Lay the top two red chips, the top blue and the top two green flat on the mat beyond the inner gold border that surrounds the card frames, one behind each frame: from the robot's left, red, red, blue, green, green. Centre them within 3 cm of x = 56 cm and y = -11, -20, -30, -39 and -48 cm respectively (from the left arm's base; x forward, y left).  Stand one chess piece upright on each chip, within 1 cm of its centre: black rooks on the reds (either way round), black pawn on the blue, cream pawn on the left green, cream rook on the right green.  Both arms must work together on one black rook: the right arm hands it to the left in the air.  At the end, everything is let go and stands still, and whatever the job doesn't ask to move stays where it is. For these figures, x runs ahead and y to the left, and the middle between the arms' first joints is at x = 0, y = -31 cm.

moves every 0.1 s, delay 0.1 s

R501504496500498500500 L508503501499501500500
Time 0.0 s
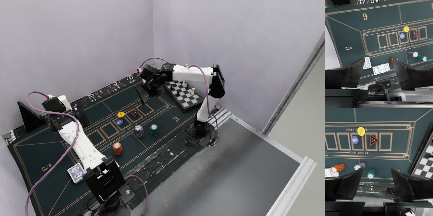C546 R479686451459582539574506567093 L398671387471568567587490548093

R501508492501497500500 L517506503498503500500
R502513486501494500490 L530512505497505500488
R500512481502492502490 L538514505496507501488
R497508479503491505493 L540514504496506502492
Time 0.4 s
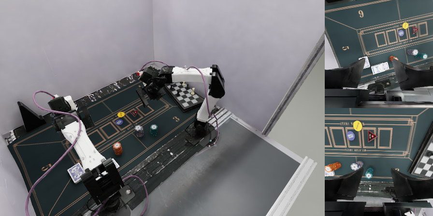C546 R481692449463585537573502568087 L404675389475571566589491544086

R496507477504490507489 L536517504497505502491
R495508477504489507490 L532522503496504502491
R496510477504489507493 L529526504497503502494
R494505484504491507500 L519517506499501503500
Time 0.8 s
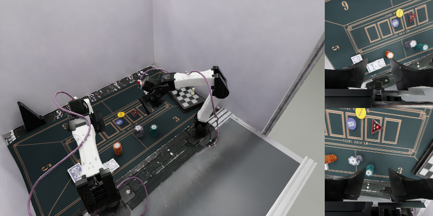C546 R483699441460585533566502575073 L418682389482576563594494534073

R493505484505491507489 L515519507500501503491
R493505483505490507489 L512522508501502503491
R494509479506488507492 L514530508501503503494
R494505484505490506500 L512523508501503502500
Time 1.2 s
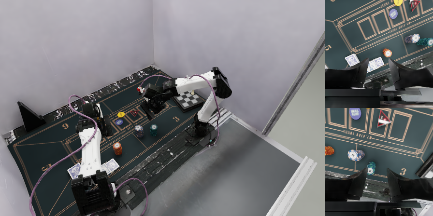C546 R484705435457585530558501581062 L425692390484579559595497530065

R493501488505492507494 L511518510502503503492
R491498491504495508494 L509513512504502503492
R492499490504495507500 L510516512503502503494
R493498491504496507500 L510516509502502502500
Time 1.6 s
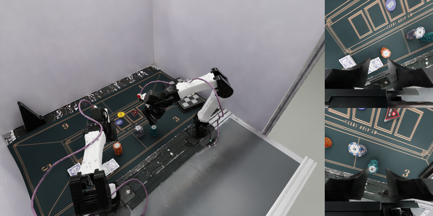C546 R485709430454584527551500586056 L430700390487581558597498524057

R492496493503497507500 L506511510502501501500
R493495496503498507500 L504508509
R493494497503499506500 L504506509502500501500
R493494497503499506500 L505505507
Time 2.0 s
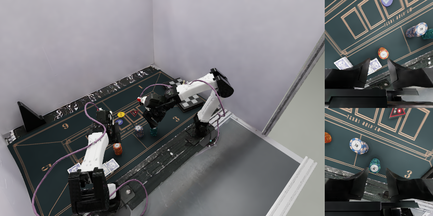C546 R485711427453584526548499588056 L433705391488581557598499521057

R493494496503499506500 L505505507502500501500
R494495496502499506500 L504505506501500501500
R494495497502499506500 L504506506
R494494498502499506500 L503504506
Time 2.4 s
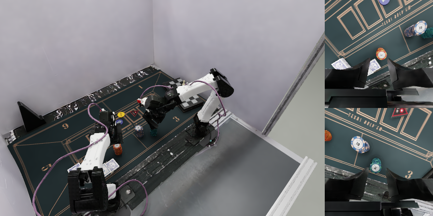C546 R485712426452584526546499589056 L435707392489581557598499520057

R493493499502500506500 L501502505
R492491499502500506500 L499500505
R493491500502500506500 L498500505
R493491500502500506500 L499500504
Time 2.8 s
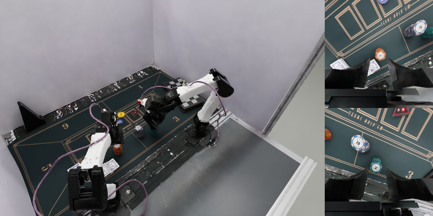C546 R485713425452584526545499589056 L436708392489581557598499519057

R493491501502500506500 L499500504
R494492500502500505500 L499500503
R496495501501500503500 L499500502
R498498501
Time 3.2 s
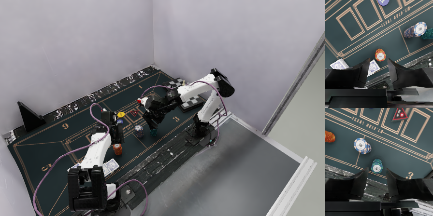C546 R484711425448581527545500589056 L435708393488581558598500520057

hold
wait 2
R501504500 L502504501
R501508500 L504508502
R501508500 L504508502
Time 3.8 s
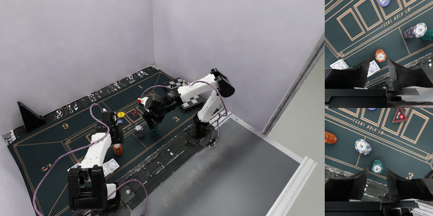C546 R484711425447581527545500589056 L435708393488580558598500521057

R502509499 L503508503
R500507499 L502506504
R500508499 L502507504
R500507498 L502506503
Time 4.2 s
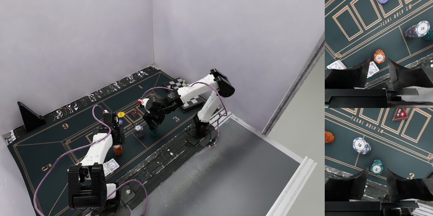C546 R484713425448581527545500589056 L437711393488581558598500520057

R500505498 L501506502
R500504498 L501506503
R500503499 L500505502
R501503499 L501503502
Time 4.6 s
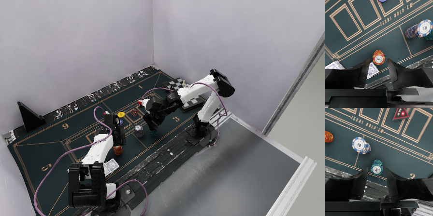C546 R484714425447581527545500589056 L437714394488581558598500520057

R501503499
R501503499 L500498502
R501502499
R500502499
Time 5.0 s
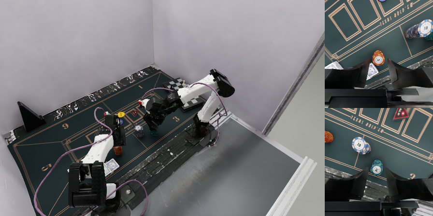C546 R484714425447581527545500589056 L437714394488581558598500520057

R500502499
R500502499
hold
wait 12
R500500500500500500477 L500499501500501500476
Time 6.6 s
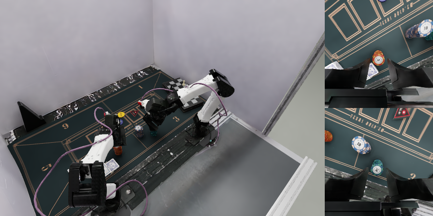C546 R484714425448581527545499589056 L437714394488581558598500520057

R500500500500500500477 L500499501500501500476
R500500500500500500484 L500499501500501500484
R500500500500500500494 L500499501500501500494
R500500500500500500494 L500499501500501500494
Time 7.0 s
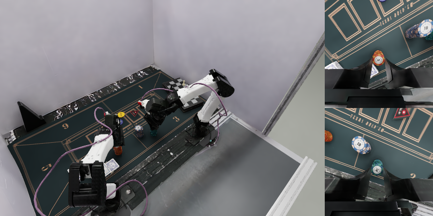C546 R484714425448581527545499589040 L437714394488581558598500520039

R500500500500500500494 L500499501500501500494
R502496499500500500504 L501495499500501500504
R504492498 L502491496
R506491497 L503490494
R509490497 L502491490
R510489498 L502492489
R509490499 L502494491
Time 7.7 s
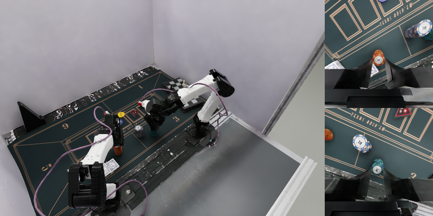C546 R485714423448581526545499589040 L437713393488581558598500520039

R506491501 L502496493
R505492502 L502498494
R504493502 L502498495
R503493502 L501498496
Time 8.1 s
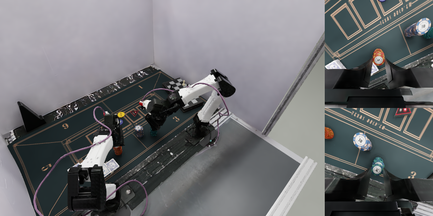C546 R486714423448581526545500589040 L437712392488581558598500520039

R503492502 L501497496
R502493501 L501498497
R501493501 L501498498
R499495500
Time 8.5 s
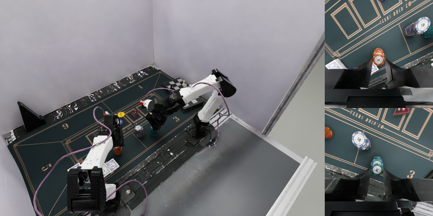C546 R487713423449581527545499589040 L438711391488581558598500520039

R498496500
R497496499
R497497499
R498499499
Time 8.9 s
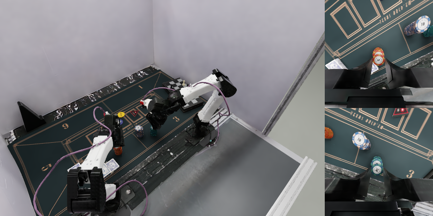C546 R487712423448581527545499589040 L438711391488581558598500520039

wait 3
R495498507500501500500 L495497506
R491495515 L491495512501499500500
R484493527500503500500 L484493522
R479493536500503500500 L479494529500498500500
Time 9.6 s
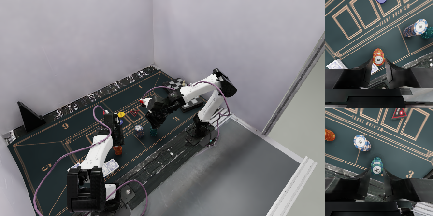C546 R486710425447580528547500588040 L437710393488580558598500520039

R477496537500501499500 L477495532
R475499536499499499500 L477496536501500500500
R473500535499498500500 L476497537
R470501536 L475498539502501500500
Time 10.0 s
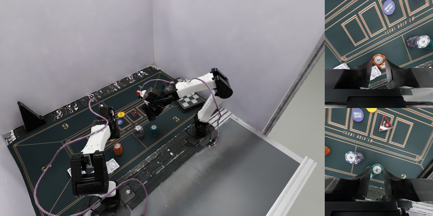C546 R481708438451581533554498584040 L430708402485582556597501525039

R475501527499496501500 L480499531
R474501527499496502500 L480500532502501500500
R473502529499497502500 L480501533
R470502536498498502500 L475501538502500499500
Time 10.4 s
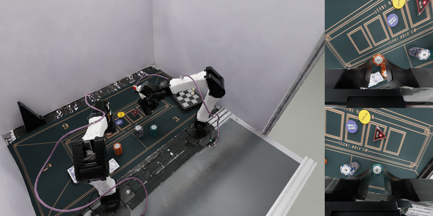C546 R475708448453581534556498583040 L424708411484582555597501526039

R474503532 L479502531
R474504531499498502500 L479504530
R474505531499498502500 L479505531502501500500
R470506537499499502500 L475506537502500500500
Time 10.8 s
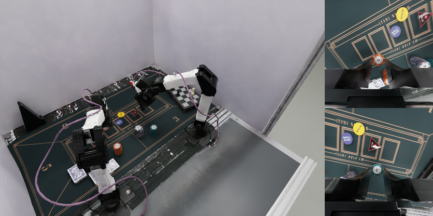C546 R469709459454582535559498581040 L417708420483582555596501528039

R475506532 L478507530
R476507533499498503500 L478508529
R476508532499497503500 L478508529
R471509538499497503500 L474509536502501499500
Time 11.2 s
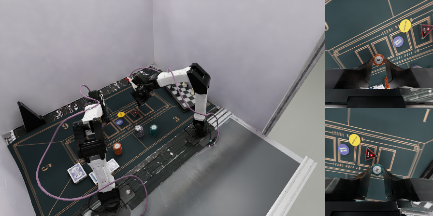C546 R463711469455582536561498579040 L411710429482581555596502529039

R476509534500498503500 L478510528
R477511533500497502500 L478514526
R476511533500497502500 L479514526
R472512539499497502500 L475514532501501499500
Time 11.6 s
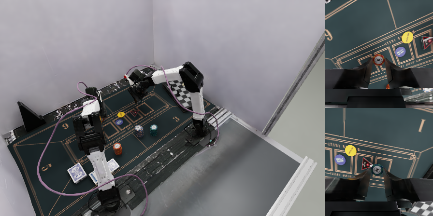C546 R457713479456582537562498578040 L405712439481581556595501530039

R478512534499498502500 L479515524
R481515533 L479518521
R480516533499497501500 L479519522
R475516538499497502500 L476519528499501499500
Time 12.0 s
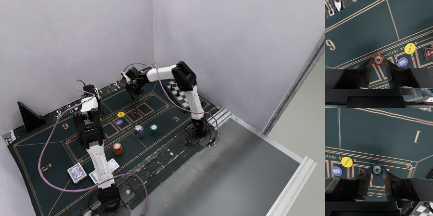C546 R450716489456581538564498577040 L398715449480580557595501531039

R481516532 L480519521
R486521530498498500500 L482523515498501498500
R487521527 L484523512497501498500
R485521527 L483522515
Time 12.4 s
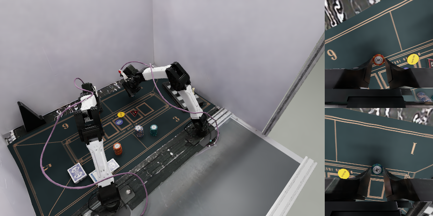C546 R444719500455580539565499576040 L393719457480580557595501532039

R488522524498498499500 L484521513
R495520516497498498500 L488519505498501498500
R498519512497497499500 L491518501498501497500
R499519509498497499500 L492516500498501498500
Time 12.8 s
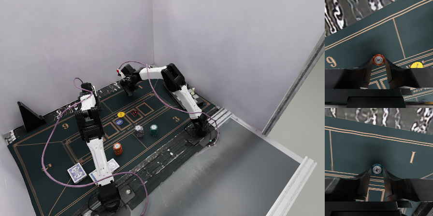C546 R439723506455580540565499576040 L389723462479580557595502532039

R499519509498497499500 L492515502
R498519510498497500500 L493516501
R497517510498497500500 L493517500
R498514509 L494515499
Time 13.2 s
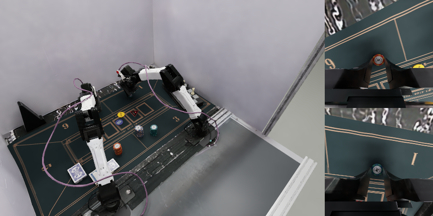C546 R439726508456581539565498576040 L388725464479580557595501532039

R498513508 L494514499
R499515506499497501500 L494514497
R499515505499497501500 L494514498
R499515505499497501500 L494514498
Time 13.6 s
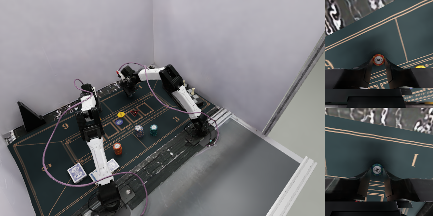C546 R438727509457581539565498576040 L388727464480580556595501532039

R499515504499497501500 L495514498
R500515504498497501500 L494513498
R500515504498497501500 L494512498
R501514503 L494511498
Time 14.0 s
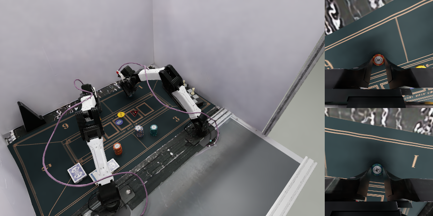C546 R438728509455580539565499576040 L388727464480580556595501532039

R502511501 L494512498
R502506499 L495511498
R501502497 L497509498
R500501498 L501505499
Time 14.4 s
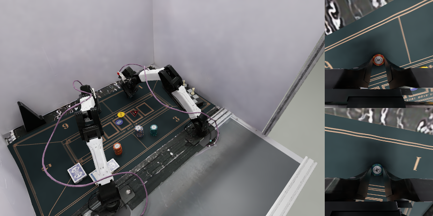C546 R438731510454581538564500577040 L386729464480581556595501532039

R501501498 L503503499
R501501498 L504503499
R501501498 L503503498
R501501498 L503501499
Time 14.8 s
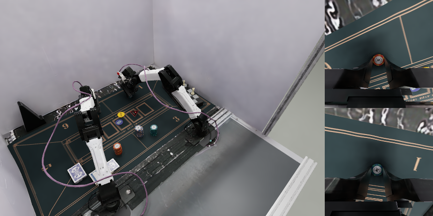C546 R438731510454581537563500577040 L386730464481580556595501532039

R501501498 L502500499
R501501498 L502500499
R501501498 L502500499
R501501498 L502500499
R502501499 L502500499
R502501499
R502501499
R501501499
R502501499500501499515 L501500499500500499515
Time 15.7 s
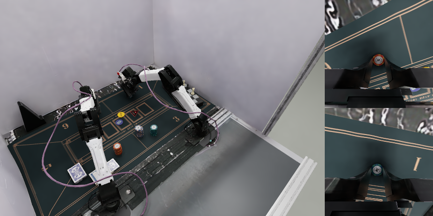C546 R438731510454580538563500577040 L386730463481581556595500531039

R502501499500501499515 L501500499500500499515
R501500499500501499512 L501500499500500499513
R503500500 L502500498
R503500500 L502500498
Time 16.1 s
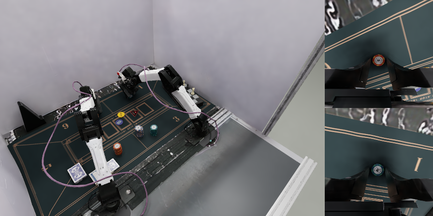C546 R438731510453580537563501578054 L386730464481580557595501532053

R503500501 L502500498
R503500500 L502500498
R504492500 L502494497
R506485498 L503488495
R513476485500499499500 L509479485
R520468472500498499500 L515469476499501500500
R524464461500496500500 L520465469
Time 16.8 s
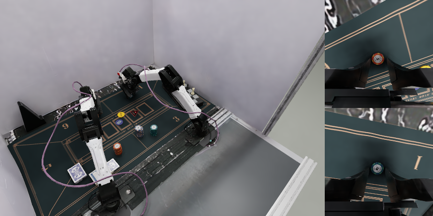C546 R441731508456582536563500577054 L388730461483582555595499531054

R518460458502495503500 L520461472503501502500
R508457460504495506500 L520459478506502503500
R505458463505495508500 L519460483508502504500
R504460466505495509500 L518461486509502504500
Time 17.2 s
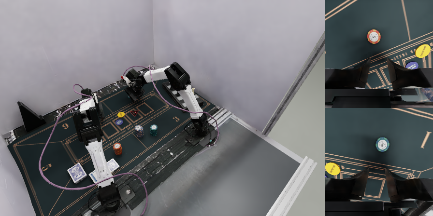C546 R451727494459586531560500580054 L396726446486586549596499529054

R505462467505495509500 L517464486509502504500
R504462468506495509500 L517465485509502504500
R502463467506495510500 L517466485509502504500
R502464466506495510500 L517467485509502504500
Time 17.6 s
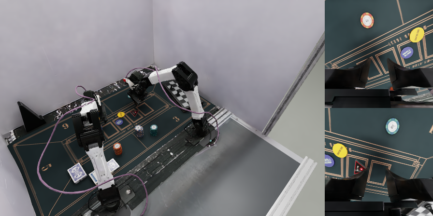C546 R458722481459587528556499583054 L404721436487586550596499527054

R503466466505496510500 L518469485509502504500
R504468466505497510500 L518471484509501504500
R505470466504497510500 L519473483509501504500
R507473465504498509500 L518475483508500503500
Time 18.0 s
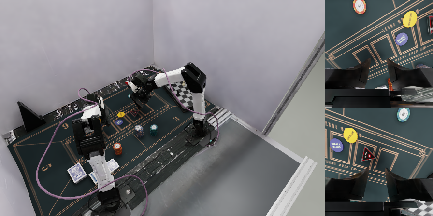C546 R464717469456586527551499586054 L412717426489585552597499523054

R507474464504499508500 L517476482508499503500
R509476464503499508500 L517477482507498503500
R511479463503499507500 L517480480507498503500
R514482463502500506500 L518481479506498503500
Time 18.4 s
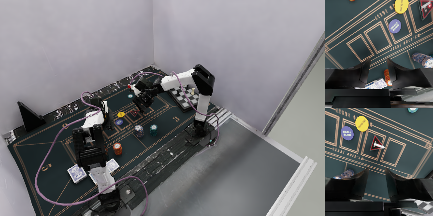C546 R469714456452584527548499588054 L420713417491584554598498520054

R514483463502500505500 L517484477505497503500
R514484462502500505500 L517485476504497504500
R516486462502501504500 L517488474504497503500
R516488464501501504500 L516490474503496503500
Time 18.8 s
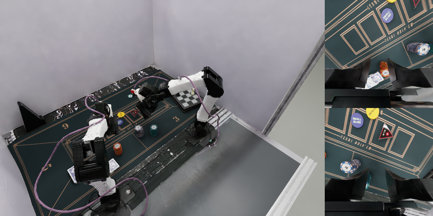C546 R475711443451583526546499589054 L428710407492582556598498517054

R510489476501502504500 L508491483503496503500
R508492481501503504500 L505493488502495503500
R507494484501503504500 L503496491502495503500
R507495482501502504500 L503499490501496503500
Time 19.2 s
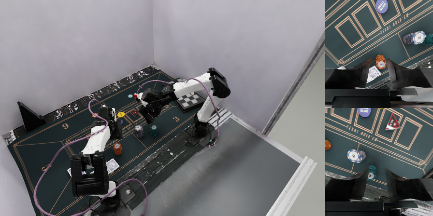C546 R480711434451583526545499589054 L434710400492582557599498517054

R505494483501501505500 L503497491502496503500
R502492487501502505500 L500494495503496503500
R500492491501502505500 L499494498503496503500
R499493493501502505500 L498495499503496503500
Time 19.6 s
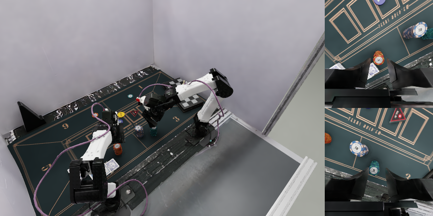C546 R483712428451583526545499590054 L437711395492582557599498516054

R499494493501501505500 L497496500503496503500
R499495493501501505500 L497497500503496503500
R498495492501500505500 L497496501503496503500
R497495494501500505500 L497495503503496503500
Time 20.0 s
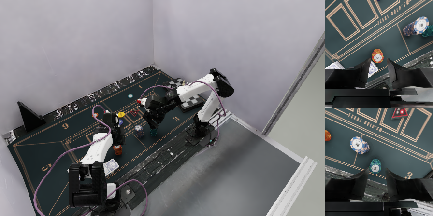C546 R485713426451583526545499589054 L438712393492582556599498516054

R495493497501501505500 L496494505503496503500
R494491499501501505500 L494493506503496503500
R492490499501501506500 L493493506503496503500
R493490499501500505500 L493493506503496503500
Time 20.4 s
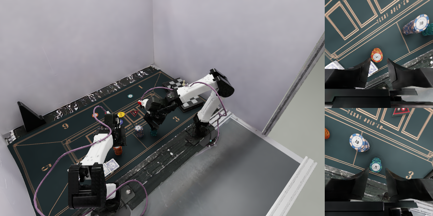C546 R486714425451583526545498589054 L439712392492582556599498517054

R493490499501500505500 L494493506503496503500
R493491499501500505500 L496493506503497502500
R493492499500500505500 L498494506503499501500
R493493499500500504500 L499494506503500500500
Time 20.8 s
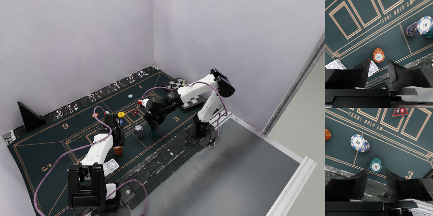C546 R486713425450582527545498589054 L437712392488582556598501520054

R494495499500500503500 L500494506
R495497499 L500494506
R496497499 L500494505
R497498499 L500495505
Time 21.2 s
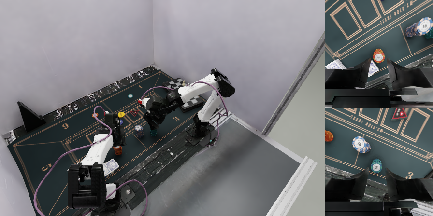C546 R485712425448581528545499589054 L437712393488582557598501520054

R498498500 L501495504
R498498500 L501497503
R498499500 L501499501
R498499500
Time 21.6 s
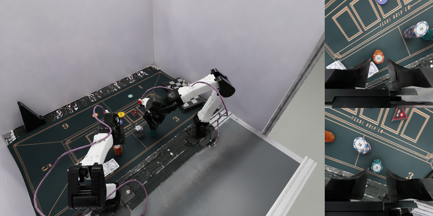C546 R485712425448581527545499589054 L437711394488580558598500520054

R499499500
R499499500
hold
hold
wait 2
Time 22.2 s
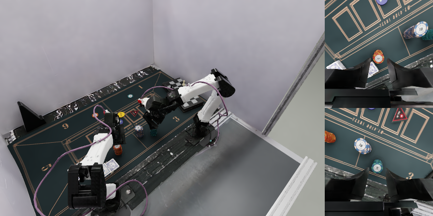C546 R484711425447580527545499589054 L437711394488580558598500520054

hold
R500504500 L500504499
R500507500 L500507499
R500509500 L500509499
R500512500 L500512499
R502515500 L499516497
R504517501 L499519495
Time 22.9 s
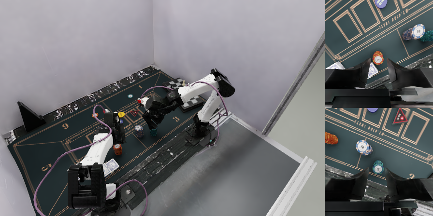C546 R482711425445579527545501589054 L437710395488579560598499520054

R506517501500500497500 L500519493496500501500
R508516501500500496500 L500516493496500501500
R508515502500500496500 L500515494496500500500
R508515502500500496500 L499515493496500500500
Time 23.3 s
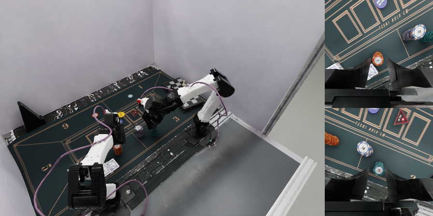C546 R482711424445579527545501589054 L437711396488578561598499520054

R508515501500500496500 L499515493496500500500
R508513501500500496500 L500515492496500500500
R505508500 L500514493496500500500
R502503500 L500509496497500500500
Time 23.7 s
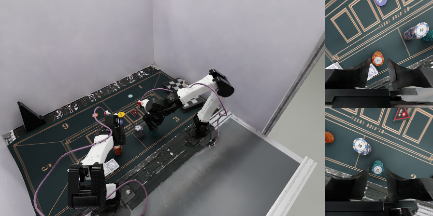C546 R483714425447580527545500589054 L437713395488579560598500520054

L500504499
hold
hold
hold
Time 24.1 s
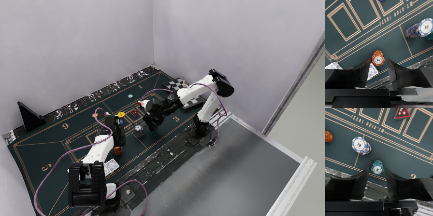C546 R484715425447581527545500589054 L437715394488580558598500520054

R501500500
R502501501
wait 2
R499497501
R499497501
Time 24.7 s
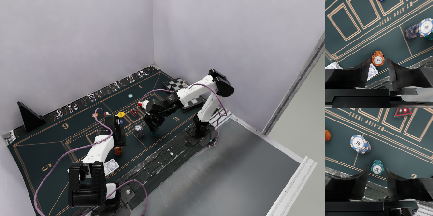C546 R484716425448581527545499589054 L437715394488580558598500520054

R499497501
R499497501
R499497500
R499497500
R499497500
R499497500
R499498500
hold
hold
hold
hold
R499498500
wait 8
R500499500500500500479 L500500500500500500479
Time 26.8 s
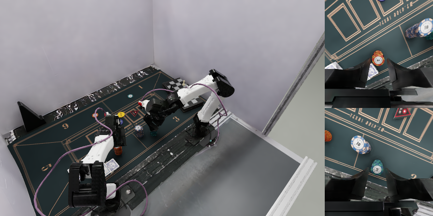C546 R484715425447581527545500589054 L437715394488580558598500520054

R500500500500500500479 L500499500500500500479
R501500500500500499486 L500499500500500500485
R501500500500500499494 L500500500500500500494
R501500500500500499494 L500500500500500500494
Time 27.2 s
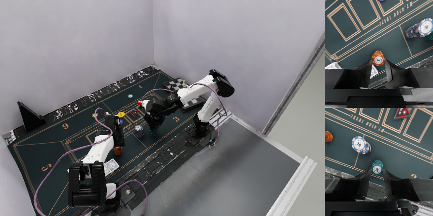C546 R484715425447580527545500589040 L437715394488580558598500520039

R501501500500500499494 L500500500500500500494
R504498499500500499504 L500496498500500500504
R505494498 L500492496
R507493497 L501491493
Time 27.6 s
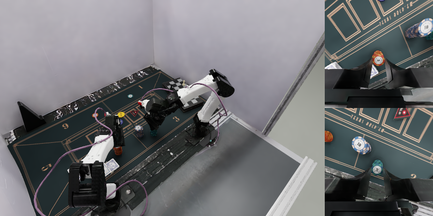C546 R484715425448581527545500589040 L437715394488581558598500520039

R508492496 L502490492
R508494496 L502491492
R507496496 L501493495
R504498496 L501496497
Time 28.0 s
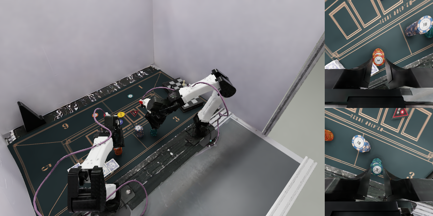C546 R486713425448581527545500589040 L437713391488580559598500520039

R503499497 L501497499
R501499498 L501497500
R500499498 L500497500
R500499498 L500497501
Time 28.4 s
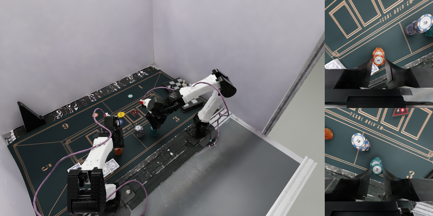C546 R487713424448581526545500589040 L438713391488581558598500520039

R500499498 L500497501
L500496502
L500496502
L500496502
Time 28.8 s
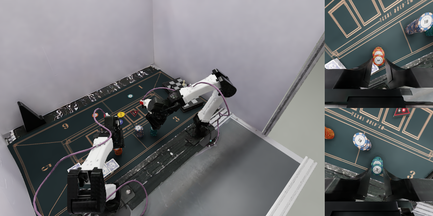C546 R487712423448581526545500589040 L438713390489581557598500519039

L500496503
L500496503
L499497503
L499498501
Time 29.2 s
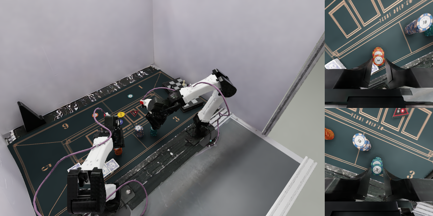C546 R487712424448581527546500589040 L438712391489581558598500519039

hold
hold
R495498506 L494497505500498500500
R489495512 L488495510
R480492522 L479493518500496500500
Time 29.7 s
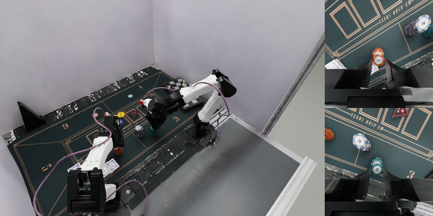C546 R486712424447581527546500589040 L438711391489580559598500519039

R471491529500500499500 L471495522499496500500
R469495529 L470497523498497500500
R466499528499497499500 L470499526499499500500
R464500528499495500500 L470500529500500500500
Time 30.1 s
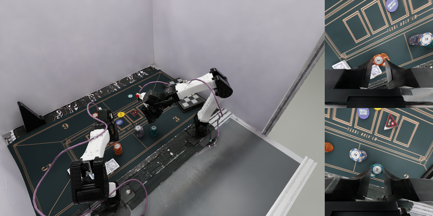C546 R480709434450581531550499586040 L429708397483581557596500528039

R462501530499495501500 L468502531500500500500
R467501522499495502500 L476502525
R467501522499495502500 L476502526502500500500
R465502524499495502500 L475502527502500500500
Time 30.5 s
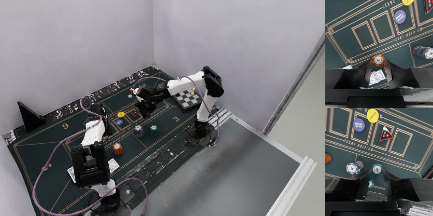C546 R472709443451581531551498586040 L420708405481582555595501532039

R460502531498496502500 L468502532502499500500
R467503526499497503500 L473504526
R468504525499496503500 L473506525501500500500
R467505525499496502500 L473507525501500500500
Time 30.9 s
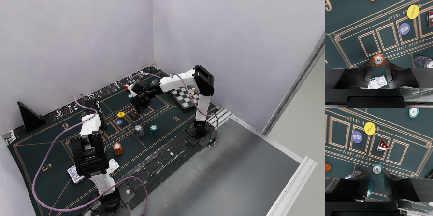C546 R464709452452582532552498585040 L411709412479581554593501536039

R460505531499496502500 L468507531501499500500
R466506527499497502500 L473508524
R469509527499497502500 L474509523501500500500
R469509527499496502500 L473510524
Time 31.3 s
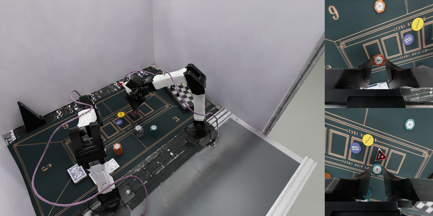C546 R455710460452582532552498585040 L403710420477581553592501539039

R463510532499496503500 L467511530501500500500
R470510528499497502500 L473512523
R471512528499497502500 L473514522
R469513527499496502500 L473515522501501500500
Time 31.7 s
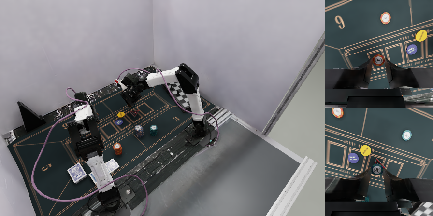C546 R447712468452582532553498585040 L395712427475581553591501542039

R464514532499496502500 L468515528
R473515527498497501500 L473516520
R475518527498497500500 L474518520500501499500
R475518527498497500500 L473517521
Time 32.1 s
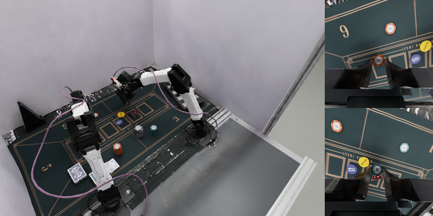C546 R438715477450580533553498585040 L387715434474581553590501543039

R470519531498496500500 L468517527500501499500
R478520525498496499500 L475519518
R482524524497497498500 L478524512497501498500
R485525521497497498500 L483526508497501498500
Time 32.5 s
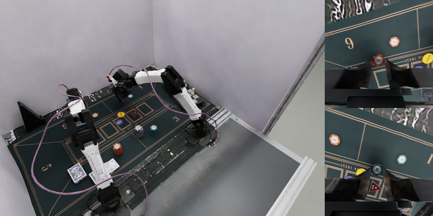C546 R429717485449579533553499585040 L378717443472579554589501545039

R482524521497497499500 L482524511
R485525520498497498500 L483524509
R491522514497497498500 L487521505498501498500
R494521511497496498500 L491520502498501498500
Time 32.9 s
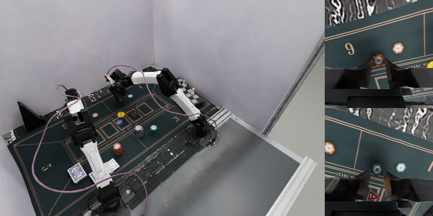C546 R423721491450580534554499584039 L373722447472579554589501546039

R497520508497496498500 L493518501498502498500
R497520508498497499500 L494518500498502498500
R497521508498497499500 L494519500
R497521507498497499500 L494519499498501498500
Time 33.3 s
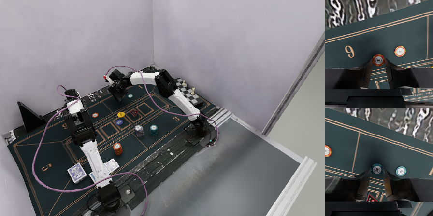C546 R422724493450580533553499585039 L371724449471580553589501546039

R497517507498497500500 L495517498
R497517506498497500500 L495517498
R498517506498497500500 L496517498
R498517506498497500500 L496517498
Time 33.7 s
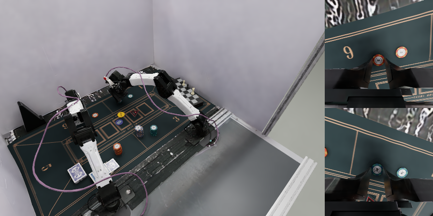C546 R422727493451581533553498585039 L371726449472580553589501546039

R498516505498497501500 L496517498
R498513506499497501500 L496515498
R497511506499497501500 L495514498
R497511505499497501500 L496514498
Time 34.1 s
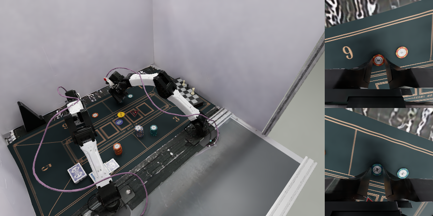C546 R422728493452581532553498585039 L371727449472580552589501546039

R497511505499497501500 L496514498
R497510505 L497513498
R498506504 L499510498
R497502502 L501506498
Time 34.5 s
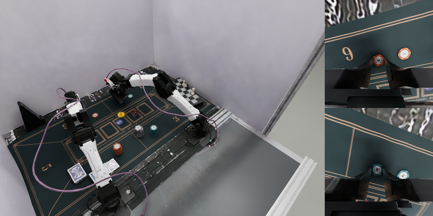C546 R422730495451582531552499586039 L369729449472580553589500547039

R498501500 L502504499
R499501499 L503503498
L503503497
L502502497
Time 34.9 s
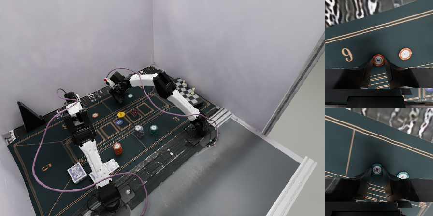C546 R421730495450581530551499586039 L369730449473580553589500545039

hold
hold
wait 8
R501501499499501500515 L501500499499500500515
R501501499499501500515 L501500499499500500515
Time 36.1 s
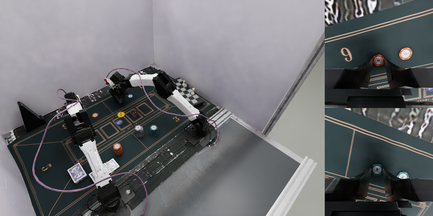C546 R421730495450581530551499586040 L369730449473580553589500545040

R501501500500501500513 L501500499499500500513
hold
hold
hold
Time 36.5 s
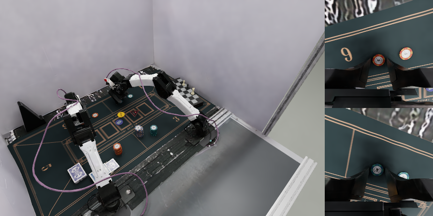C546 R421731495450581530551499586054 L369730449473580553589500545054

hold
R502491498 L502492498
R504483497 L503485496
R517475497501501502500 L514477493500502500500
R529467498503503504500 L524471490501504500500
R537462498504503505500 L528466491503505501500
R539457503506505509500 L532461496506506503500
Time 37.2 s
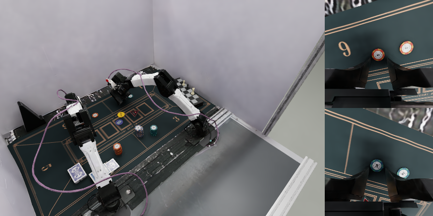C546 R427731493451582530551500586054 L373730444476584549589500545054

R535453511510506513500 L535460503509507504500
R536454514512507515500 L538464503509508504500
R525457514511506514500 L527468508510506504500
R523459514512505514496 L525469509511506504500
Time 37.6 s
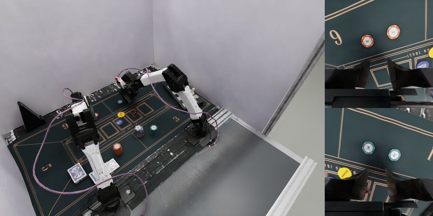C546 R441726492449579534555499583054 L385724439479584550592500539054

R526461513512505514500 L526469508511506504500
R537464511512506513500 L533468505511507503500
R530465511510506512500 L525468508511506503500
R528461514512506513500 L528466511512506503500
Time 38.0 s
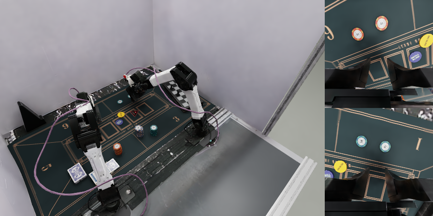C546 R452721493445573541560499580051 L395721436482584552594500533054

R529463513512505513500 L530469510512506503500
R539468510512506512500 L535472505511507503500
R532470510511505510500 L529474506510505502500
R531469511512504510500 L529472508511504502500
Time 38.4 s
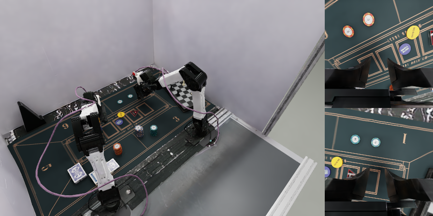C546 R463717494442565549565500576051 L406717434485582555597500526054

R531469510512503510500 L529473508511503502500
R541473508511503509500 L535476503510503502500
R533475508510502508500 L528477505510502501500
R531475507510501508495 L529476506510501502500
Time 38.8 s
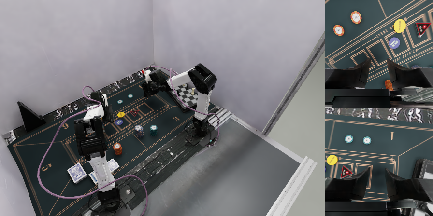C546 R475713496442558557569500572051 L417714432489581558598500519054

R531477505509500507495 L528477506510499501500
R540481503508500506500 L532479503509499501500
R533481504507499505500 L526480505509498501500
R532482503507499505500 L528480505509498501500
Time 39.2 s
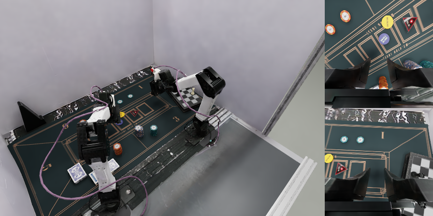C546 R486709498441552562572500569046 L427711430491580560599500514054

R532485501507497504500 L529481503509497501500
R540489500506498504500 L534483500508498501500
R533489500506498503500 L527483502508498500500
R532488500507497503500 L528483503509498500500
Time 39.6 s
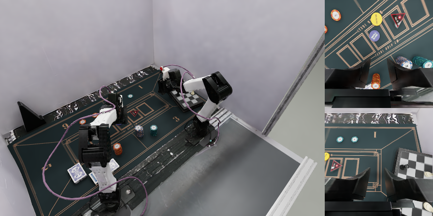C546 R498707500441548565575501566046 L438709427493579561599501511054

R532490498506496503500 L528484501508497500500
R539493497506497503500 L533486499508497500500
R532493498505497502500 L529485502508497500500
R526495495505496502495 L526488502508497499500
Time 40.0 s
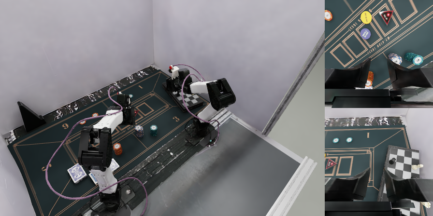C546 R511704502442542569577502564046 L449708425494577563600501507054

R521500494504495501495 L519490503507495499500
R522504493503495501500 L517492503507495499500
R521502495503496501500 L516491505507496499500
R515499495504495501500 L516490505507497499500
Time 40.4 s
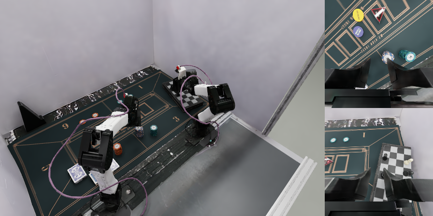C546 R520704502441540571578502563041 L456709423495577563600502506054

R509498494504495501500 L511489507508496499500
R507500494504495500500 L508489508508495499500
R506500495504495500500 L506491508508496499500
R506501496504496500500 L506490509508496499500
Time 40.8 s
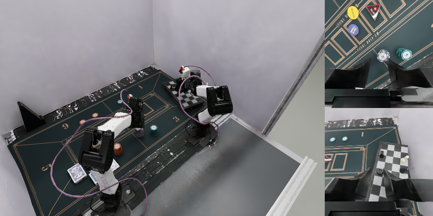C546 R524705502440538571577503563041 L460709421495577563600502506054

R506500497504496500500 L507491510508496499500
R506500497504497500500 L508490510509496498500
R504498497504497500500 L507489511509496498500
R501498497504497499500 L504489511508496498500
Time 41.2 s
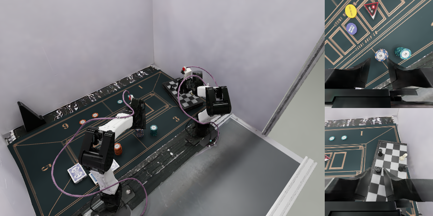C546 R527706501440538571577504563041 L462711420494577563600503505054

R499498497504496499500 L502487513508496498500
R498497497504497499500 L501486513509496498500
R499497497504497499500 L501486513508496498500
R499497497504497499500 L501486513508497498500
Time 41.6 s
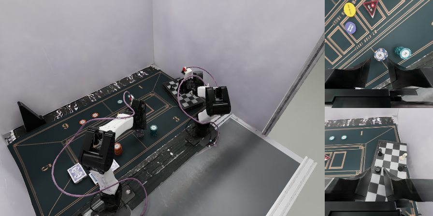C546 R527706501440537570577504564041 L462711420494577563600502506054

R499497498503497499500 L501487512508497498500
R499498499502498500500 L501489510506498499500
L501492507504499499500
L501496503
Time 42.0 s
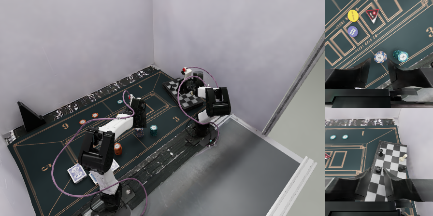C546 R526705501438536570575501566041 L462708423493574567600501509054

L501498501
hold
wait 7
R500504502 L502504501
R499507503 L502510501
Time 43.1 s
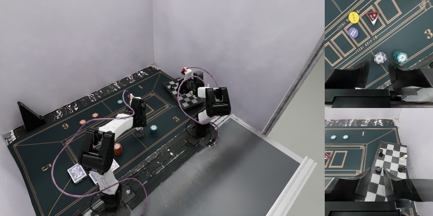C546 R526705501438535570575501566041 L462708423493573568600500509054

R500508503 L502511500
R499510504 L502514501
R499509505 L501517500
R498509506 L501520499
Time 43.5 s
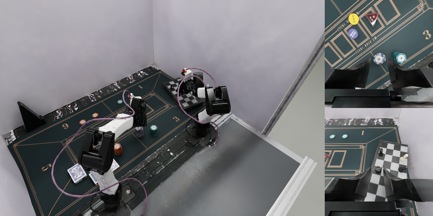C546 R526707501438535570575501566041 L463707424494572569600500509054

R498508505 L500522498
R498508505 L500524496497500501500
R499508505 L499524494496500501500
R499507505 L499524494495500502500
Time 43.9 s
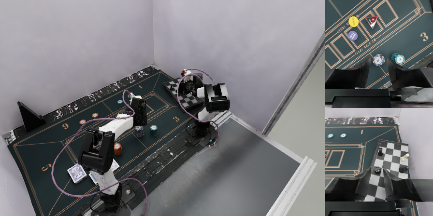C546 R526709502438535570575501566041 L464707425495570571600499509054

R499506503 L498523494495500502500
R499503503 L498522494496500502500
R499502502 L498520494496499501500
R500502502 L498513496497499501500
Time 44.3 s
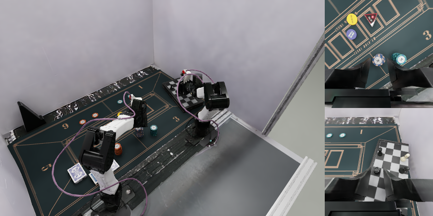C546 R526710503438535570575501566041 L464710424494572569600500508054

R499503501 L499503500
R500504501 L500499502
R500503501 L500498501
R500502501 L500498501
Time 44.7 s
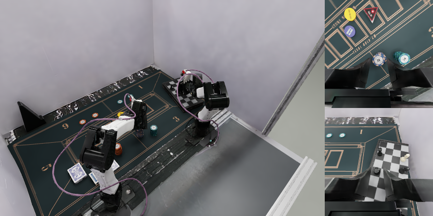C546 R526711503438535570575501566041 L463713423494573568600501509054

hold
hold
hold
hold
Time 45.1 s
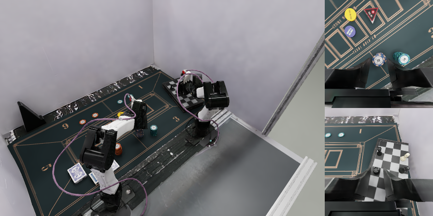C546 R526711503438536570575501566041 L463713424493573568600501509054

hold
R499499500500500500467 L500499500500501500479
R499499500500500500467 L500499500500501500479
R499499500501500500478 L500499500500501500485
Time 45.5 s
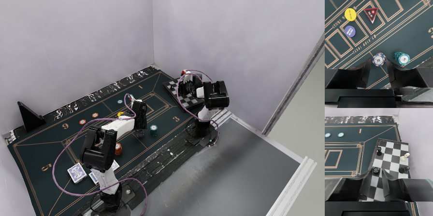C546 R526711503439536570576501565023 L463713424493573568600501509044

R499499500501500500495 L500499500500501500494
R500499500501500500495 L500499500500500500494
R500500500500500500495 L500499500500500500494
R500495500 L500495498500500500504
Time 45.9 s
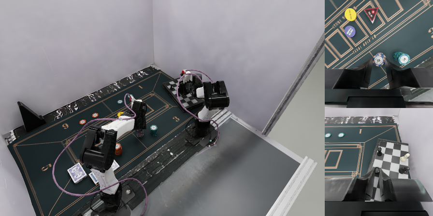C546 R526711503438535570576501565015 L463713424493573568600501509039

R500490499 L500491496
R500484499 L500490494
R500479500 L501489492
R500477502 L501489492
R500479502 L501489493
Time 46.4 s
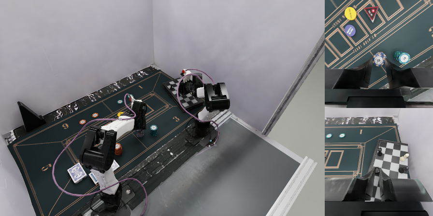C546 R526709503439535571576501565015 L463713423493573568600501509039

R500483501 L500490493
R500488500 L499492494
R500486500 L499493495
R500485501 L499495496
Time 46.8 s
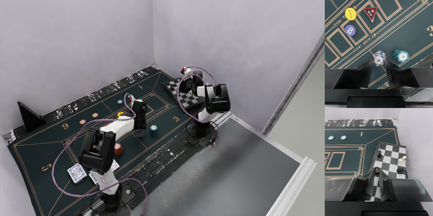C546 R526706503439536570576501565015 L464711422494573568600501508039

R500482501 L499496496
R500483502 L499496496
R500486501 L499497497
R500489501 L499500498
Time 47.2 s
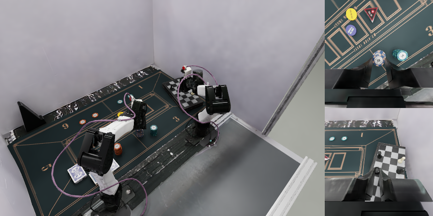C546 R526704503439536570576501565015 L464710421494573568600500509039

R500490501 L499502499
R500489501 L499503499
R500489502 L500503499
R500490502 L500503500
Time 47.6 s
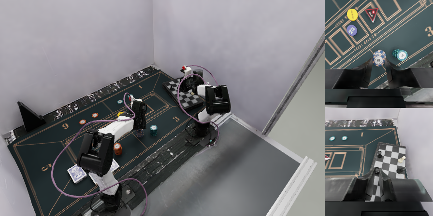C546 R526703503439536570576502565015 L464709421493572569600500509039

R500494501 L500503500
L500503500
L500502500
L500503500
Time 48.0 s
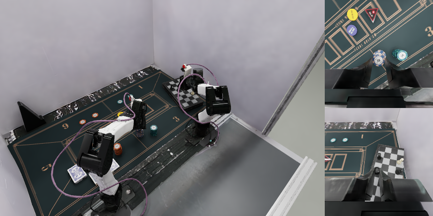C546 R526701503439536570576501565015 L464709421493572569600500509039

L500502500
L500502500
L500502500
R494499498501498500490 L494500505
R489499496501495500490 L489497511
R481499492501491500490 L480494521
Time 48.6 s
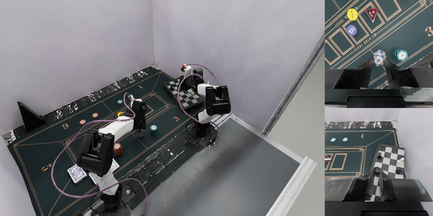C546 R526701503438536570575501566015 L463709421493573568600501509039

R475498489501488500490 L472490531500500500500
R473498488501487500490 L471484537
R472499488500486500490 L473483540503502499500
R472500487500485500490 L474486539502503499500
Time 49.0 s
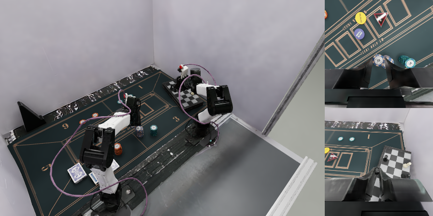C546 R519700500432535564569501573015 L454710427489574567599502514039

R471502487500484499490 L473490540502503499500
R477505489500487499490 L480491531501504499500
R477505489500487498490 L479492531502504499500
R477505489500486498490 L478491533502504499500
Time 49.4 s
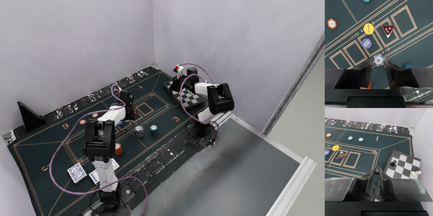C546 R511700497424534555559502581015 L446710437488574566599502516039

R474503488500484499490 L473491540503503499500
R479504490500486499490 L477492533503503499500
R480505489500486499490 L477495531502503499500
R479505488500485499490 L477496532502504499500
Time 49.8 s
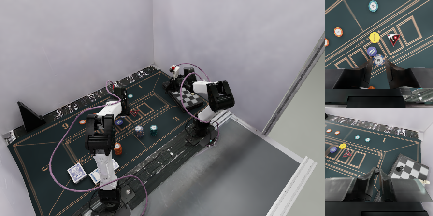C546 R505699495418535546549502587015 L437711445487574566598502518039

R476504486500483499490 L473496540503504499500
R481505489500486499490 L477496532503503499500
R477505486500487499490 L476499529502503499500
R471506484500487498490 L476500530502504499500
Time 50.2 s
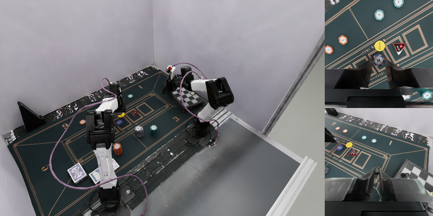C546 R499699492413534536539502592015 L430713454486574565598501519039

R463505481500486498490 L472500538503504499500
R471504486501489499490 L476500531503504499500
R474504489501490499490 L475503528502503499500
R473504491502490499504 L476504529502504499500
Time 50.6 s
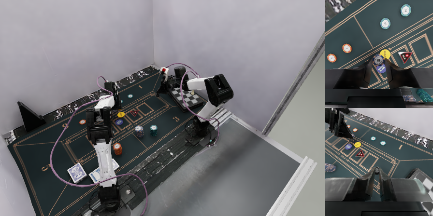C546 R490699486409535523526503597015 L422716462486574565598501519039

R466502489502488500490 L473503536503504500500
R472502491503490500495 L477502529503504500500
R474501492503489501495 L476507525502503500500
R476500493503488501495 L477508524502503499500
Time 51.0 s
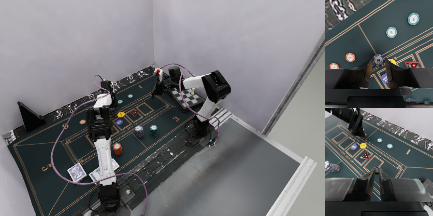C546 R481700482408536513516504599015 L415721470486574565598501520039

R474500492503486501490 L477507529503504499500
R478501491503487501490 L480506524503504499500
R480502489503488501490 L485505515502503499500
R481504489502489500504 L490502511502503499500
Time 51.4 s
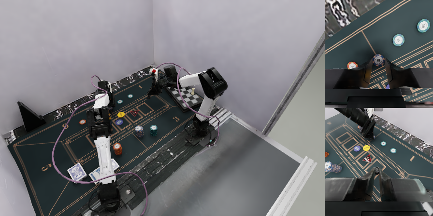C546 R475699481407536505506503600015 L409726476485574565598501520039

R481504489502489500490 L493498511503504499500
R483505490501490500495 L494496513503504499500
R487506491501492500495 L493497511503504499500
R491507492500493500495 L493496509503503500500
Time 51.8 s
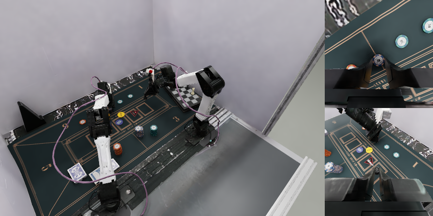C546 R469699479406535498499502600015 L408729478486575565598501520039

R491506492501494500490 L493497506503503500500
R490505493501494500490 L494497506503503500500
R489505493501493500490 L494498506503503500500
R489505494501493500504 L494499506503503500500
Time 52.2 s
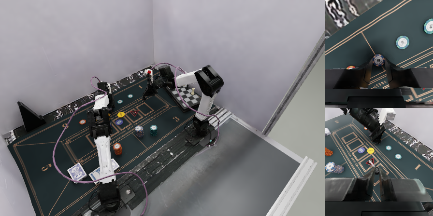C546 R467699477406535495496502600015 L407729478486575565598501520039

R493506495501494500500 L494499506503503499500
R496507494500496499490 L494499506503503499500
R497507494500496499490 L494499506503503499500
R497507495500496499504 L495498507503503500500
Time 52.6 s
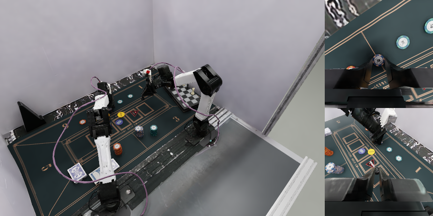C546 R466699477406535493493502600015 L407730478486575565598501520039

R498507496500497499500 L495498507503503500500
R498507496500497499490 L495498506503502500500
R499507496 L496498505503502500500
R499505496 L498498504
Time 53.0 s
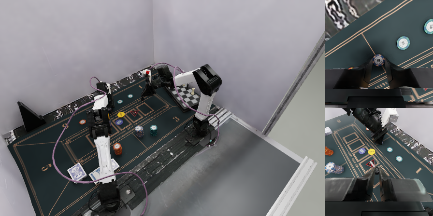C546 R465699477407535492492501600015 L406730479488574566598500518039

R500503498500499500504 L499498503
R501502499 L501498502
R501502499500500500490 L501498501
L501498501
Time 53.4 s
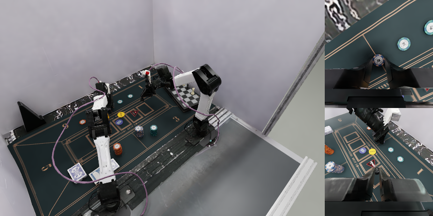C546 R465700476407535490490501600015 L406730480488573567599500517039

R501502500500500500504 L501498501
R501502500500500500490 L501498501
R501502500500500500495 L501498501
R501502500499500500495 L501498501
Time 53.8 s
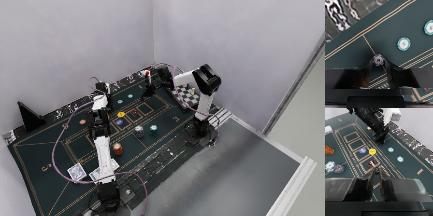C546 R465700476407535490490501599015 L406730480488573567599500517039

R501502500499500499495 L501498500
hold
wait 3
L501499500500500500515
L501499500500500500515
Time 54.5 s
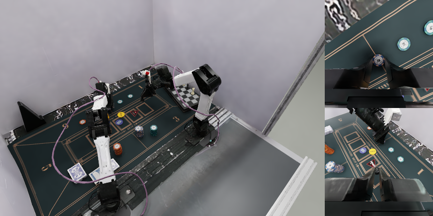C546 R465700476407535490490501599015 L406730480488573567599500517040

L501499500500500500513
hold
hold
hold
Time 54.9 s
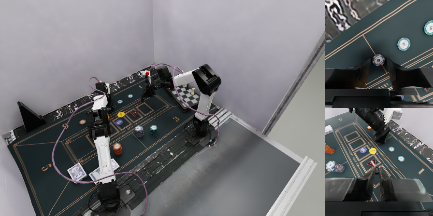C546 R465701475407536490490502599015 L406730480488573567599500517054

hold
R497498499501499501490 L501491496
R494498497 L501484493
R489498492501496501504 L502476483502503499500
R484498488501493501500 L504467473504506498500
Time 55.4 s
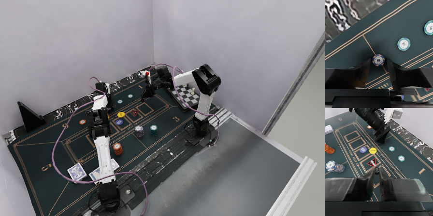C546 R465701475407536489489503599015 L406730480488573567599500517054

R476496483501490501490 L505464464508513497500
R472493480502487502490 L500462466514518497500
R470493478502486502504 L496465469519521496500
R471494476501485502500 L497471470520523496500
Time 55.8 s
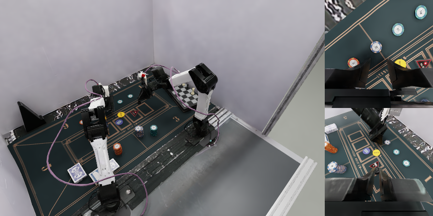C546 R459702471409537481480503598015 L408725468499572570600495507054

R472496476501484502490 L501475470520525496500
R473496476501484502490 L507476470520526496500
R473496475501484502504 L510474470520527496496
R472496473500485501500 L511472469521528496500
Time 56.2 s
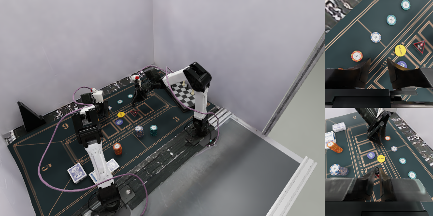C546 R450703464413536468466502594015 L406722457516561578599489488053

R469497471500486501490 L512473469521528496495
R467499469500487501490 L514476467521528496500
R468501469500487501504 L518479468520528496500
R470501470500486501500 L521482470519528496500
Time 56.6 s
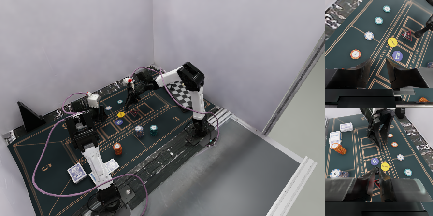C546 R440703456418536456453502589015 L407718449536546581593489465049

R479499479500489501490 L519484478515522496500
R481498482500490501490 L523485479514521496500
R484497483500491501504 L525487478513520495500
R485497484500491501500 L524490478511519495500
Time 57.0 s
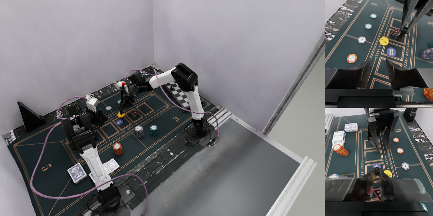C546 R433705451423536448445502583015 L410715444553534578584493446049

R487498483500492501490 L522492480510517495500
R491498485499493500490 L520493482508515495500
R492497488499494500504 L521496483506513495500
R492496489499495501500 L520500483504511494500
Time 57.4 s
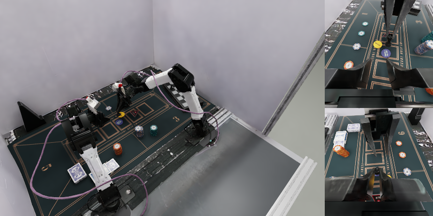C546 R429705447426536443440502580015 L414713442563526573576499435049

R493496489500496501490 L519502483502510494500
R494497489500496501490 L519504484501510494500
R493496489500495501504 L520504486501509494500
R493495491500496501500 L519505487500508493500
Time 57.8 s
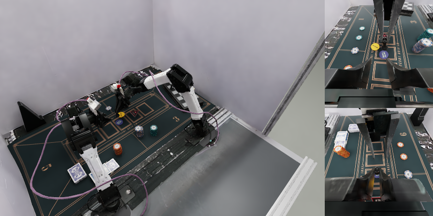C546 R428706446428536441437502578015 L417712441568522570571503430049

R495495492499497501490 L517506488498507493500
R497496493 L514507488498505494500
R498496493499498500504 L512508488497505494500
R498496494 L512509488496504494500
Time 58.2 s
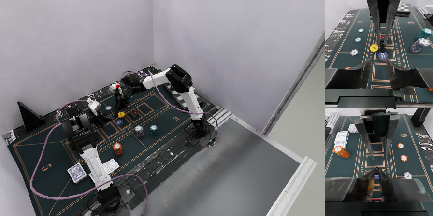C546 R427705445428536440436502577015 L418711441570520569569504428049

R498496494499498500490 L512509488496504494500
R498496495 L511509489496503494500
R499497496500499500504 L508508491496502495500
L505505495497501497500
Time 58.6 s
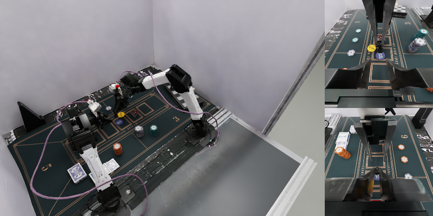C546 R426705444429535439435502576015 L420712439573518566567501426049

R500500500500500500490 L502503499
L501502500
R500500501500500500504
hold
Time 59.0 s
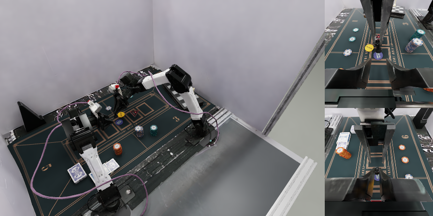C546 R426705443430536439435502576015 L421713438574518565567498425049

R500500501500500501490
hold
R500500501500500500504
L505500506
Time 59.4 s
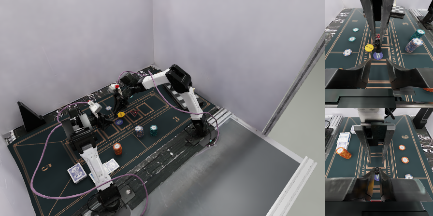C546 R426704443430535438435502576015 L421713438574518565567498425049

R500500501500500500490 L510499511
L511500512
R500500501500500500504 L509500513
L504501513501497502500
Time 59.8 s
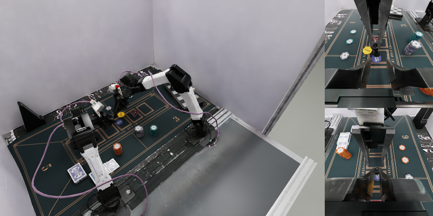C546 R426704443430535438435502576015 L425713439576517563565497424049

R500500501500500500490 L502501513501497502500
L500501512501496503500
R500500501500500501504 L500501512500496503500
L501501511500496503500
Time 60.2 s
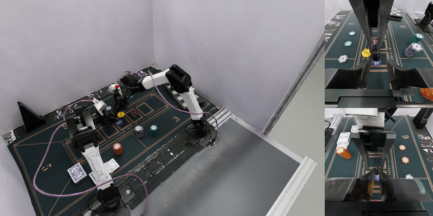C546 R426705443430535438435502576015 L428713441576516563564497423049

L500501512500496503500
R499500500501500500490 L499501511501496503500
L497501509501496503500
R499500500501500500504 L495500508501496503500
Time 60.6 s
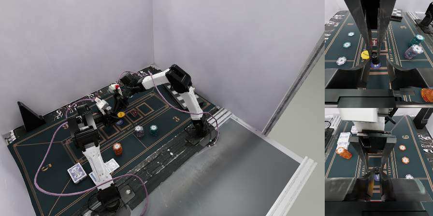C546 R426705443430535438434502575015 L430713443576517563564496423049

L494500507501496503500
R500500501500501500490 L494500506501496503500
L494500506501496503500
R500500501500501500504 L494500506501496503500
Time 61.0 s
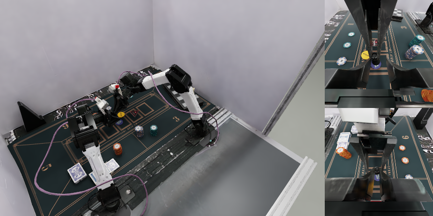C546 R426705443430535438434502575015 L430713443576517563564496424049

L495500505501497502495
R500500501500501500490 L497500504501498502495
L498500502501499501494
R500500501500501500504
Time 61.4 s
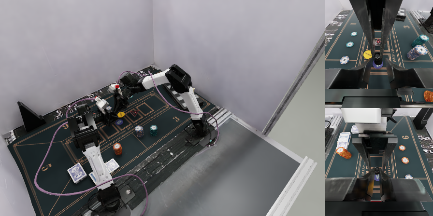C546 R426704443430535438434502575015 L429713445574518565567498425044

L500500500500500500495
L501501500
R501501500500500499490 L501501500500500499475
L501501500500500499477
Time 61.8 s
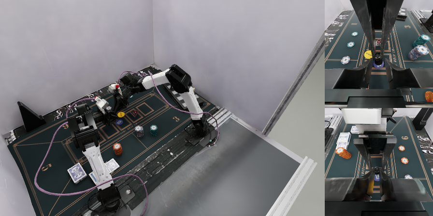C546 R426704443430535438434501575015 L428713445573518566567499426036

R501501500500500499504 L501501499500500500484
L501501499500501500492
R501501500500500499490 L501501499499501500492
L501501499499501500492
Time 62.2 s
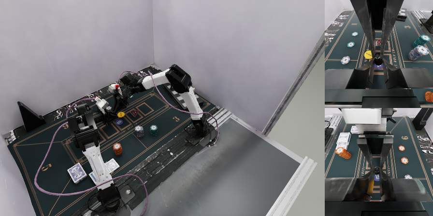C546 R426704443430535438434501575015 L428713445573518566567499426025

R501501500500500499504
hold
hold
R499500500500500500490
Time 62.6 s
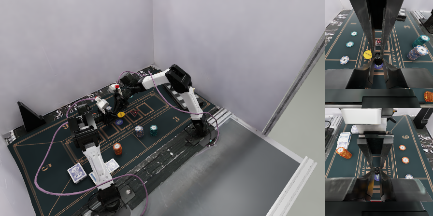C546 R426705443430535438434503575015 L429713445574518565567498426025

L498498501
R498498501501500501504 L498498501
R498498501 L499498501
R498498501 L500498501
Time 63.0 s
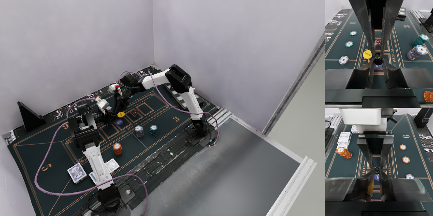C546 R426705443430536438434503575015 L429713445574519565566498425025

R498498501501500501490 L500498501
R499498501 L500498501
R499498501500500501504 L500498501
R499498501 L500498501
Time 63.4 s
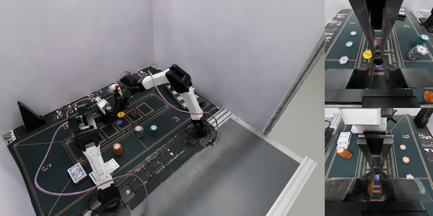C546 R426705443430536438434503575015 L429713445574519565566498425025

R499498501 L500498501
R499498500500500501520 L500498501
R499498500500500501520 L500498501
R499499500500500501516 L500498501
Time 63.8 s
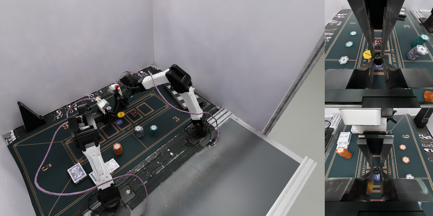C546 R426705443430536438434503575025 L429714445574519565566498425025

L500497501
L500497501
L499497501
L499497501
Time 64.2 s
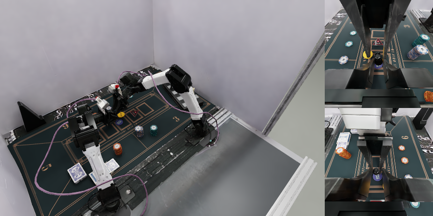C546 R426704443430535438434501576034 L429714445574519565566498425025

R507499504 L493497495
R513496509 L488497489
R524494517499503499500 L477499484501497500490
R534491524499505498500 L467500480501493500490
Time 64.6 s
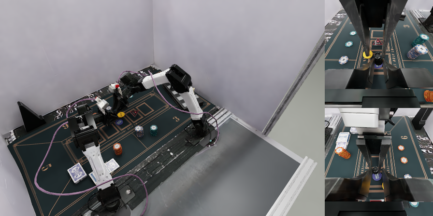C546 R426704445429535439435501576034 L428714444574518565566498425025

R535490519499504498500 L469499482501492500490
R538487518499508499500 L472502483500488500490
R539489516499512499500 L474502486501485500490
R536495512498512498500 L479499490501485501490
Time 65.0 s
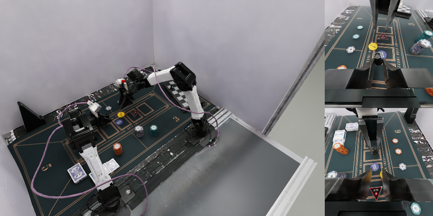C546 R435703454424537446443502582034 L418716440568518571572496431025

R533493519499516498500 L470496494502481502490
R531492526500519499500 L464493496502477504490
R529495522500517498500 L467493496502479504490
R531495524500518498500 L464495496502477503490
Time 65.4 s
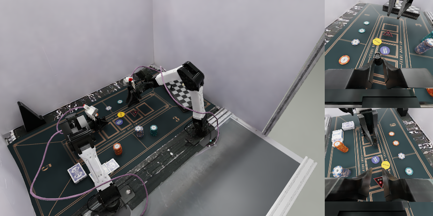C546 R445703460418538457455505589034 L412718438558518580581495442025

R531494526501520498500 L461495496502476503490
R529497521500517498500 L466496496502478503490
R532497524500519498500 L463497495501476502490
R532497526500520498500 L461497495501475503490
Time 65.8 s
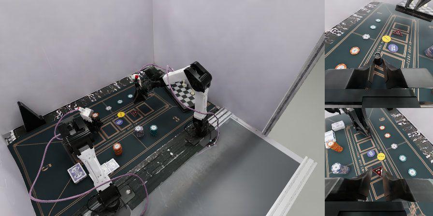C546 R453702467413540472471505596034 L404719437543518588590496457025

R530500521499518497500 L465498494501477502490
R532499524499519497500 L462499493501476502490
R533499525500520497500 L459500492501474502490
R530501521499517498500 L464500492501477502490
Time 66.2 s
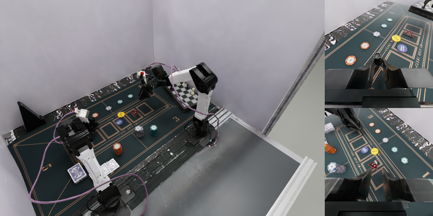C546 R462701475410542487488505599034 L395720437527519595596497473025

R533501523499519497500 L461502491501475502490
R534500524499520497500 L459504490501474501490
R531502520499518497500 L464505490500476501490
R534502522499519497500 L463508489500476501490
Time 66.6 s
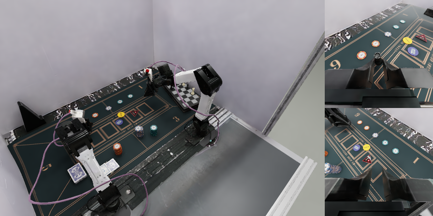C546 R470701483410544503506505600034 L387719436509518598600499491025

R536503523499520497500 L463511488499476500490
R532505519498518497500 L467512488499479500490
R535505521498519497500 L471511487499481500490
R536505522498520496500 L475508488499483500490
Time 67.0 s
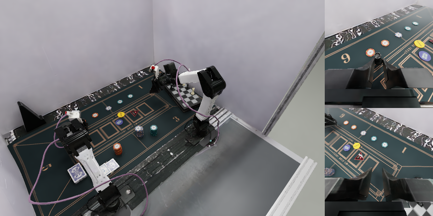C546 R479700491413545520524505597034 L379721435494518598600499507025

R532506518498518496500 L481506489500486500490
R535506520498520496505 L485506489500489500490
R537507519497520496505 L489506490500491500490
R534508515497518496500 L491506490499493500490
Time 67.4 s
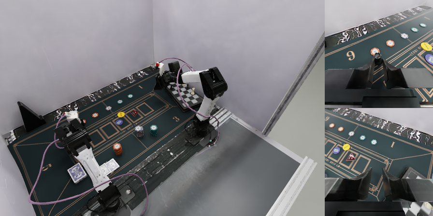C546 R487700499419547535541503591037 L376721435486518597599499514025

R538508518496520496500 L492506490499493500490
R538509519496521496500 L492506490499494500490
R534509515496518496500 L493505491500494500490
R537510518496520496500 L494502494500496500490
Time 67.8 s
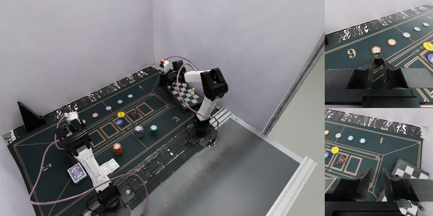C546 R497700506427549548556502583038 L375723433483519597598499517025

R535510516497519496500 L497499498
R532509515497518497500
R529510514497517497500
R525511511497515497500
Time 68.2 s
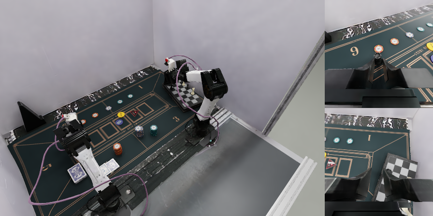C546 R506701512438551559569502572038 L373723432480519596598499521025

R522512510498513497500
R519513509498511498500
R517513508498509498500
R514513506498508499500
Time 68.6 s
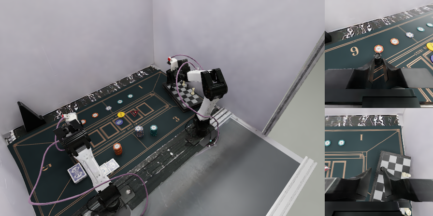C546 R511702516445552565577501564038 L373723432480519596598499521025

R512512506498507499500
R511511505499507499500
R511512506499507499500
R511512505499507499500
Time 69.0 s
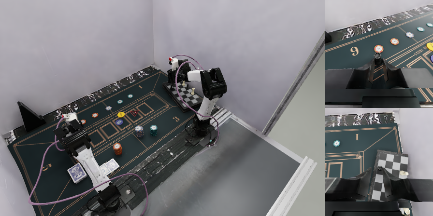C546 R513703518449553567580500560038 L373723432480519596598499521025

R509511503499506499500
R507510501498504499500
R506510500498503499500
R505510499498503500500
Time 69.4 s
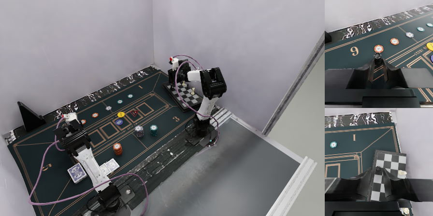C546 R514703519451553569581500558038 L373723432480519596598499521025

R505509499499503500500
R504508499
R503506499
R502502500
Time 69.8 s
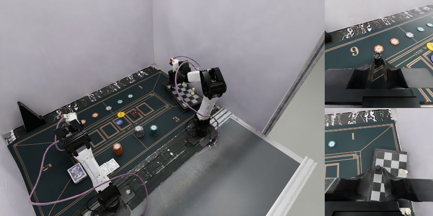C546 R515706518452554569582501557038 L373723432480519596598499521025

R501500501
hold
hold
hold
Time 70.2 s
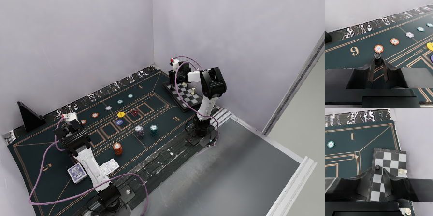C546 R516706519453554570583500556038 L373723432480519596598499521025

hold
R499505501 L498500508
R498510503 L497500515
R497515505 L493501529
R496517506 L490501542
R496510505 L492506536
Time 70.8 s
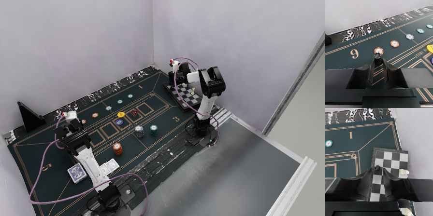C546 R515709519453555569583501556038 L372721437480518596598500520024

R495507505 L494511527
R494505506 L493514520
R495504505 L493515517
R497503503 L493515513
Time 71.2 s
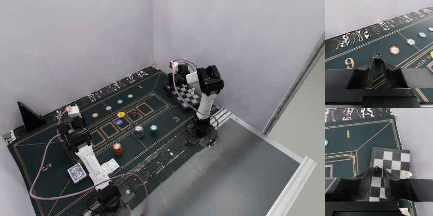C546 R515713521453555569583501555038 L372723446481518597598499519024

R497499501 L495512507
R497497501 L497508505
R497498500 L497502506
R498499500 L497501506
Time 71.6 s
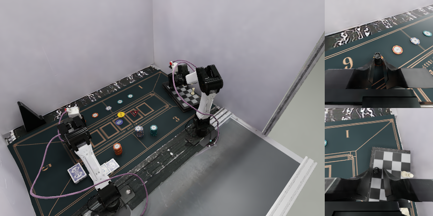C546 R515714521453554570583501555038 L371726446480520596598499520024

R498499500500499500492 L497501506
R498500499500499500492 L497501506
R498500499500499500494 L497501505
L498501502
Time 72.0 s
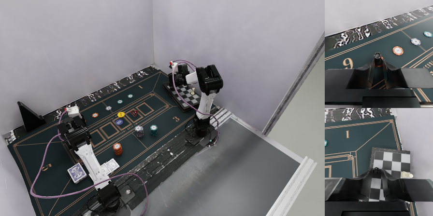C546 R515713522453554570583501555031 L370726447480519596598499521024

R499500500500500500477 L499500501501500501527
R499500500500500499477 L499499500501500501527
R499500500500500499485 L499499500501500501522
R499500500500500500495
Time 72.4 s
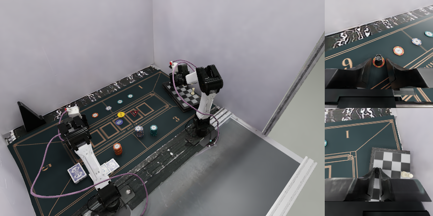C546 R515713522453554570583500555014 L370727448480520596598499521049

R499500500500500500495 L499498500
R500500500500500500495
hold
R500495500 L501496495
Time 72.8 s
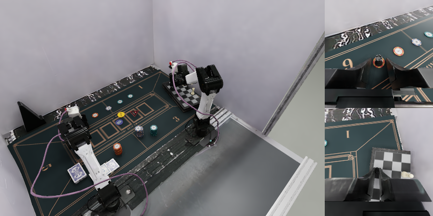C546 R514713521453554570583500555014 L370727448480519596598499521050

R500489500 L502492489
R500479500 L505482477
R500469500 L509472466
R500465500 L506462457495495499500
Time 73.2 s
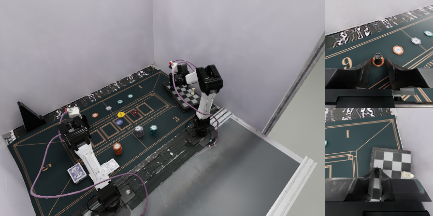C546 R515713521453555569583501555014 L371727446480520596598498521050

R500462501 L501456456491491498500
R500471500 L500464457487489496500
R500481499 L502482458484488495500
R500486499 L502502457482488493500
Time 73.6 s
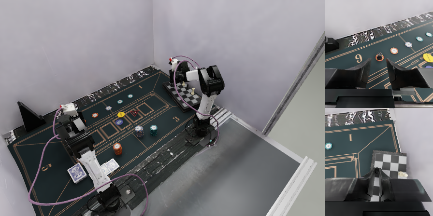C546 R514707522453555569583500555014 L371710437473521594596499527050

R500486500 L502516459481489492500
R499484501 L502517462483490492500
R499484501 L502513466486492494500
R499484502 L502507470488494496500
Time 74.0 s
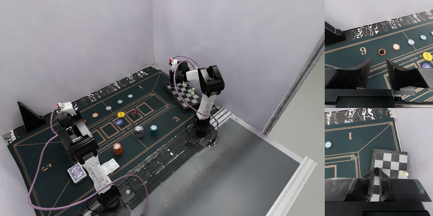C546 R515707521454556568583501555014 L371709430466533588593498536050

R499487502 L503505473490495497500
R500493501 L503505477491496497500
L503503478492496498500
R500503499 L502501478493496498500
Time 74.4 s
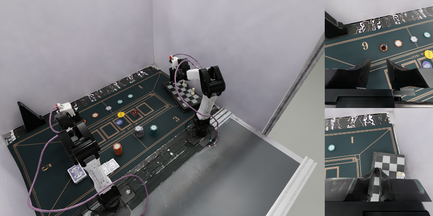C546 R514703522453554570583500556014 L371709426463539584591498541050

R500503499 L502498479493496499500
R500502500 L501497482495497499500
L501498485496498500500
L501499487497499500500
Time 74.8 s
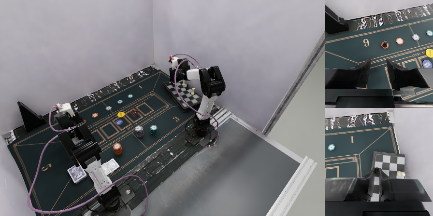C546 R514703522453554570583500555014 L372709423462543582590498543050

L501499488497499500500
L501499489
L501498489
L501498490
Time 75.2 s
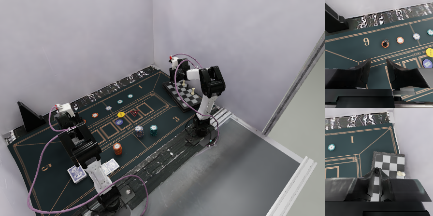C546 R514703522453554570583500555014 L372709422461544581590498544050

L501500492
L502505495
L502508497
L502507499
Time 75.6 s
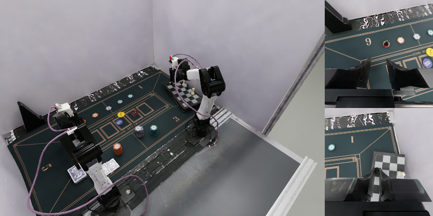C546 R514703522453554570583500555014 L371707420460544581590500544050

L501504500
L500503501
L500502501
L500502501
L500502501
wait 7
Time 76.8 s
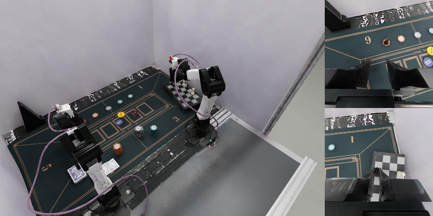C546 R514703522453554570583500555014 L372708420461545580590500544050

hold
hold
L500498501
L500498501
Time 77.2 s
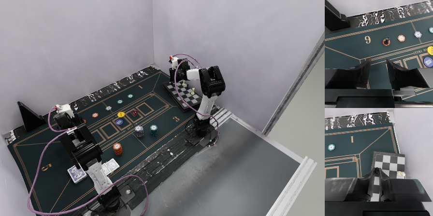C546 R514703522453554570583500555014 L372709420461545580590499544050

hold
hold
R497500501
R488498503500498500490
R474495506500495500490
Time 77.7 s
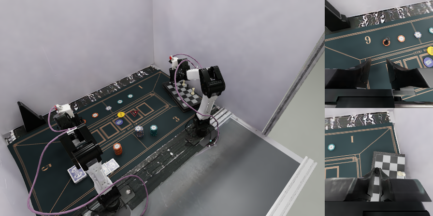C546 R514704522453555570583500556014 L372709420461545580590500544050

R457490510500492500504
R440482513501490501500
R426481511501489501500
R414486504500487500490
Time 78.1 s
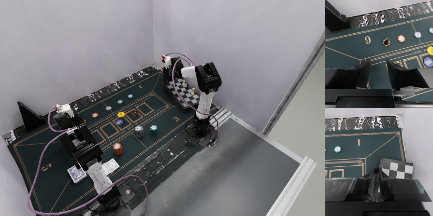C546 R500703524447554565578500563014 L372709420461545580590500544050

R405492496499486499490
R396497486498486499504
R391501475498486499500
R388505463498486498500
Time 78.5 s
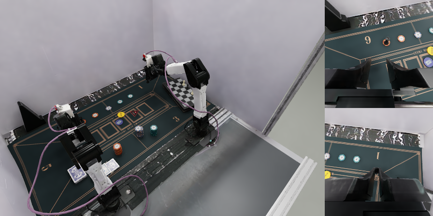C546 R466701523435553554564500577014 L372709420461545580590500544050

R389508451499485498490
R393512440499486498490
R401515430499486498504
R411518424499487498500
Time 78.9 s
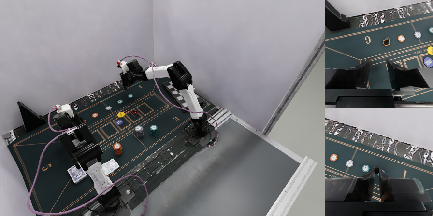C546 R427705505426553540547500588014 L372709420461545580590500544050

R422519422499488498500
R436518424499490498490
R449517431500492498490
R462514441500494499504
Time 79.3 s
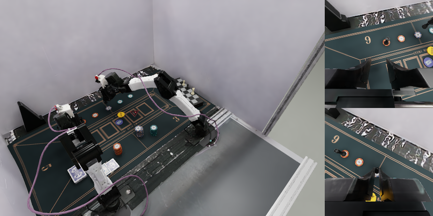C546 R399712477420554526531500595014 L372709420461545580590500544050

R474509456500496499500
R485504475
R494498493500501499490
R499495504
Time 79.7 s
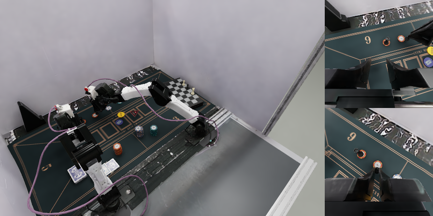C546 R390718460419555520524501597014 L372709420461545580590500544050

R501494508500503499504
R502495508
R502495508
R502497507500502499490
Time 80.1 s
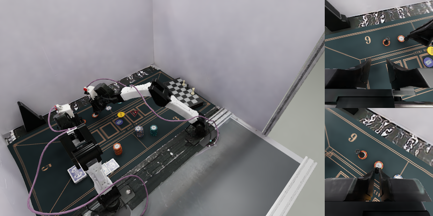C546 R389717460419555520524501597014 L372709420461545580590500544050

R502497506
R501498505500501500504
R502500504
R501500504
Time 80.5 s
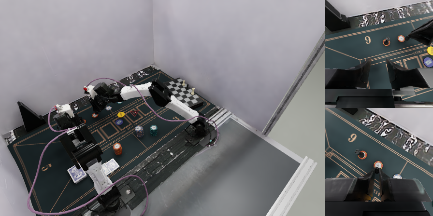C546 R390716460419555521525500597014 L372709420461545580590500544050

R501500503500501500490
hold
R500499499500500500504
hold
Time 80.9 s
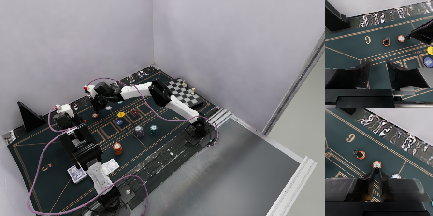C546 R390716461419555522526500596014 L372709420461545580590500544050

hold
R499499499500499500490
hold
R499499499501499500504
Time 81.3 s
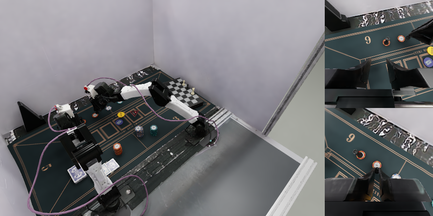C546 R390716461420555522526500596014 L372709420461545580590500544050

hold
hold
R500500499500500500490
R494504500
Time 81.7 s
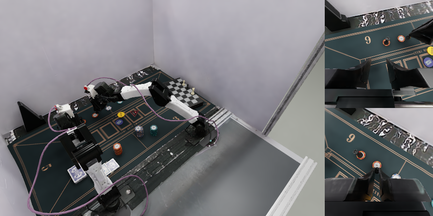C546 R390716461420555522526500596014 L372709420461545580590500544050

R488508501500500500504
R485512502
R488518502
R495520501500500498490
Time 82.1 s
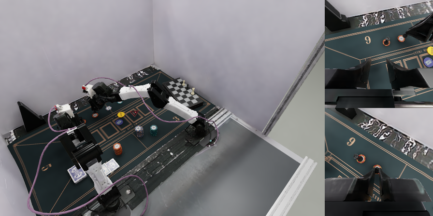C546 R386717462418553522526501596014 L372709420461545580590500544050

R498518501
R500510500500500499504
R500505500
R500504500
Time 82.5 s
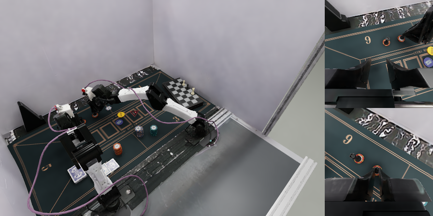C546 R385721463419555522526500596014 L372709420461545580590500544050

R500504500500500500490
R500504500
R500504500500500500504
R500504500
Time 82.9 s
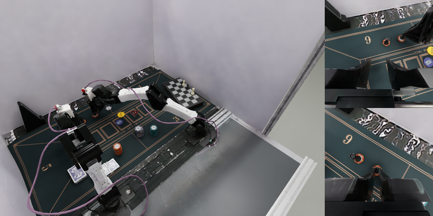C546 R385721463419555522526500596014 L372709420461545580590500544050

R500504500
R500504500500500500527
R500504500500500500527
R500504500500500500521
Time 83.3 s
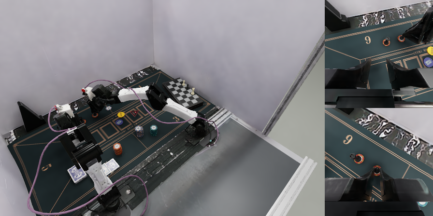C546 R385721463419555522526500596029 L372709420461545580590500544050

R501504500
R501504500
R501502500
hold
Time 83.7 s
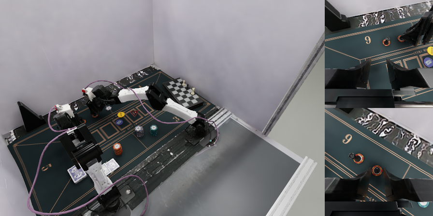C546 R385722463419555522526500596040 L372709420461545580590500544050

R503492499
R506485498
R508478497
R509465498
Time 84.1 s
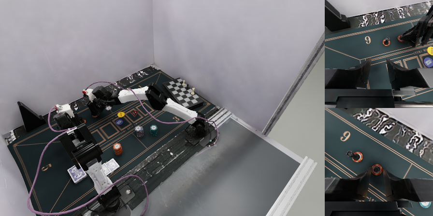C546 R386726462421557521526500596040 L372709420461545580590500544050

R505456499501500504500
R503452500501500505500
R500451500501500506500
R500456500501500505500
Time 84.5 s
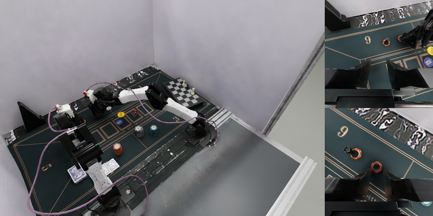C546 R388726462422559521526500596040 L372709420461545580590500544050

R501460500501500504500
R501461500501500504500
R500462500501500504500
R499466500501500505500
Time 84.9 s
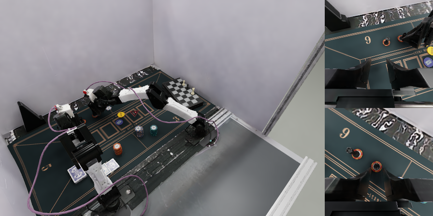C546 R388723462422558521526500596040 L372709420461545580590500544050

R498477500501500503500
R499492500
R499504500
R500510501
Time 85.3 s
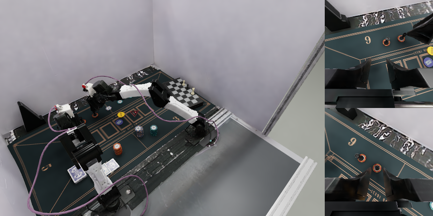C546 R388713462419554522526500596040 L372709420461545580590500544050

R500510501
R499508501
R499509500
R499509500
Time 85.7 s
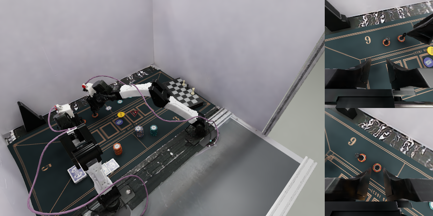C546 R388713462419554522526500596040 L372709420461545580590500544050

R500510500
R500510501
R500510501
R500510500
R500508500
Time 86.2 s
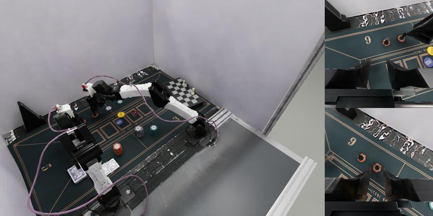C546 R388714462419555522526500596040 L372709420461545580590500544050

R500504500
hold
hold
hold
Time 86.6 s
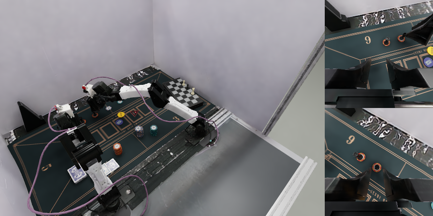C546 R388716462420556522526500596040 L372709420461545580590500544050

R503499506499502500500
R514498522498509499500
R531498547495519497500
R555498574492532494500
R582488600489545494500
R568472580492538498500
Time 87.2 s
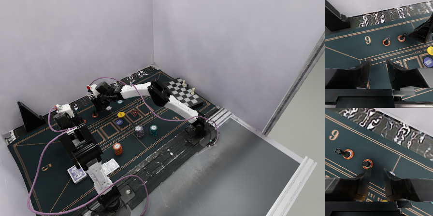C546 R396724474429563531541501591040 L372709420461545580590500544050

R584460582493544501500
R603460580494551501500
R585474551494540500500
R610478558494549498500
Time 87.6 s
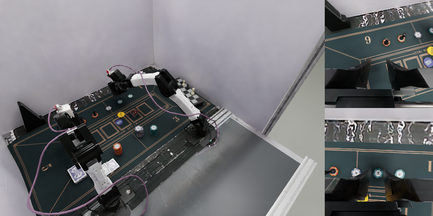C546 R422718502450568554576504565040 L372709420461545580590500544050

R636480561496558498500
R614487541496547497500
R635481538499553497500
R646475529504558498500
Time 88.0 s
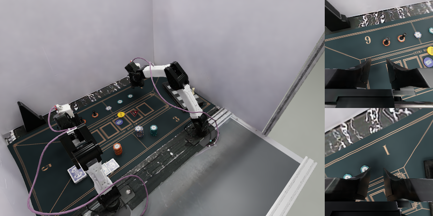C546 R456715521483572568598502522040 L372709420461545580590500544050

R616482511503545497500
R630479505505549496500
R634478497509550495500
R606487487506539495500
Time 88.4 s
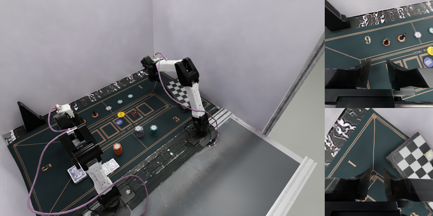C546 R492711529517569570597501475040 L372709420461545580590500544050

R612485480507540493500
R605482476510539492500
R606486466509538490500
R595485466508534490500
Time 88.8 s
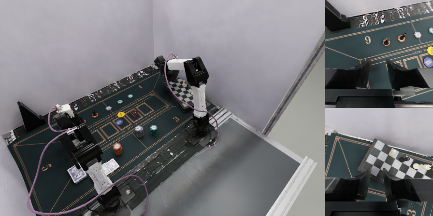C546 R523708526545564562581500441040 L372709420461545580590500544050

R569486473507525492500
R540489479504515493500
R521494482502508494500
R514496484500504495500
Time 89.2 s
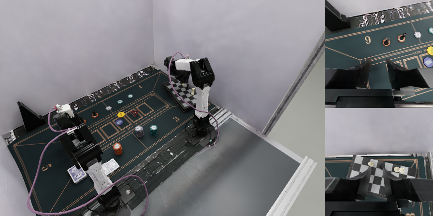C546 R541705522561558553565502424040 L372709420461545580590500544050

R513497485499503495500
R512497485499503495500
R511495486499503495500
R510496488499502496500
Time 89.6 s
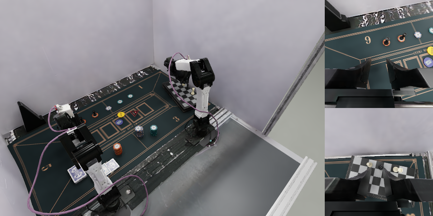C546 R543705521563557552563501423040 L372709420461545580590500544050

R507496491499501497500
R503499495
R501501498
R499502500
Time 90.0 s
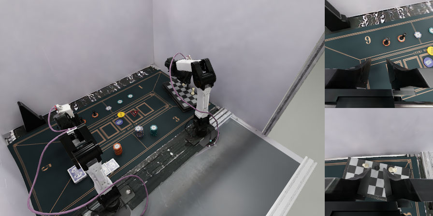C546 R545704518566555551562499421040 L372709420461545580590500544050

R498502501
R498502501
R498502501
R498502501
R499502501
R499502501
R499502501
R499502501
R500508502
R502513504
R503520505
R504524508
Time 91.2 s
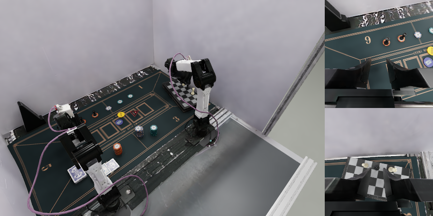C546 R545705518566555551562499422040 L372709420461545580590500544050

R504525509
R504523510
R504516509
R503509508
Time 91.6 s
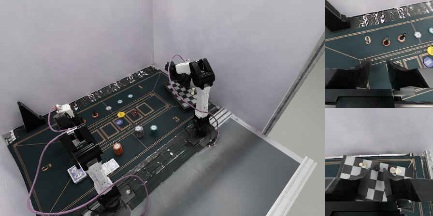C546 R546711519566555551563498422040 L372709420461545580590500544050

R502505506
R502505505
R503506504500500501495
R503506503499500501495
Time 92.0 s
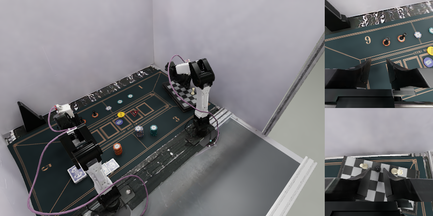C546 R545712520566555552563499422039 L372709420461545580590500544050

R503506502499500501492
R501504501499500501495
R499503501499500501475
R498502500499500501477
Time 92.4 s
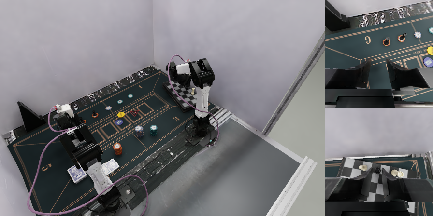C546 R547713520566555552562499422027 L372709420461545580590500544050

R499501500500500501485
R499501500500500501495
R499501500500500501495
R499501500500500501495
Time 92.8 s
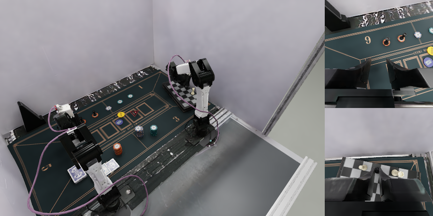C546 R547713520566555552562499422014 L372709420461545580590500544050

R499493500
R499484500
R499468500
R499451500
R500447501
R502449498
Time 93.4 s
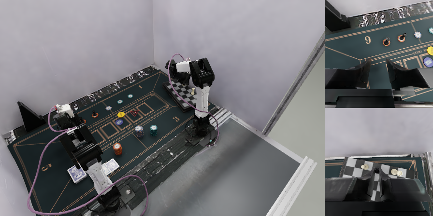C546 R546709521565556551563498422014 L372709420461545580590500544050

R504463494
R504474494
R503479495
R502480498503501500490
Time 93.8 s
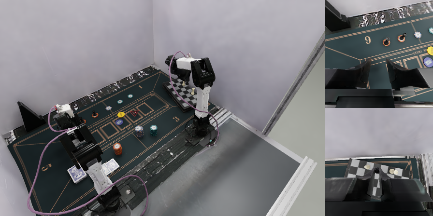C546 R546703521565557550563496422014 L372709420461545580590500544050

R502479499504501500490
R501479500505501500490
R501481500505500501490
R501485500504501500490
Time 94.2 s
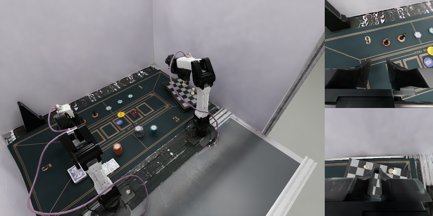C546 R546701520565557550563496422014 L372709420461545580590500544050

R502491500
R501498501
R502503500
R502503500
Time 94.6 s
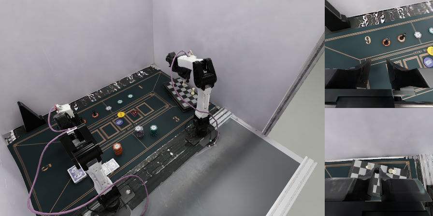C546 R546697521565556552563500422014 L372709420461545580590500544050

R502503501
R502504501
R501504500
R500504500
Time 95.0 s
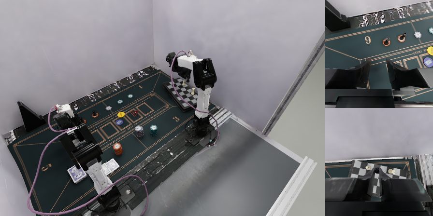C546 R546696521566555552562500422014 L372709420461545580590500544050

R499504500
R500505500
R500505500
R500503500
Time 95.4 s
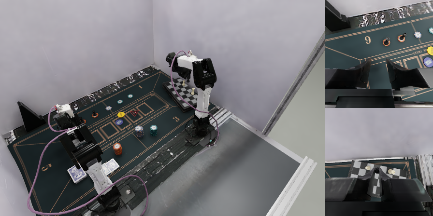C546 R547697521566555551562499421014 L372709420461545580590500544050

R500502500
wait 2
R495502501499498501490
R481506505498493502490
R461510511496485504490
R433515516493474506504
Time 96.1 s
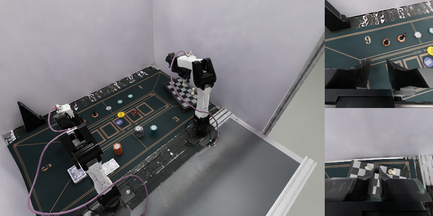C546 R546698521566555551563498422014 L372709420461545580590500544050

R404518519492463509490
R379517519491454512495
R360517513491446513495
R393509509494458511495
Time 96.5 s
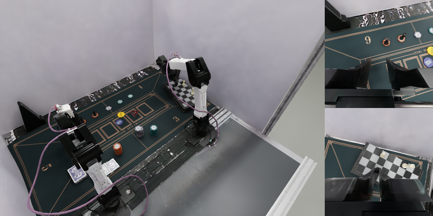C546 R521706524545563563584494446014 L372709420461545580590500544050

R384508499495454510490
R372506488497447509490
R394500491499457509490
R374502475500448510490
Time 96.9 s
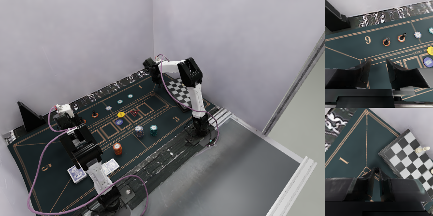C546 R489712523513570570599496486014 L372709420461545580590500544050

R367500460502442510490
R393494472503454510490
R383493457505448511490
R381490443507445511490
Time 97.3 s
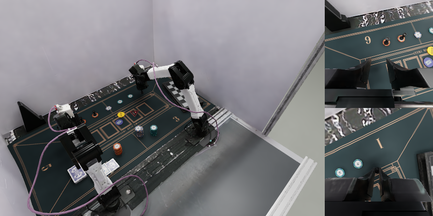C546 R458717512478572566595499532014 L372709420461545580590500544050

R405485457507456511504
R402485445509454512500
R409484438509454513490
R409481436511454515490
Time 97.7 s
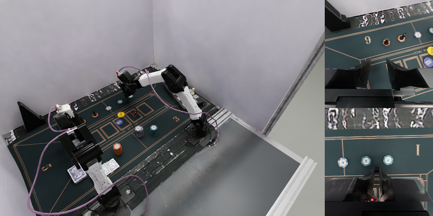C546 R433720496451569553574500567014 L372709420461545580590500544050

R420480439510458515490
R439478452508467513490
R458474473506478512504
R471472490504487512500
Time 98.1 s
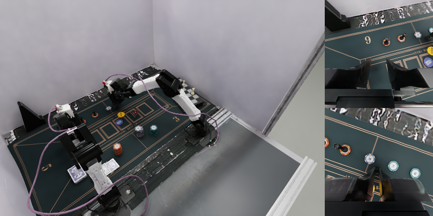C546 R415723479433565537547499588014 L372709420461545580590500544050

R477473497503491511490
R480475498502493510490
R481476498502493510490
R481476498502493509504
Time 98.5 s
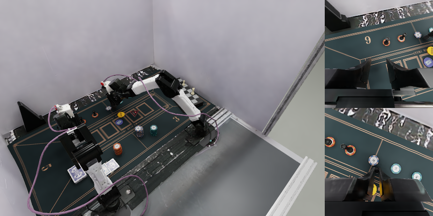C546 R413721478430563535544498590014 L372709420461545580590500544050

R484479498502494509500
R489484499501496506490
R495493499500498503490
R499497500
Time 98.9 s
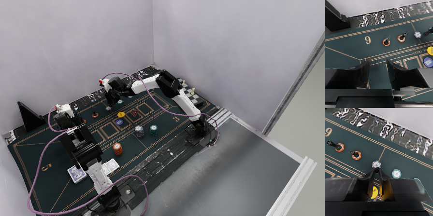C546 R409717477424557532539500592014 L372709420461545580590500544050

hold
R501499501500501500504
R502501501
R502501501500501499490
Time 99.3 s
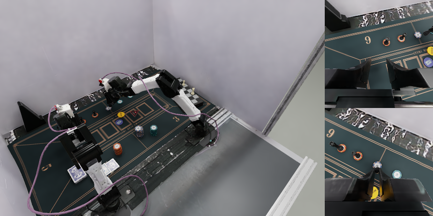C546 R408716477423556532538500592014 L372709420461545580590500544050

R502501501
R502501501500501500504
R502501500
R501501500500500500490
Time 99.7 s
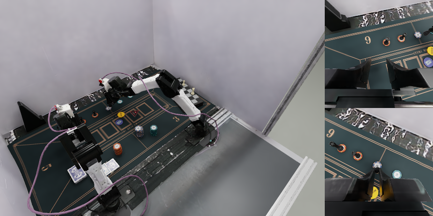C546 R408716477423556532538500592014 L372709420461545580590500544050

hold
R496506501
R491510503500500500504
R487514504
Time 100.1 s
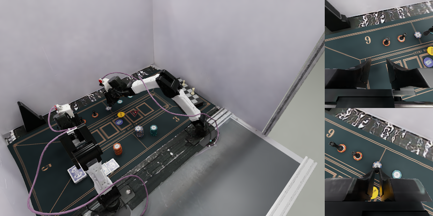C546 R408716477423556532538500592014 L372709420461545580590500544050

R485517505500500500490
R489518504
R492516502500500500504
R494509502
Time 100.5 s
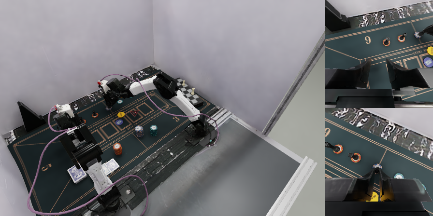C546 R405721478424557531538500592014 L372709420461545580590500544050

R494504502500500501490
R495501502
R495500501500500501504
R496502501
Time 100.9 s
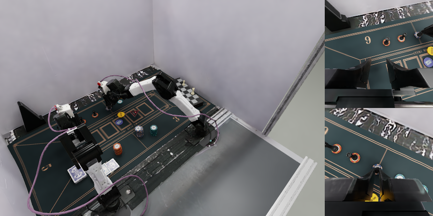C546 R405722479424557532538500592014 L372709420461545580590500544050

R496503501500500500490
R497503500
R498502500500500500504
R500502500500500500527
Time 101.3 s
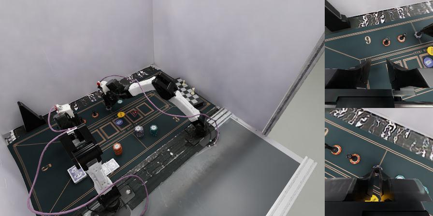C546 R404722479424556532538500592014 L372709420461545580590500544050

R500500500500500500527
R500501500500500500521
hold
hold
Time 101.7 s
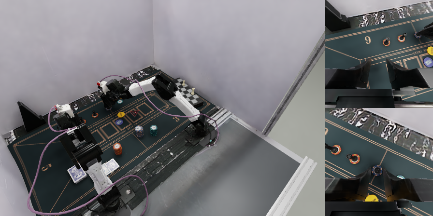C546 R404722479424556532538500592040 L372709420461545580590500544050

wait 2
R502496499
R503491498
R506482497
R509472496
R510469495
R511465495
R509464496
R508466496
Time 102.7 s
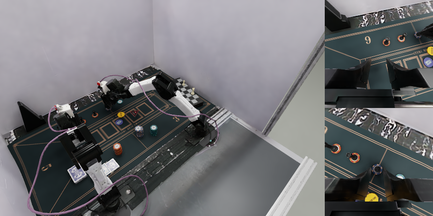C546 R405721479425558531538500592040 L372709420461545580590500544050

R507472496
R507476497
R507477496
R507477496
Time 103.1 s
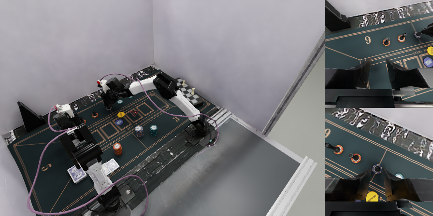C546 R405719479424557531538500592040 L372709420461545580590500544050

R506478497
R504483498
R503495498
R503508498
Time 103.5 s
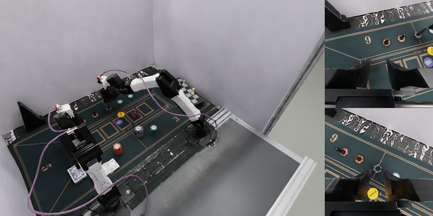C546 R406711478422554532538500592040 L372709420461545580590500544050

R503515498499500497500
R502514499
R500509500
R499506501
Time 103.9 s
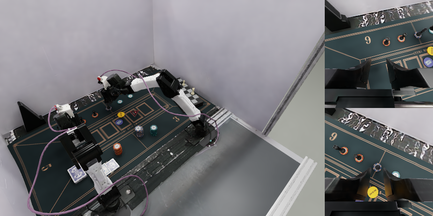C546 R407712478423556532538500592040 L372709420461545580590500544050

R499505501
R499505501
R499505500
R498505500
R499505500
R499505501
R499504501
R499504501
R499504500
R499502501
R499499500
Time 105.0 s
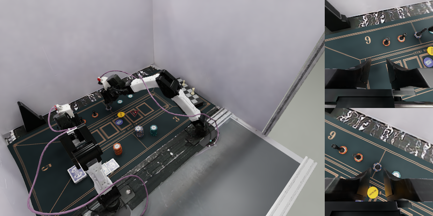C546 R407713478424557532538500592040 L372709420461545580590500544050

R499498501
hold
hold
hold
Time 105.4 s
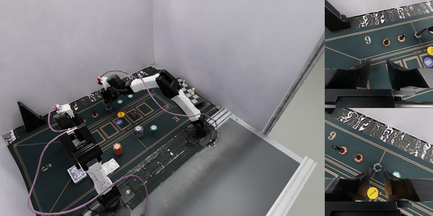C546 R407713478424556532538500592040 L372709420461545580590500544050

R504498506500502500500
R517495524500506500500
R537490549500512500500
R565483578500519500500
R592466601501527502500
R569451578503521506500
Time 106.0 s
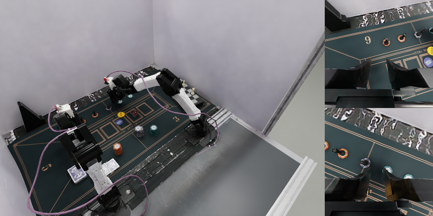C546 R419721491432563538548500588040 L372709420461545580590500544050

R580439576506524509500
R596443571506526508500
R630457566503530505500
R602465553503525504500
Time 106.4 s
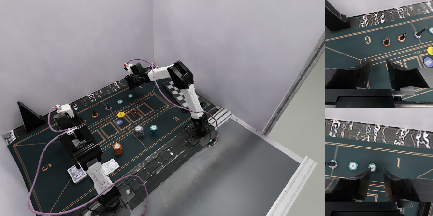C546 R449713517443560556570499572040 L372709420461545580590500544050

R614466550504528505500
R617470534505528504500
R634479516503530503500
R601477512504523504500
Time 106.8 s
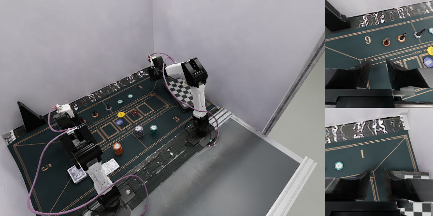C546 R488709532464561571589498546040 L372709420461545580590500544050

R595475507506524504500
R582480497506521503500
R584490486504521503500
R580490487504520502500
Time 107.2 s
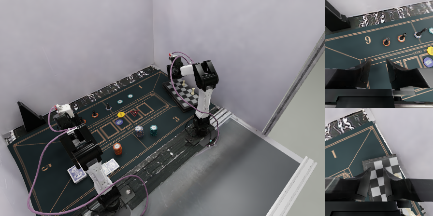C546 R521708533483559579598499522040 L372709420461545580590500544050

R553486492505515502500
R523485496505507502500
R504486499504502502500
R501487499503501502500
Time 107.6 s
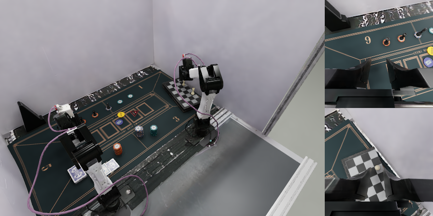C546 R539708531496559581600499506040 L372709420461545580590500544050

R500487499503501502500
R499487499503500502500
R500487499503500502500
R500489499503500501500
R499492499
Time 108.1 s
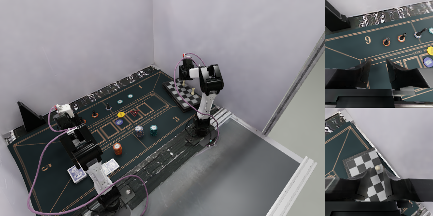C546 R539706531496557582600499506040 L372709420461545580590500544050

R499498499
R500502499
R500503499
R500503499
R500503499
R500503500
R500502500
R499502500
R500502500
R499502500
R500508502
R500514503
R500521505
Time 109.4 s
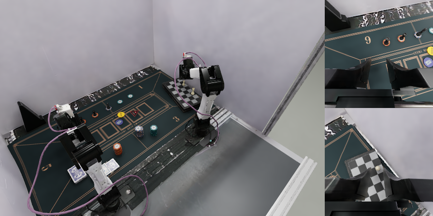C546 R539704531495556583600500506040 L372709420461545580590500544050

R499526507
R498525509
R498520510
R499510509
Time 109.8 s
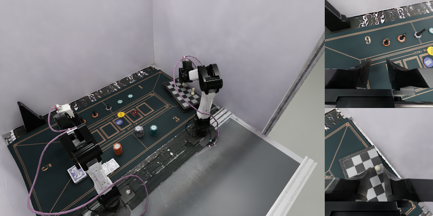C546 R539712531496558581600499506040 L372709420461545580590500544050

R499503508
R499500506
R500501505
R500502504501500500495
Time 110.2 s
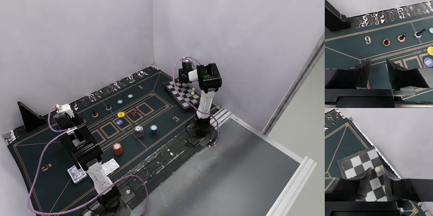C546 R538713532496557582600500506040 L372709420461545580590500544050

R500503503501500500495
R501504502500500500491
R501503501500500500495
R501502501500500500474
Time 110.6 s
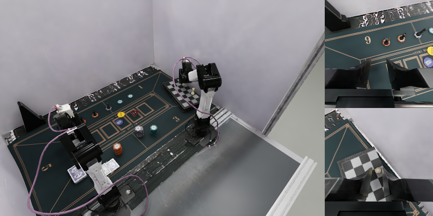C546 R538714533495556583600500506032 L372709420461545580590500544050

R501500501500500500477
R500500500500500500485
hold
hold
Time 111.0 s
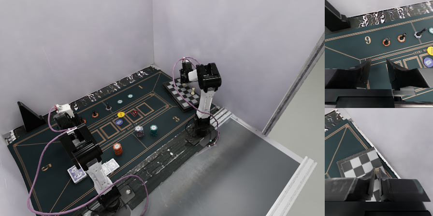C546 R538714533496556583600500505012 L372709420461545580590500544050

hold
R500495500500500500504
R500490500
R500480500
R500470500
R500466500
R500462501
R499467501
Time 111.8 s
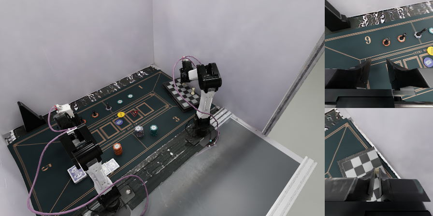C546 R539712533496557582600499505012 L372709420461545580590500544050

R500475500
R500481500
R499481501
R499480502
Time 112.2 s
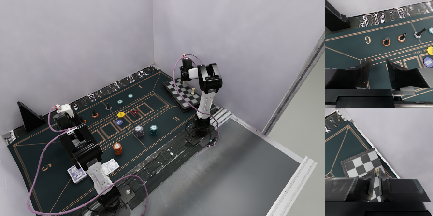C546 R539710533496558581600499505012 L372709420461545580590500544050

R499479503
R499480503503500501500
R499484503
R500493501
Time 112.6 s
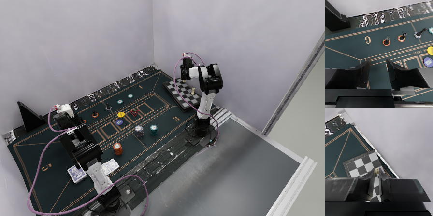C546 R538705533496556583600500505012 L372709420461545580590500544050

R500502499
R500506498
R500504499
R500504500
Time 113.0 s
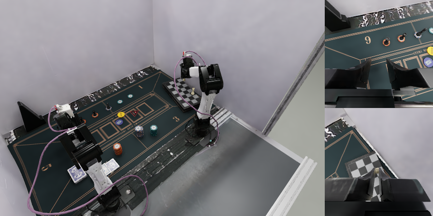C546 R538703533495556583600500506012 L372709420461545580590500544050

R500504500
R500503500
R500503500
R500503500
R500503500
R500503500
R493503501500498500500
R472503505500493500500
R440504508500485500500
R402503508500476500500
R367501502501468500500
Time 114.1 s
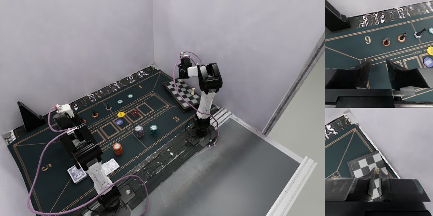C546 R530706534490557581599500512012 L372709420461545580590500544050

R346501488502463501500
R391501487502474501500
R387506473502473500500
R380509457502471500500
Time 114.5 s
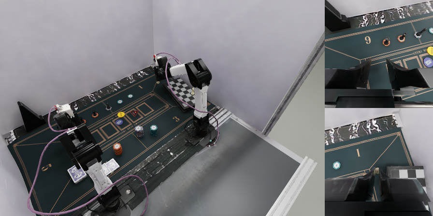C546 R487708530461558572588501547012 L372709420461545580590500544050

R357510439504466501500
R389509444503472500500
R401512434503473500500
R420509440503478501500
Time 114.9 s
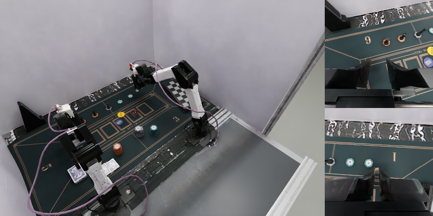C546 R448714510441559555569501573012 L372709420461545580590500544050

R424506445504480502500
R438506448503483502500
R463503466503489501500
R484497490503495502500
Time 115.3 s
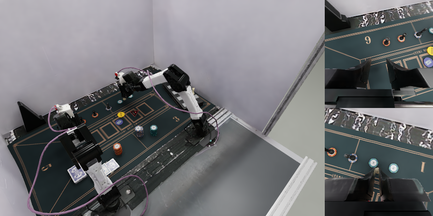C546 R428718493431559542553501585012 L372709420461545580590500544050

R494493507503499503500
R495492509503500503500
R494492507503500503500
R493492505504500502500
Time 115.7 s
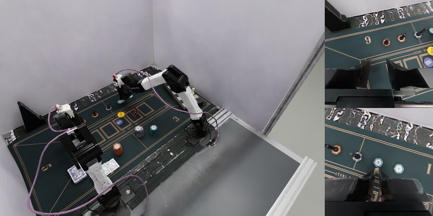C546 R427718491430559541552502586012 L372709420461545580590500544050

R494493504503499502500
R496496503
R498501501
R500503500
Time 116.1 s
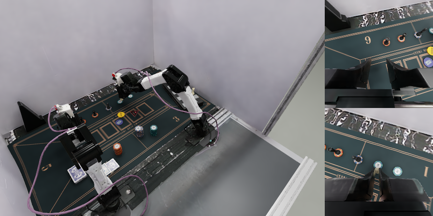C546 R425716492429556542551500586012 L372709420461545580590500544050

R500503500
hold
hold
hold
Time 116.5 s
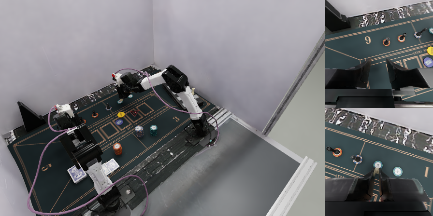C546 R425717492429556542551500586012 L372709420461545580590500544050

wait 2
R496505503
R492509507
R489514509
R491518509
R495518507
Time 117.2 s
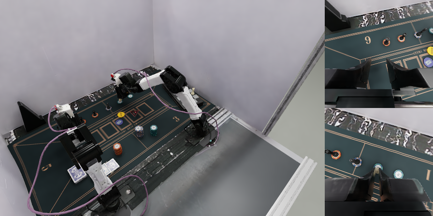C546 R422719494429556542551500586012 L372709420461545580590500544050

R496514505
R497506503
R497501502
R499502501
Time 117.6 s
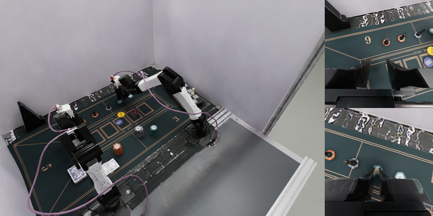C546 R421723495429557542551500586013 L372709420461545580590500544050

R499502501
R500502501
R500502501
R500502500
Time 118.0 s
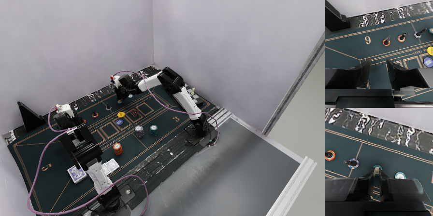C546 R421723495429557542551500586013 L372709420461545580590500544050

hold
R501502500500500500528
R501502500500500500528
R501502500500500500522
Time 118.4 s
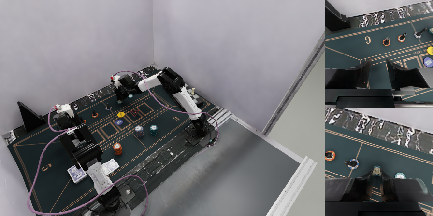C546 R421723496429556542551500586028 L372709420461545580590500544050

R501502499
R501502499
R502503499
R502503499
R503498498
R505494497
R507485496
R510476494
R511472493
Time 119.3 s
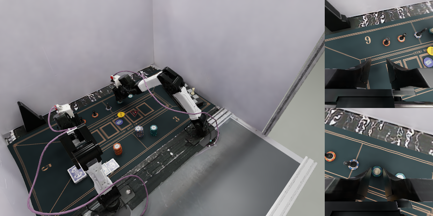C546 R421723496429556542551500586040 L372709420461545580590500544050

R511468493
R509468494
R508473495
R507479495
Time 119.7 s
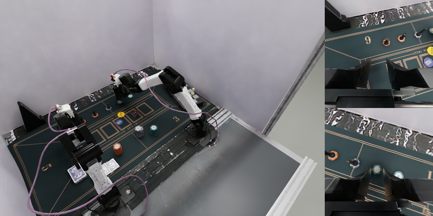C546 R422720495429556542551500586040 L372709420461545580590500544050

R507483495
R507484495
R506483495
R505483496
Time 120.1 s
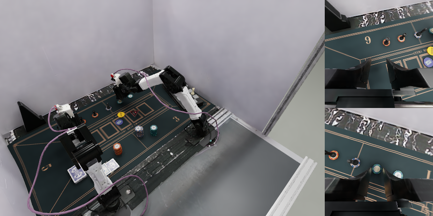C546 R423719495429557542551500586040 L372709420461545580590500544050

R502486498
R501494499
R501503499
R501507499
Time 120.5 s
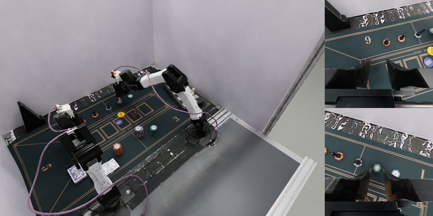C546 R423713495428555543551500586040 L372709420461545580590500544050

R501507500
R500505501
R500505501
R499505500
R499504500
R499504500
R499504500
R499504500
R504502504500501499500
R517496515500504500500
R538489530500508500500
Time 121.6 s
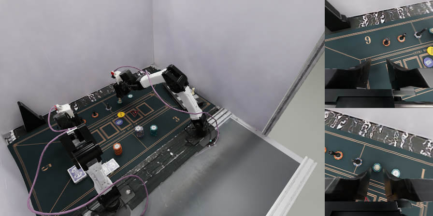C546 R424714494429556542551500586040 L372709420461545580590500544050

R564477547500514500500
R588457561502519503500
R606439564504522505500
R576445542505515506500
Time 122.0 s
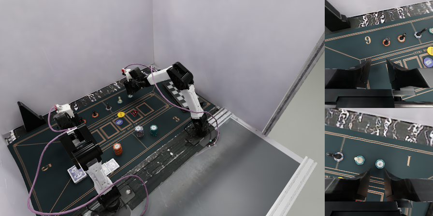C546 R445715508439561551564500577040 L372709420461545580590500544050

R585454532504516504500
R598469522502517502500
R628481514500522499500
R600481513501518500500
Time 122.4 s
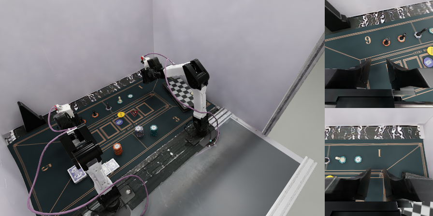C546 R475703519448557564578501562040 L372709420461545580590500544050

R599477505503519501500
R595485491503518501500
R611500476501522499500
R618502471501525499500
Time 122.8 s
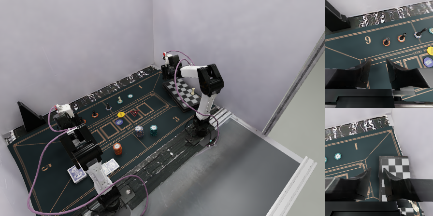C546 R510699521465556575591502542040 L372709420461545580590500544050

R599503467502523499500
R578509465501519499500
R559515467500515499500
R542516472499511499500
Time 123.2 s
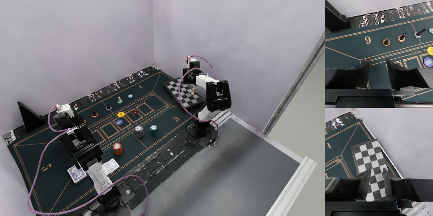C546 R544699511488553584599501514040 L372709420461545580590500544050

R526511481499507499500
R511505490
R503502497
R501501499
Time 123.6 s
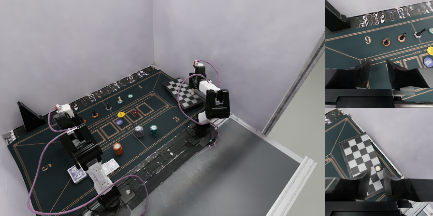C546 R553702505496554584600501505040 L372709420461545580590500544050

R501502499
R501502499
R500502499
R500501499
R500502499
hold
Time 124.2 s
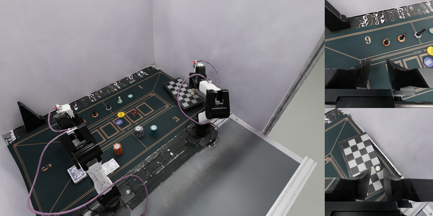C546 R553702505495554584600500505040 L372709420461545580590500544050

hold
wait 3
R500504501
R500509503
R500514505
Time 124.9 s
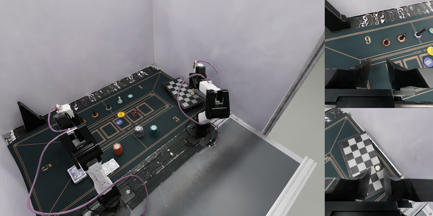C546 R553704505495555584600500506040 L372709420461545580590500544050

R500516509
R500512511
R499507513505500500500
R499499513506500500500
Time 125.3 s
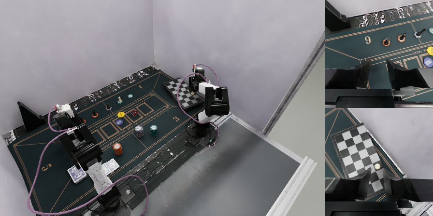C546 R553711504496559581600500506040 L372709420461545580590500544050

R499494512506500500500
R499491510506500500500
R499492509505500500500
R500494507504500500495
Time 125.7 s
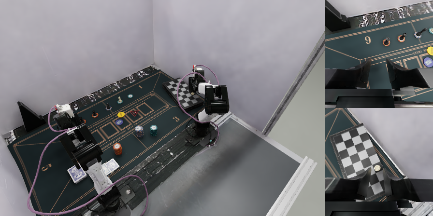C546 R553712506495557582600500506040 L372709420461545580590500544050

R500495507504500500495
R500495506503500500492
R500497504502500500495
R500499502501500500475
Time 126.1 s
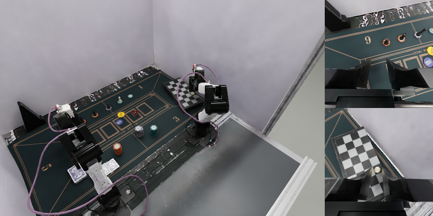C546 R553711507495555583600500506032 L372709420461545580590500544050

R500499502501500500478
R500499501501500500486
hold
hold
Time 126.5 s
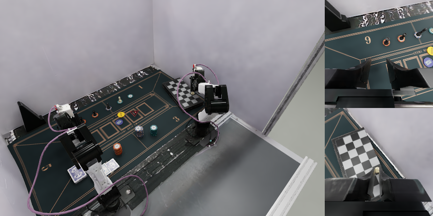C546 R553710507495554584600500506014 L372709420461545580590500544050

hold
R500495500500500500505
R500489500
R500479500
R500469500
R500465501
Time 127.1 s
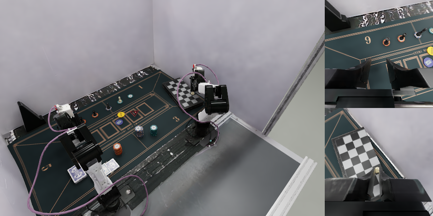C546 R553710507495555583600500506014 L372709420461545580590500544050

R500466501
R500478498
R500488497
R500491497
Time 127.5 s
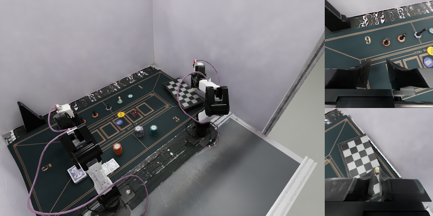C546 R553703508495554584600500506014 L372709420461545580590500544050

R499489499
R500488500
R500487501
R499488501
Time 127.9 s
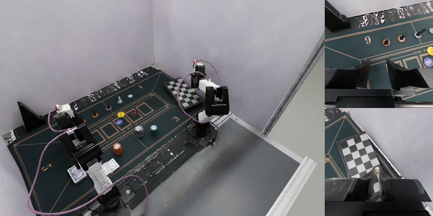C546 R553703507495555583600500506014 L372709420461545580590500544050

R499491501
R500496500
R500501499
hold
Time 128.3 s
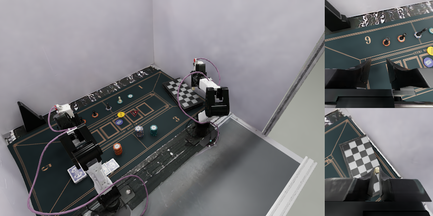C546 R553700508495554584600500506014 L372709420461545580590500544050

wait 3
R496499503500499501500
R485497510500495501500
R467494520500490501500
R443492530500484501500
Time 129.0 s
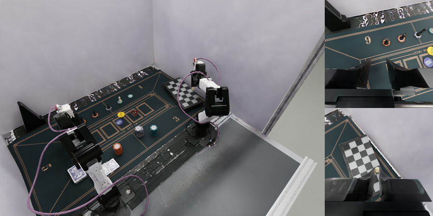C546 R552700508494554584600500507014 L372709420461545580590500544050

R419492536500479501500
R400493538501476501500
R384495535503475501500
R370501526504474502500
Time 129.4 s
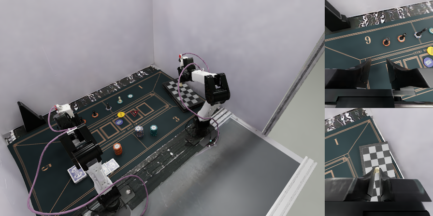C546 R526699518474558577595500532014 L372708420461545580590500544050

R361509512504475503500
R359516497503476503500
R363520483503478503500
R375522473503480504500
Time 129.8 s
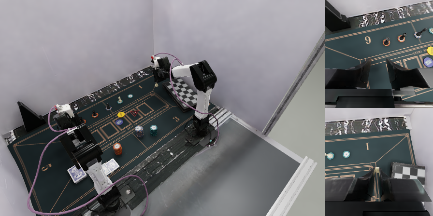C546 R481704519450558564579499561014 L372708420461545580590500544050

R394522467503484504500
R418520470502488504500
R447513481502494503500
R473505494502499504500
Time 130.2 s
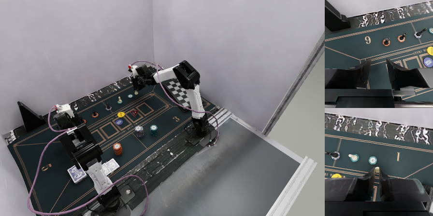C546 R448713507437558551563500578014 L372708420461545580590500544050

R489499503502502504500
R495497506502503503500
R496499506502503503500
R497500506502503502500
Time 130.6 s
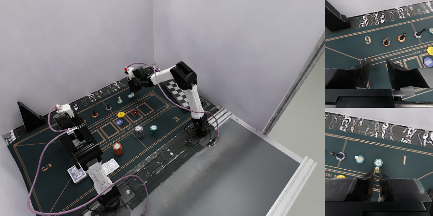C546 R444713505435557550561500579014 L372708420461545580590500544050

R497500506501503502500
R497501505501503502500
R498502503
R499502501
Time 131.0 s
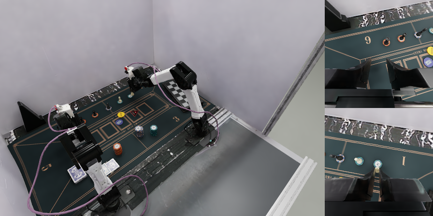C546 R443713506435555552563500578014 L372708420461545580590500544050

hold
hold
hold
R501502499
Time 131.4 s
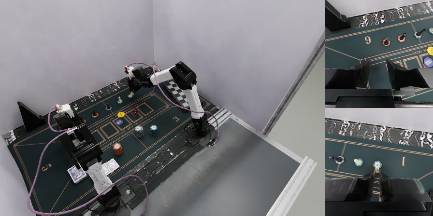C546 R443713507435554554564500577014 L372708420461545580590500544050

R501502499
R501502499
R501502499
R501502499
R501502499
R496505503
R490509507
R487512510
R485511511
R489508509
R491504507
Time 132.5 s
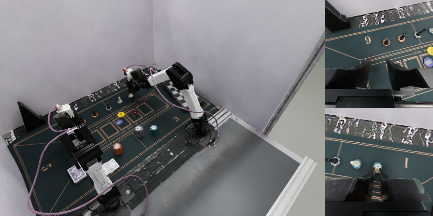C546 R440719509437556553564500577014 L372708420461545580590500544050

R493499505
R495497503
R496498502
R497498502
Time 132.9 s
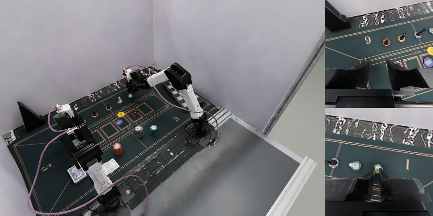C546 R439720509436555553564500577014 L372708420461545580590500544050

R497498502
R497498502
R497498502
R498498501
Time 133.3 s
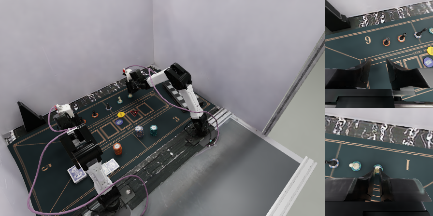C546 R438720510436555553564500577014 L372708420461545580590500544050

R499499501500499500527
R500499500500499500527
R500499501500500500521
hold
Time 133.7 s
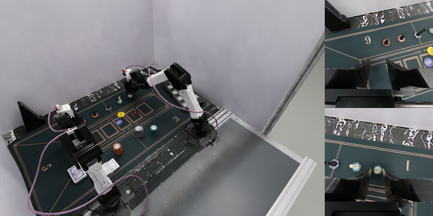C546 R438719510436555553564500577039 L372708420461545580590500544050

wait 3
R503493498
R505486495
R513475482500498500500
R520464470500496500500
R523460463500494500500
R522463463501494501500
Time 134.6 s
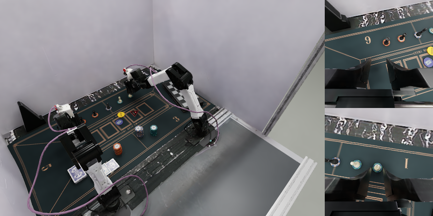C546 R441716508436555553564500577040 L372708420461545580590500544050

R515475465501494500500
R514493466499494497500
R512501469498494496500
R513502473498495496500
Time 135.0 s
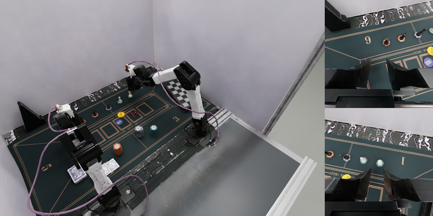C546 R444707502432552552561501579040 L372708420461545580590500544050

R512497476499496497500
R511494477500496498500
R510493478500496499500
R510494477500496498500
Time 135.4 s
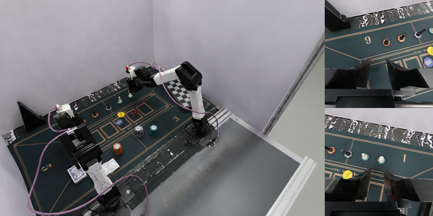C546 R446707498432553550559500581040 L372708420461545580590500544050

R510495479499496498500
R508496481499496498500
R508498483499497498500
R508500485499497498500
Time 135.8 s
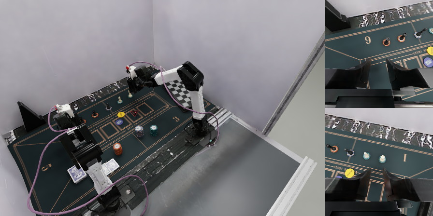C546 R447705497431553549558501581040 L372708420461545580590500544050

R508501485499498497500
R508501485499498498500
R508500485500498498500
R506499488
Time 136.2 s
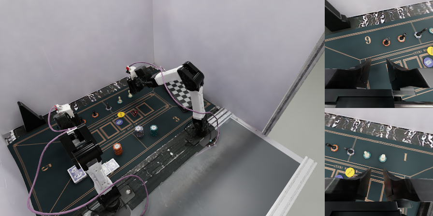C546 R447706495431554548558501582040 L372708420461545580590500544050

R503498493
R501500499
R502503501
R502504501
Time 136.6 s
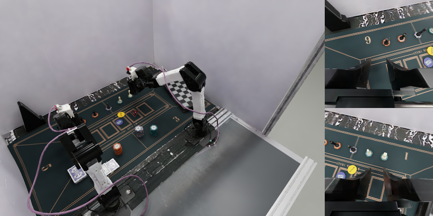C546 R448704492430554547556500583040 L372708420461545580590500544050

R501503501
hold
hold
hold
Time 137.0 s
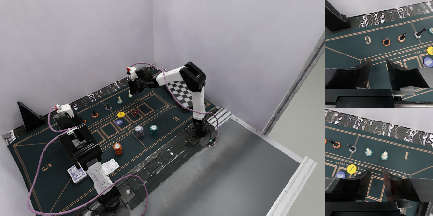C546 R448705492430554547556500583040 L372708420461545580590500544050

hold
hold
hold
hold
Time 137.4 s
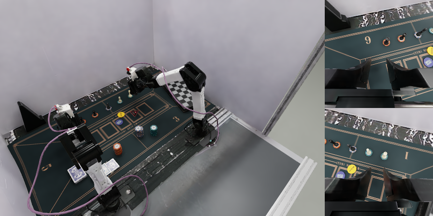C546 R448705492430554547556500583040 L372708420461545580590500544050

hold
hold
hold
hold
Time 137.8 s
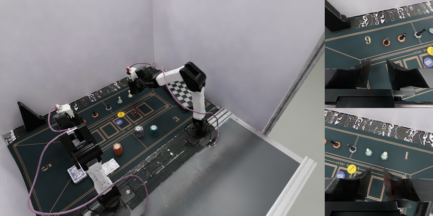C546 R448705492430554547556500583040 L372708420461545580590500544050

hold
hold
hold
hold
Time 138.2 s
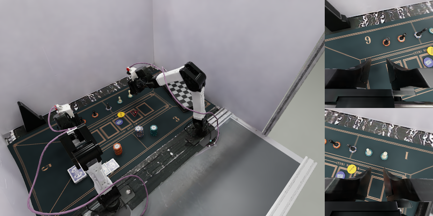C546 R448705492430554547556500583040 L372708420461545580590500544050

done
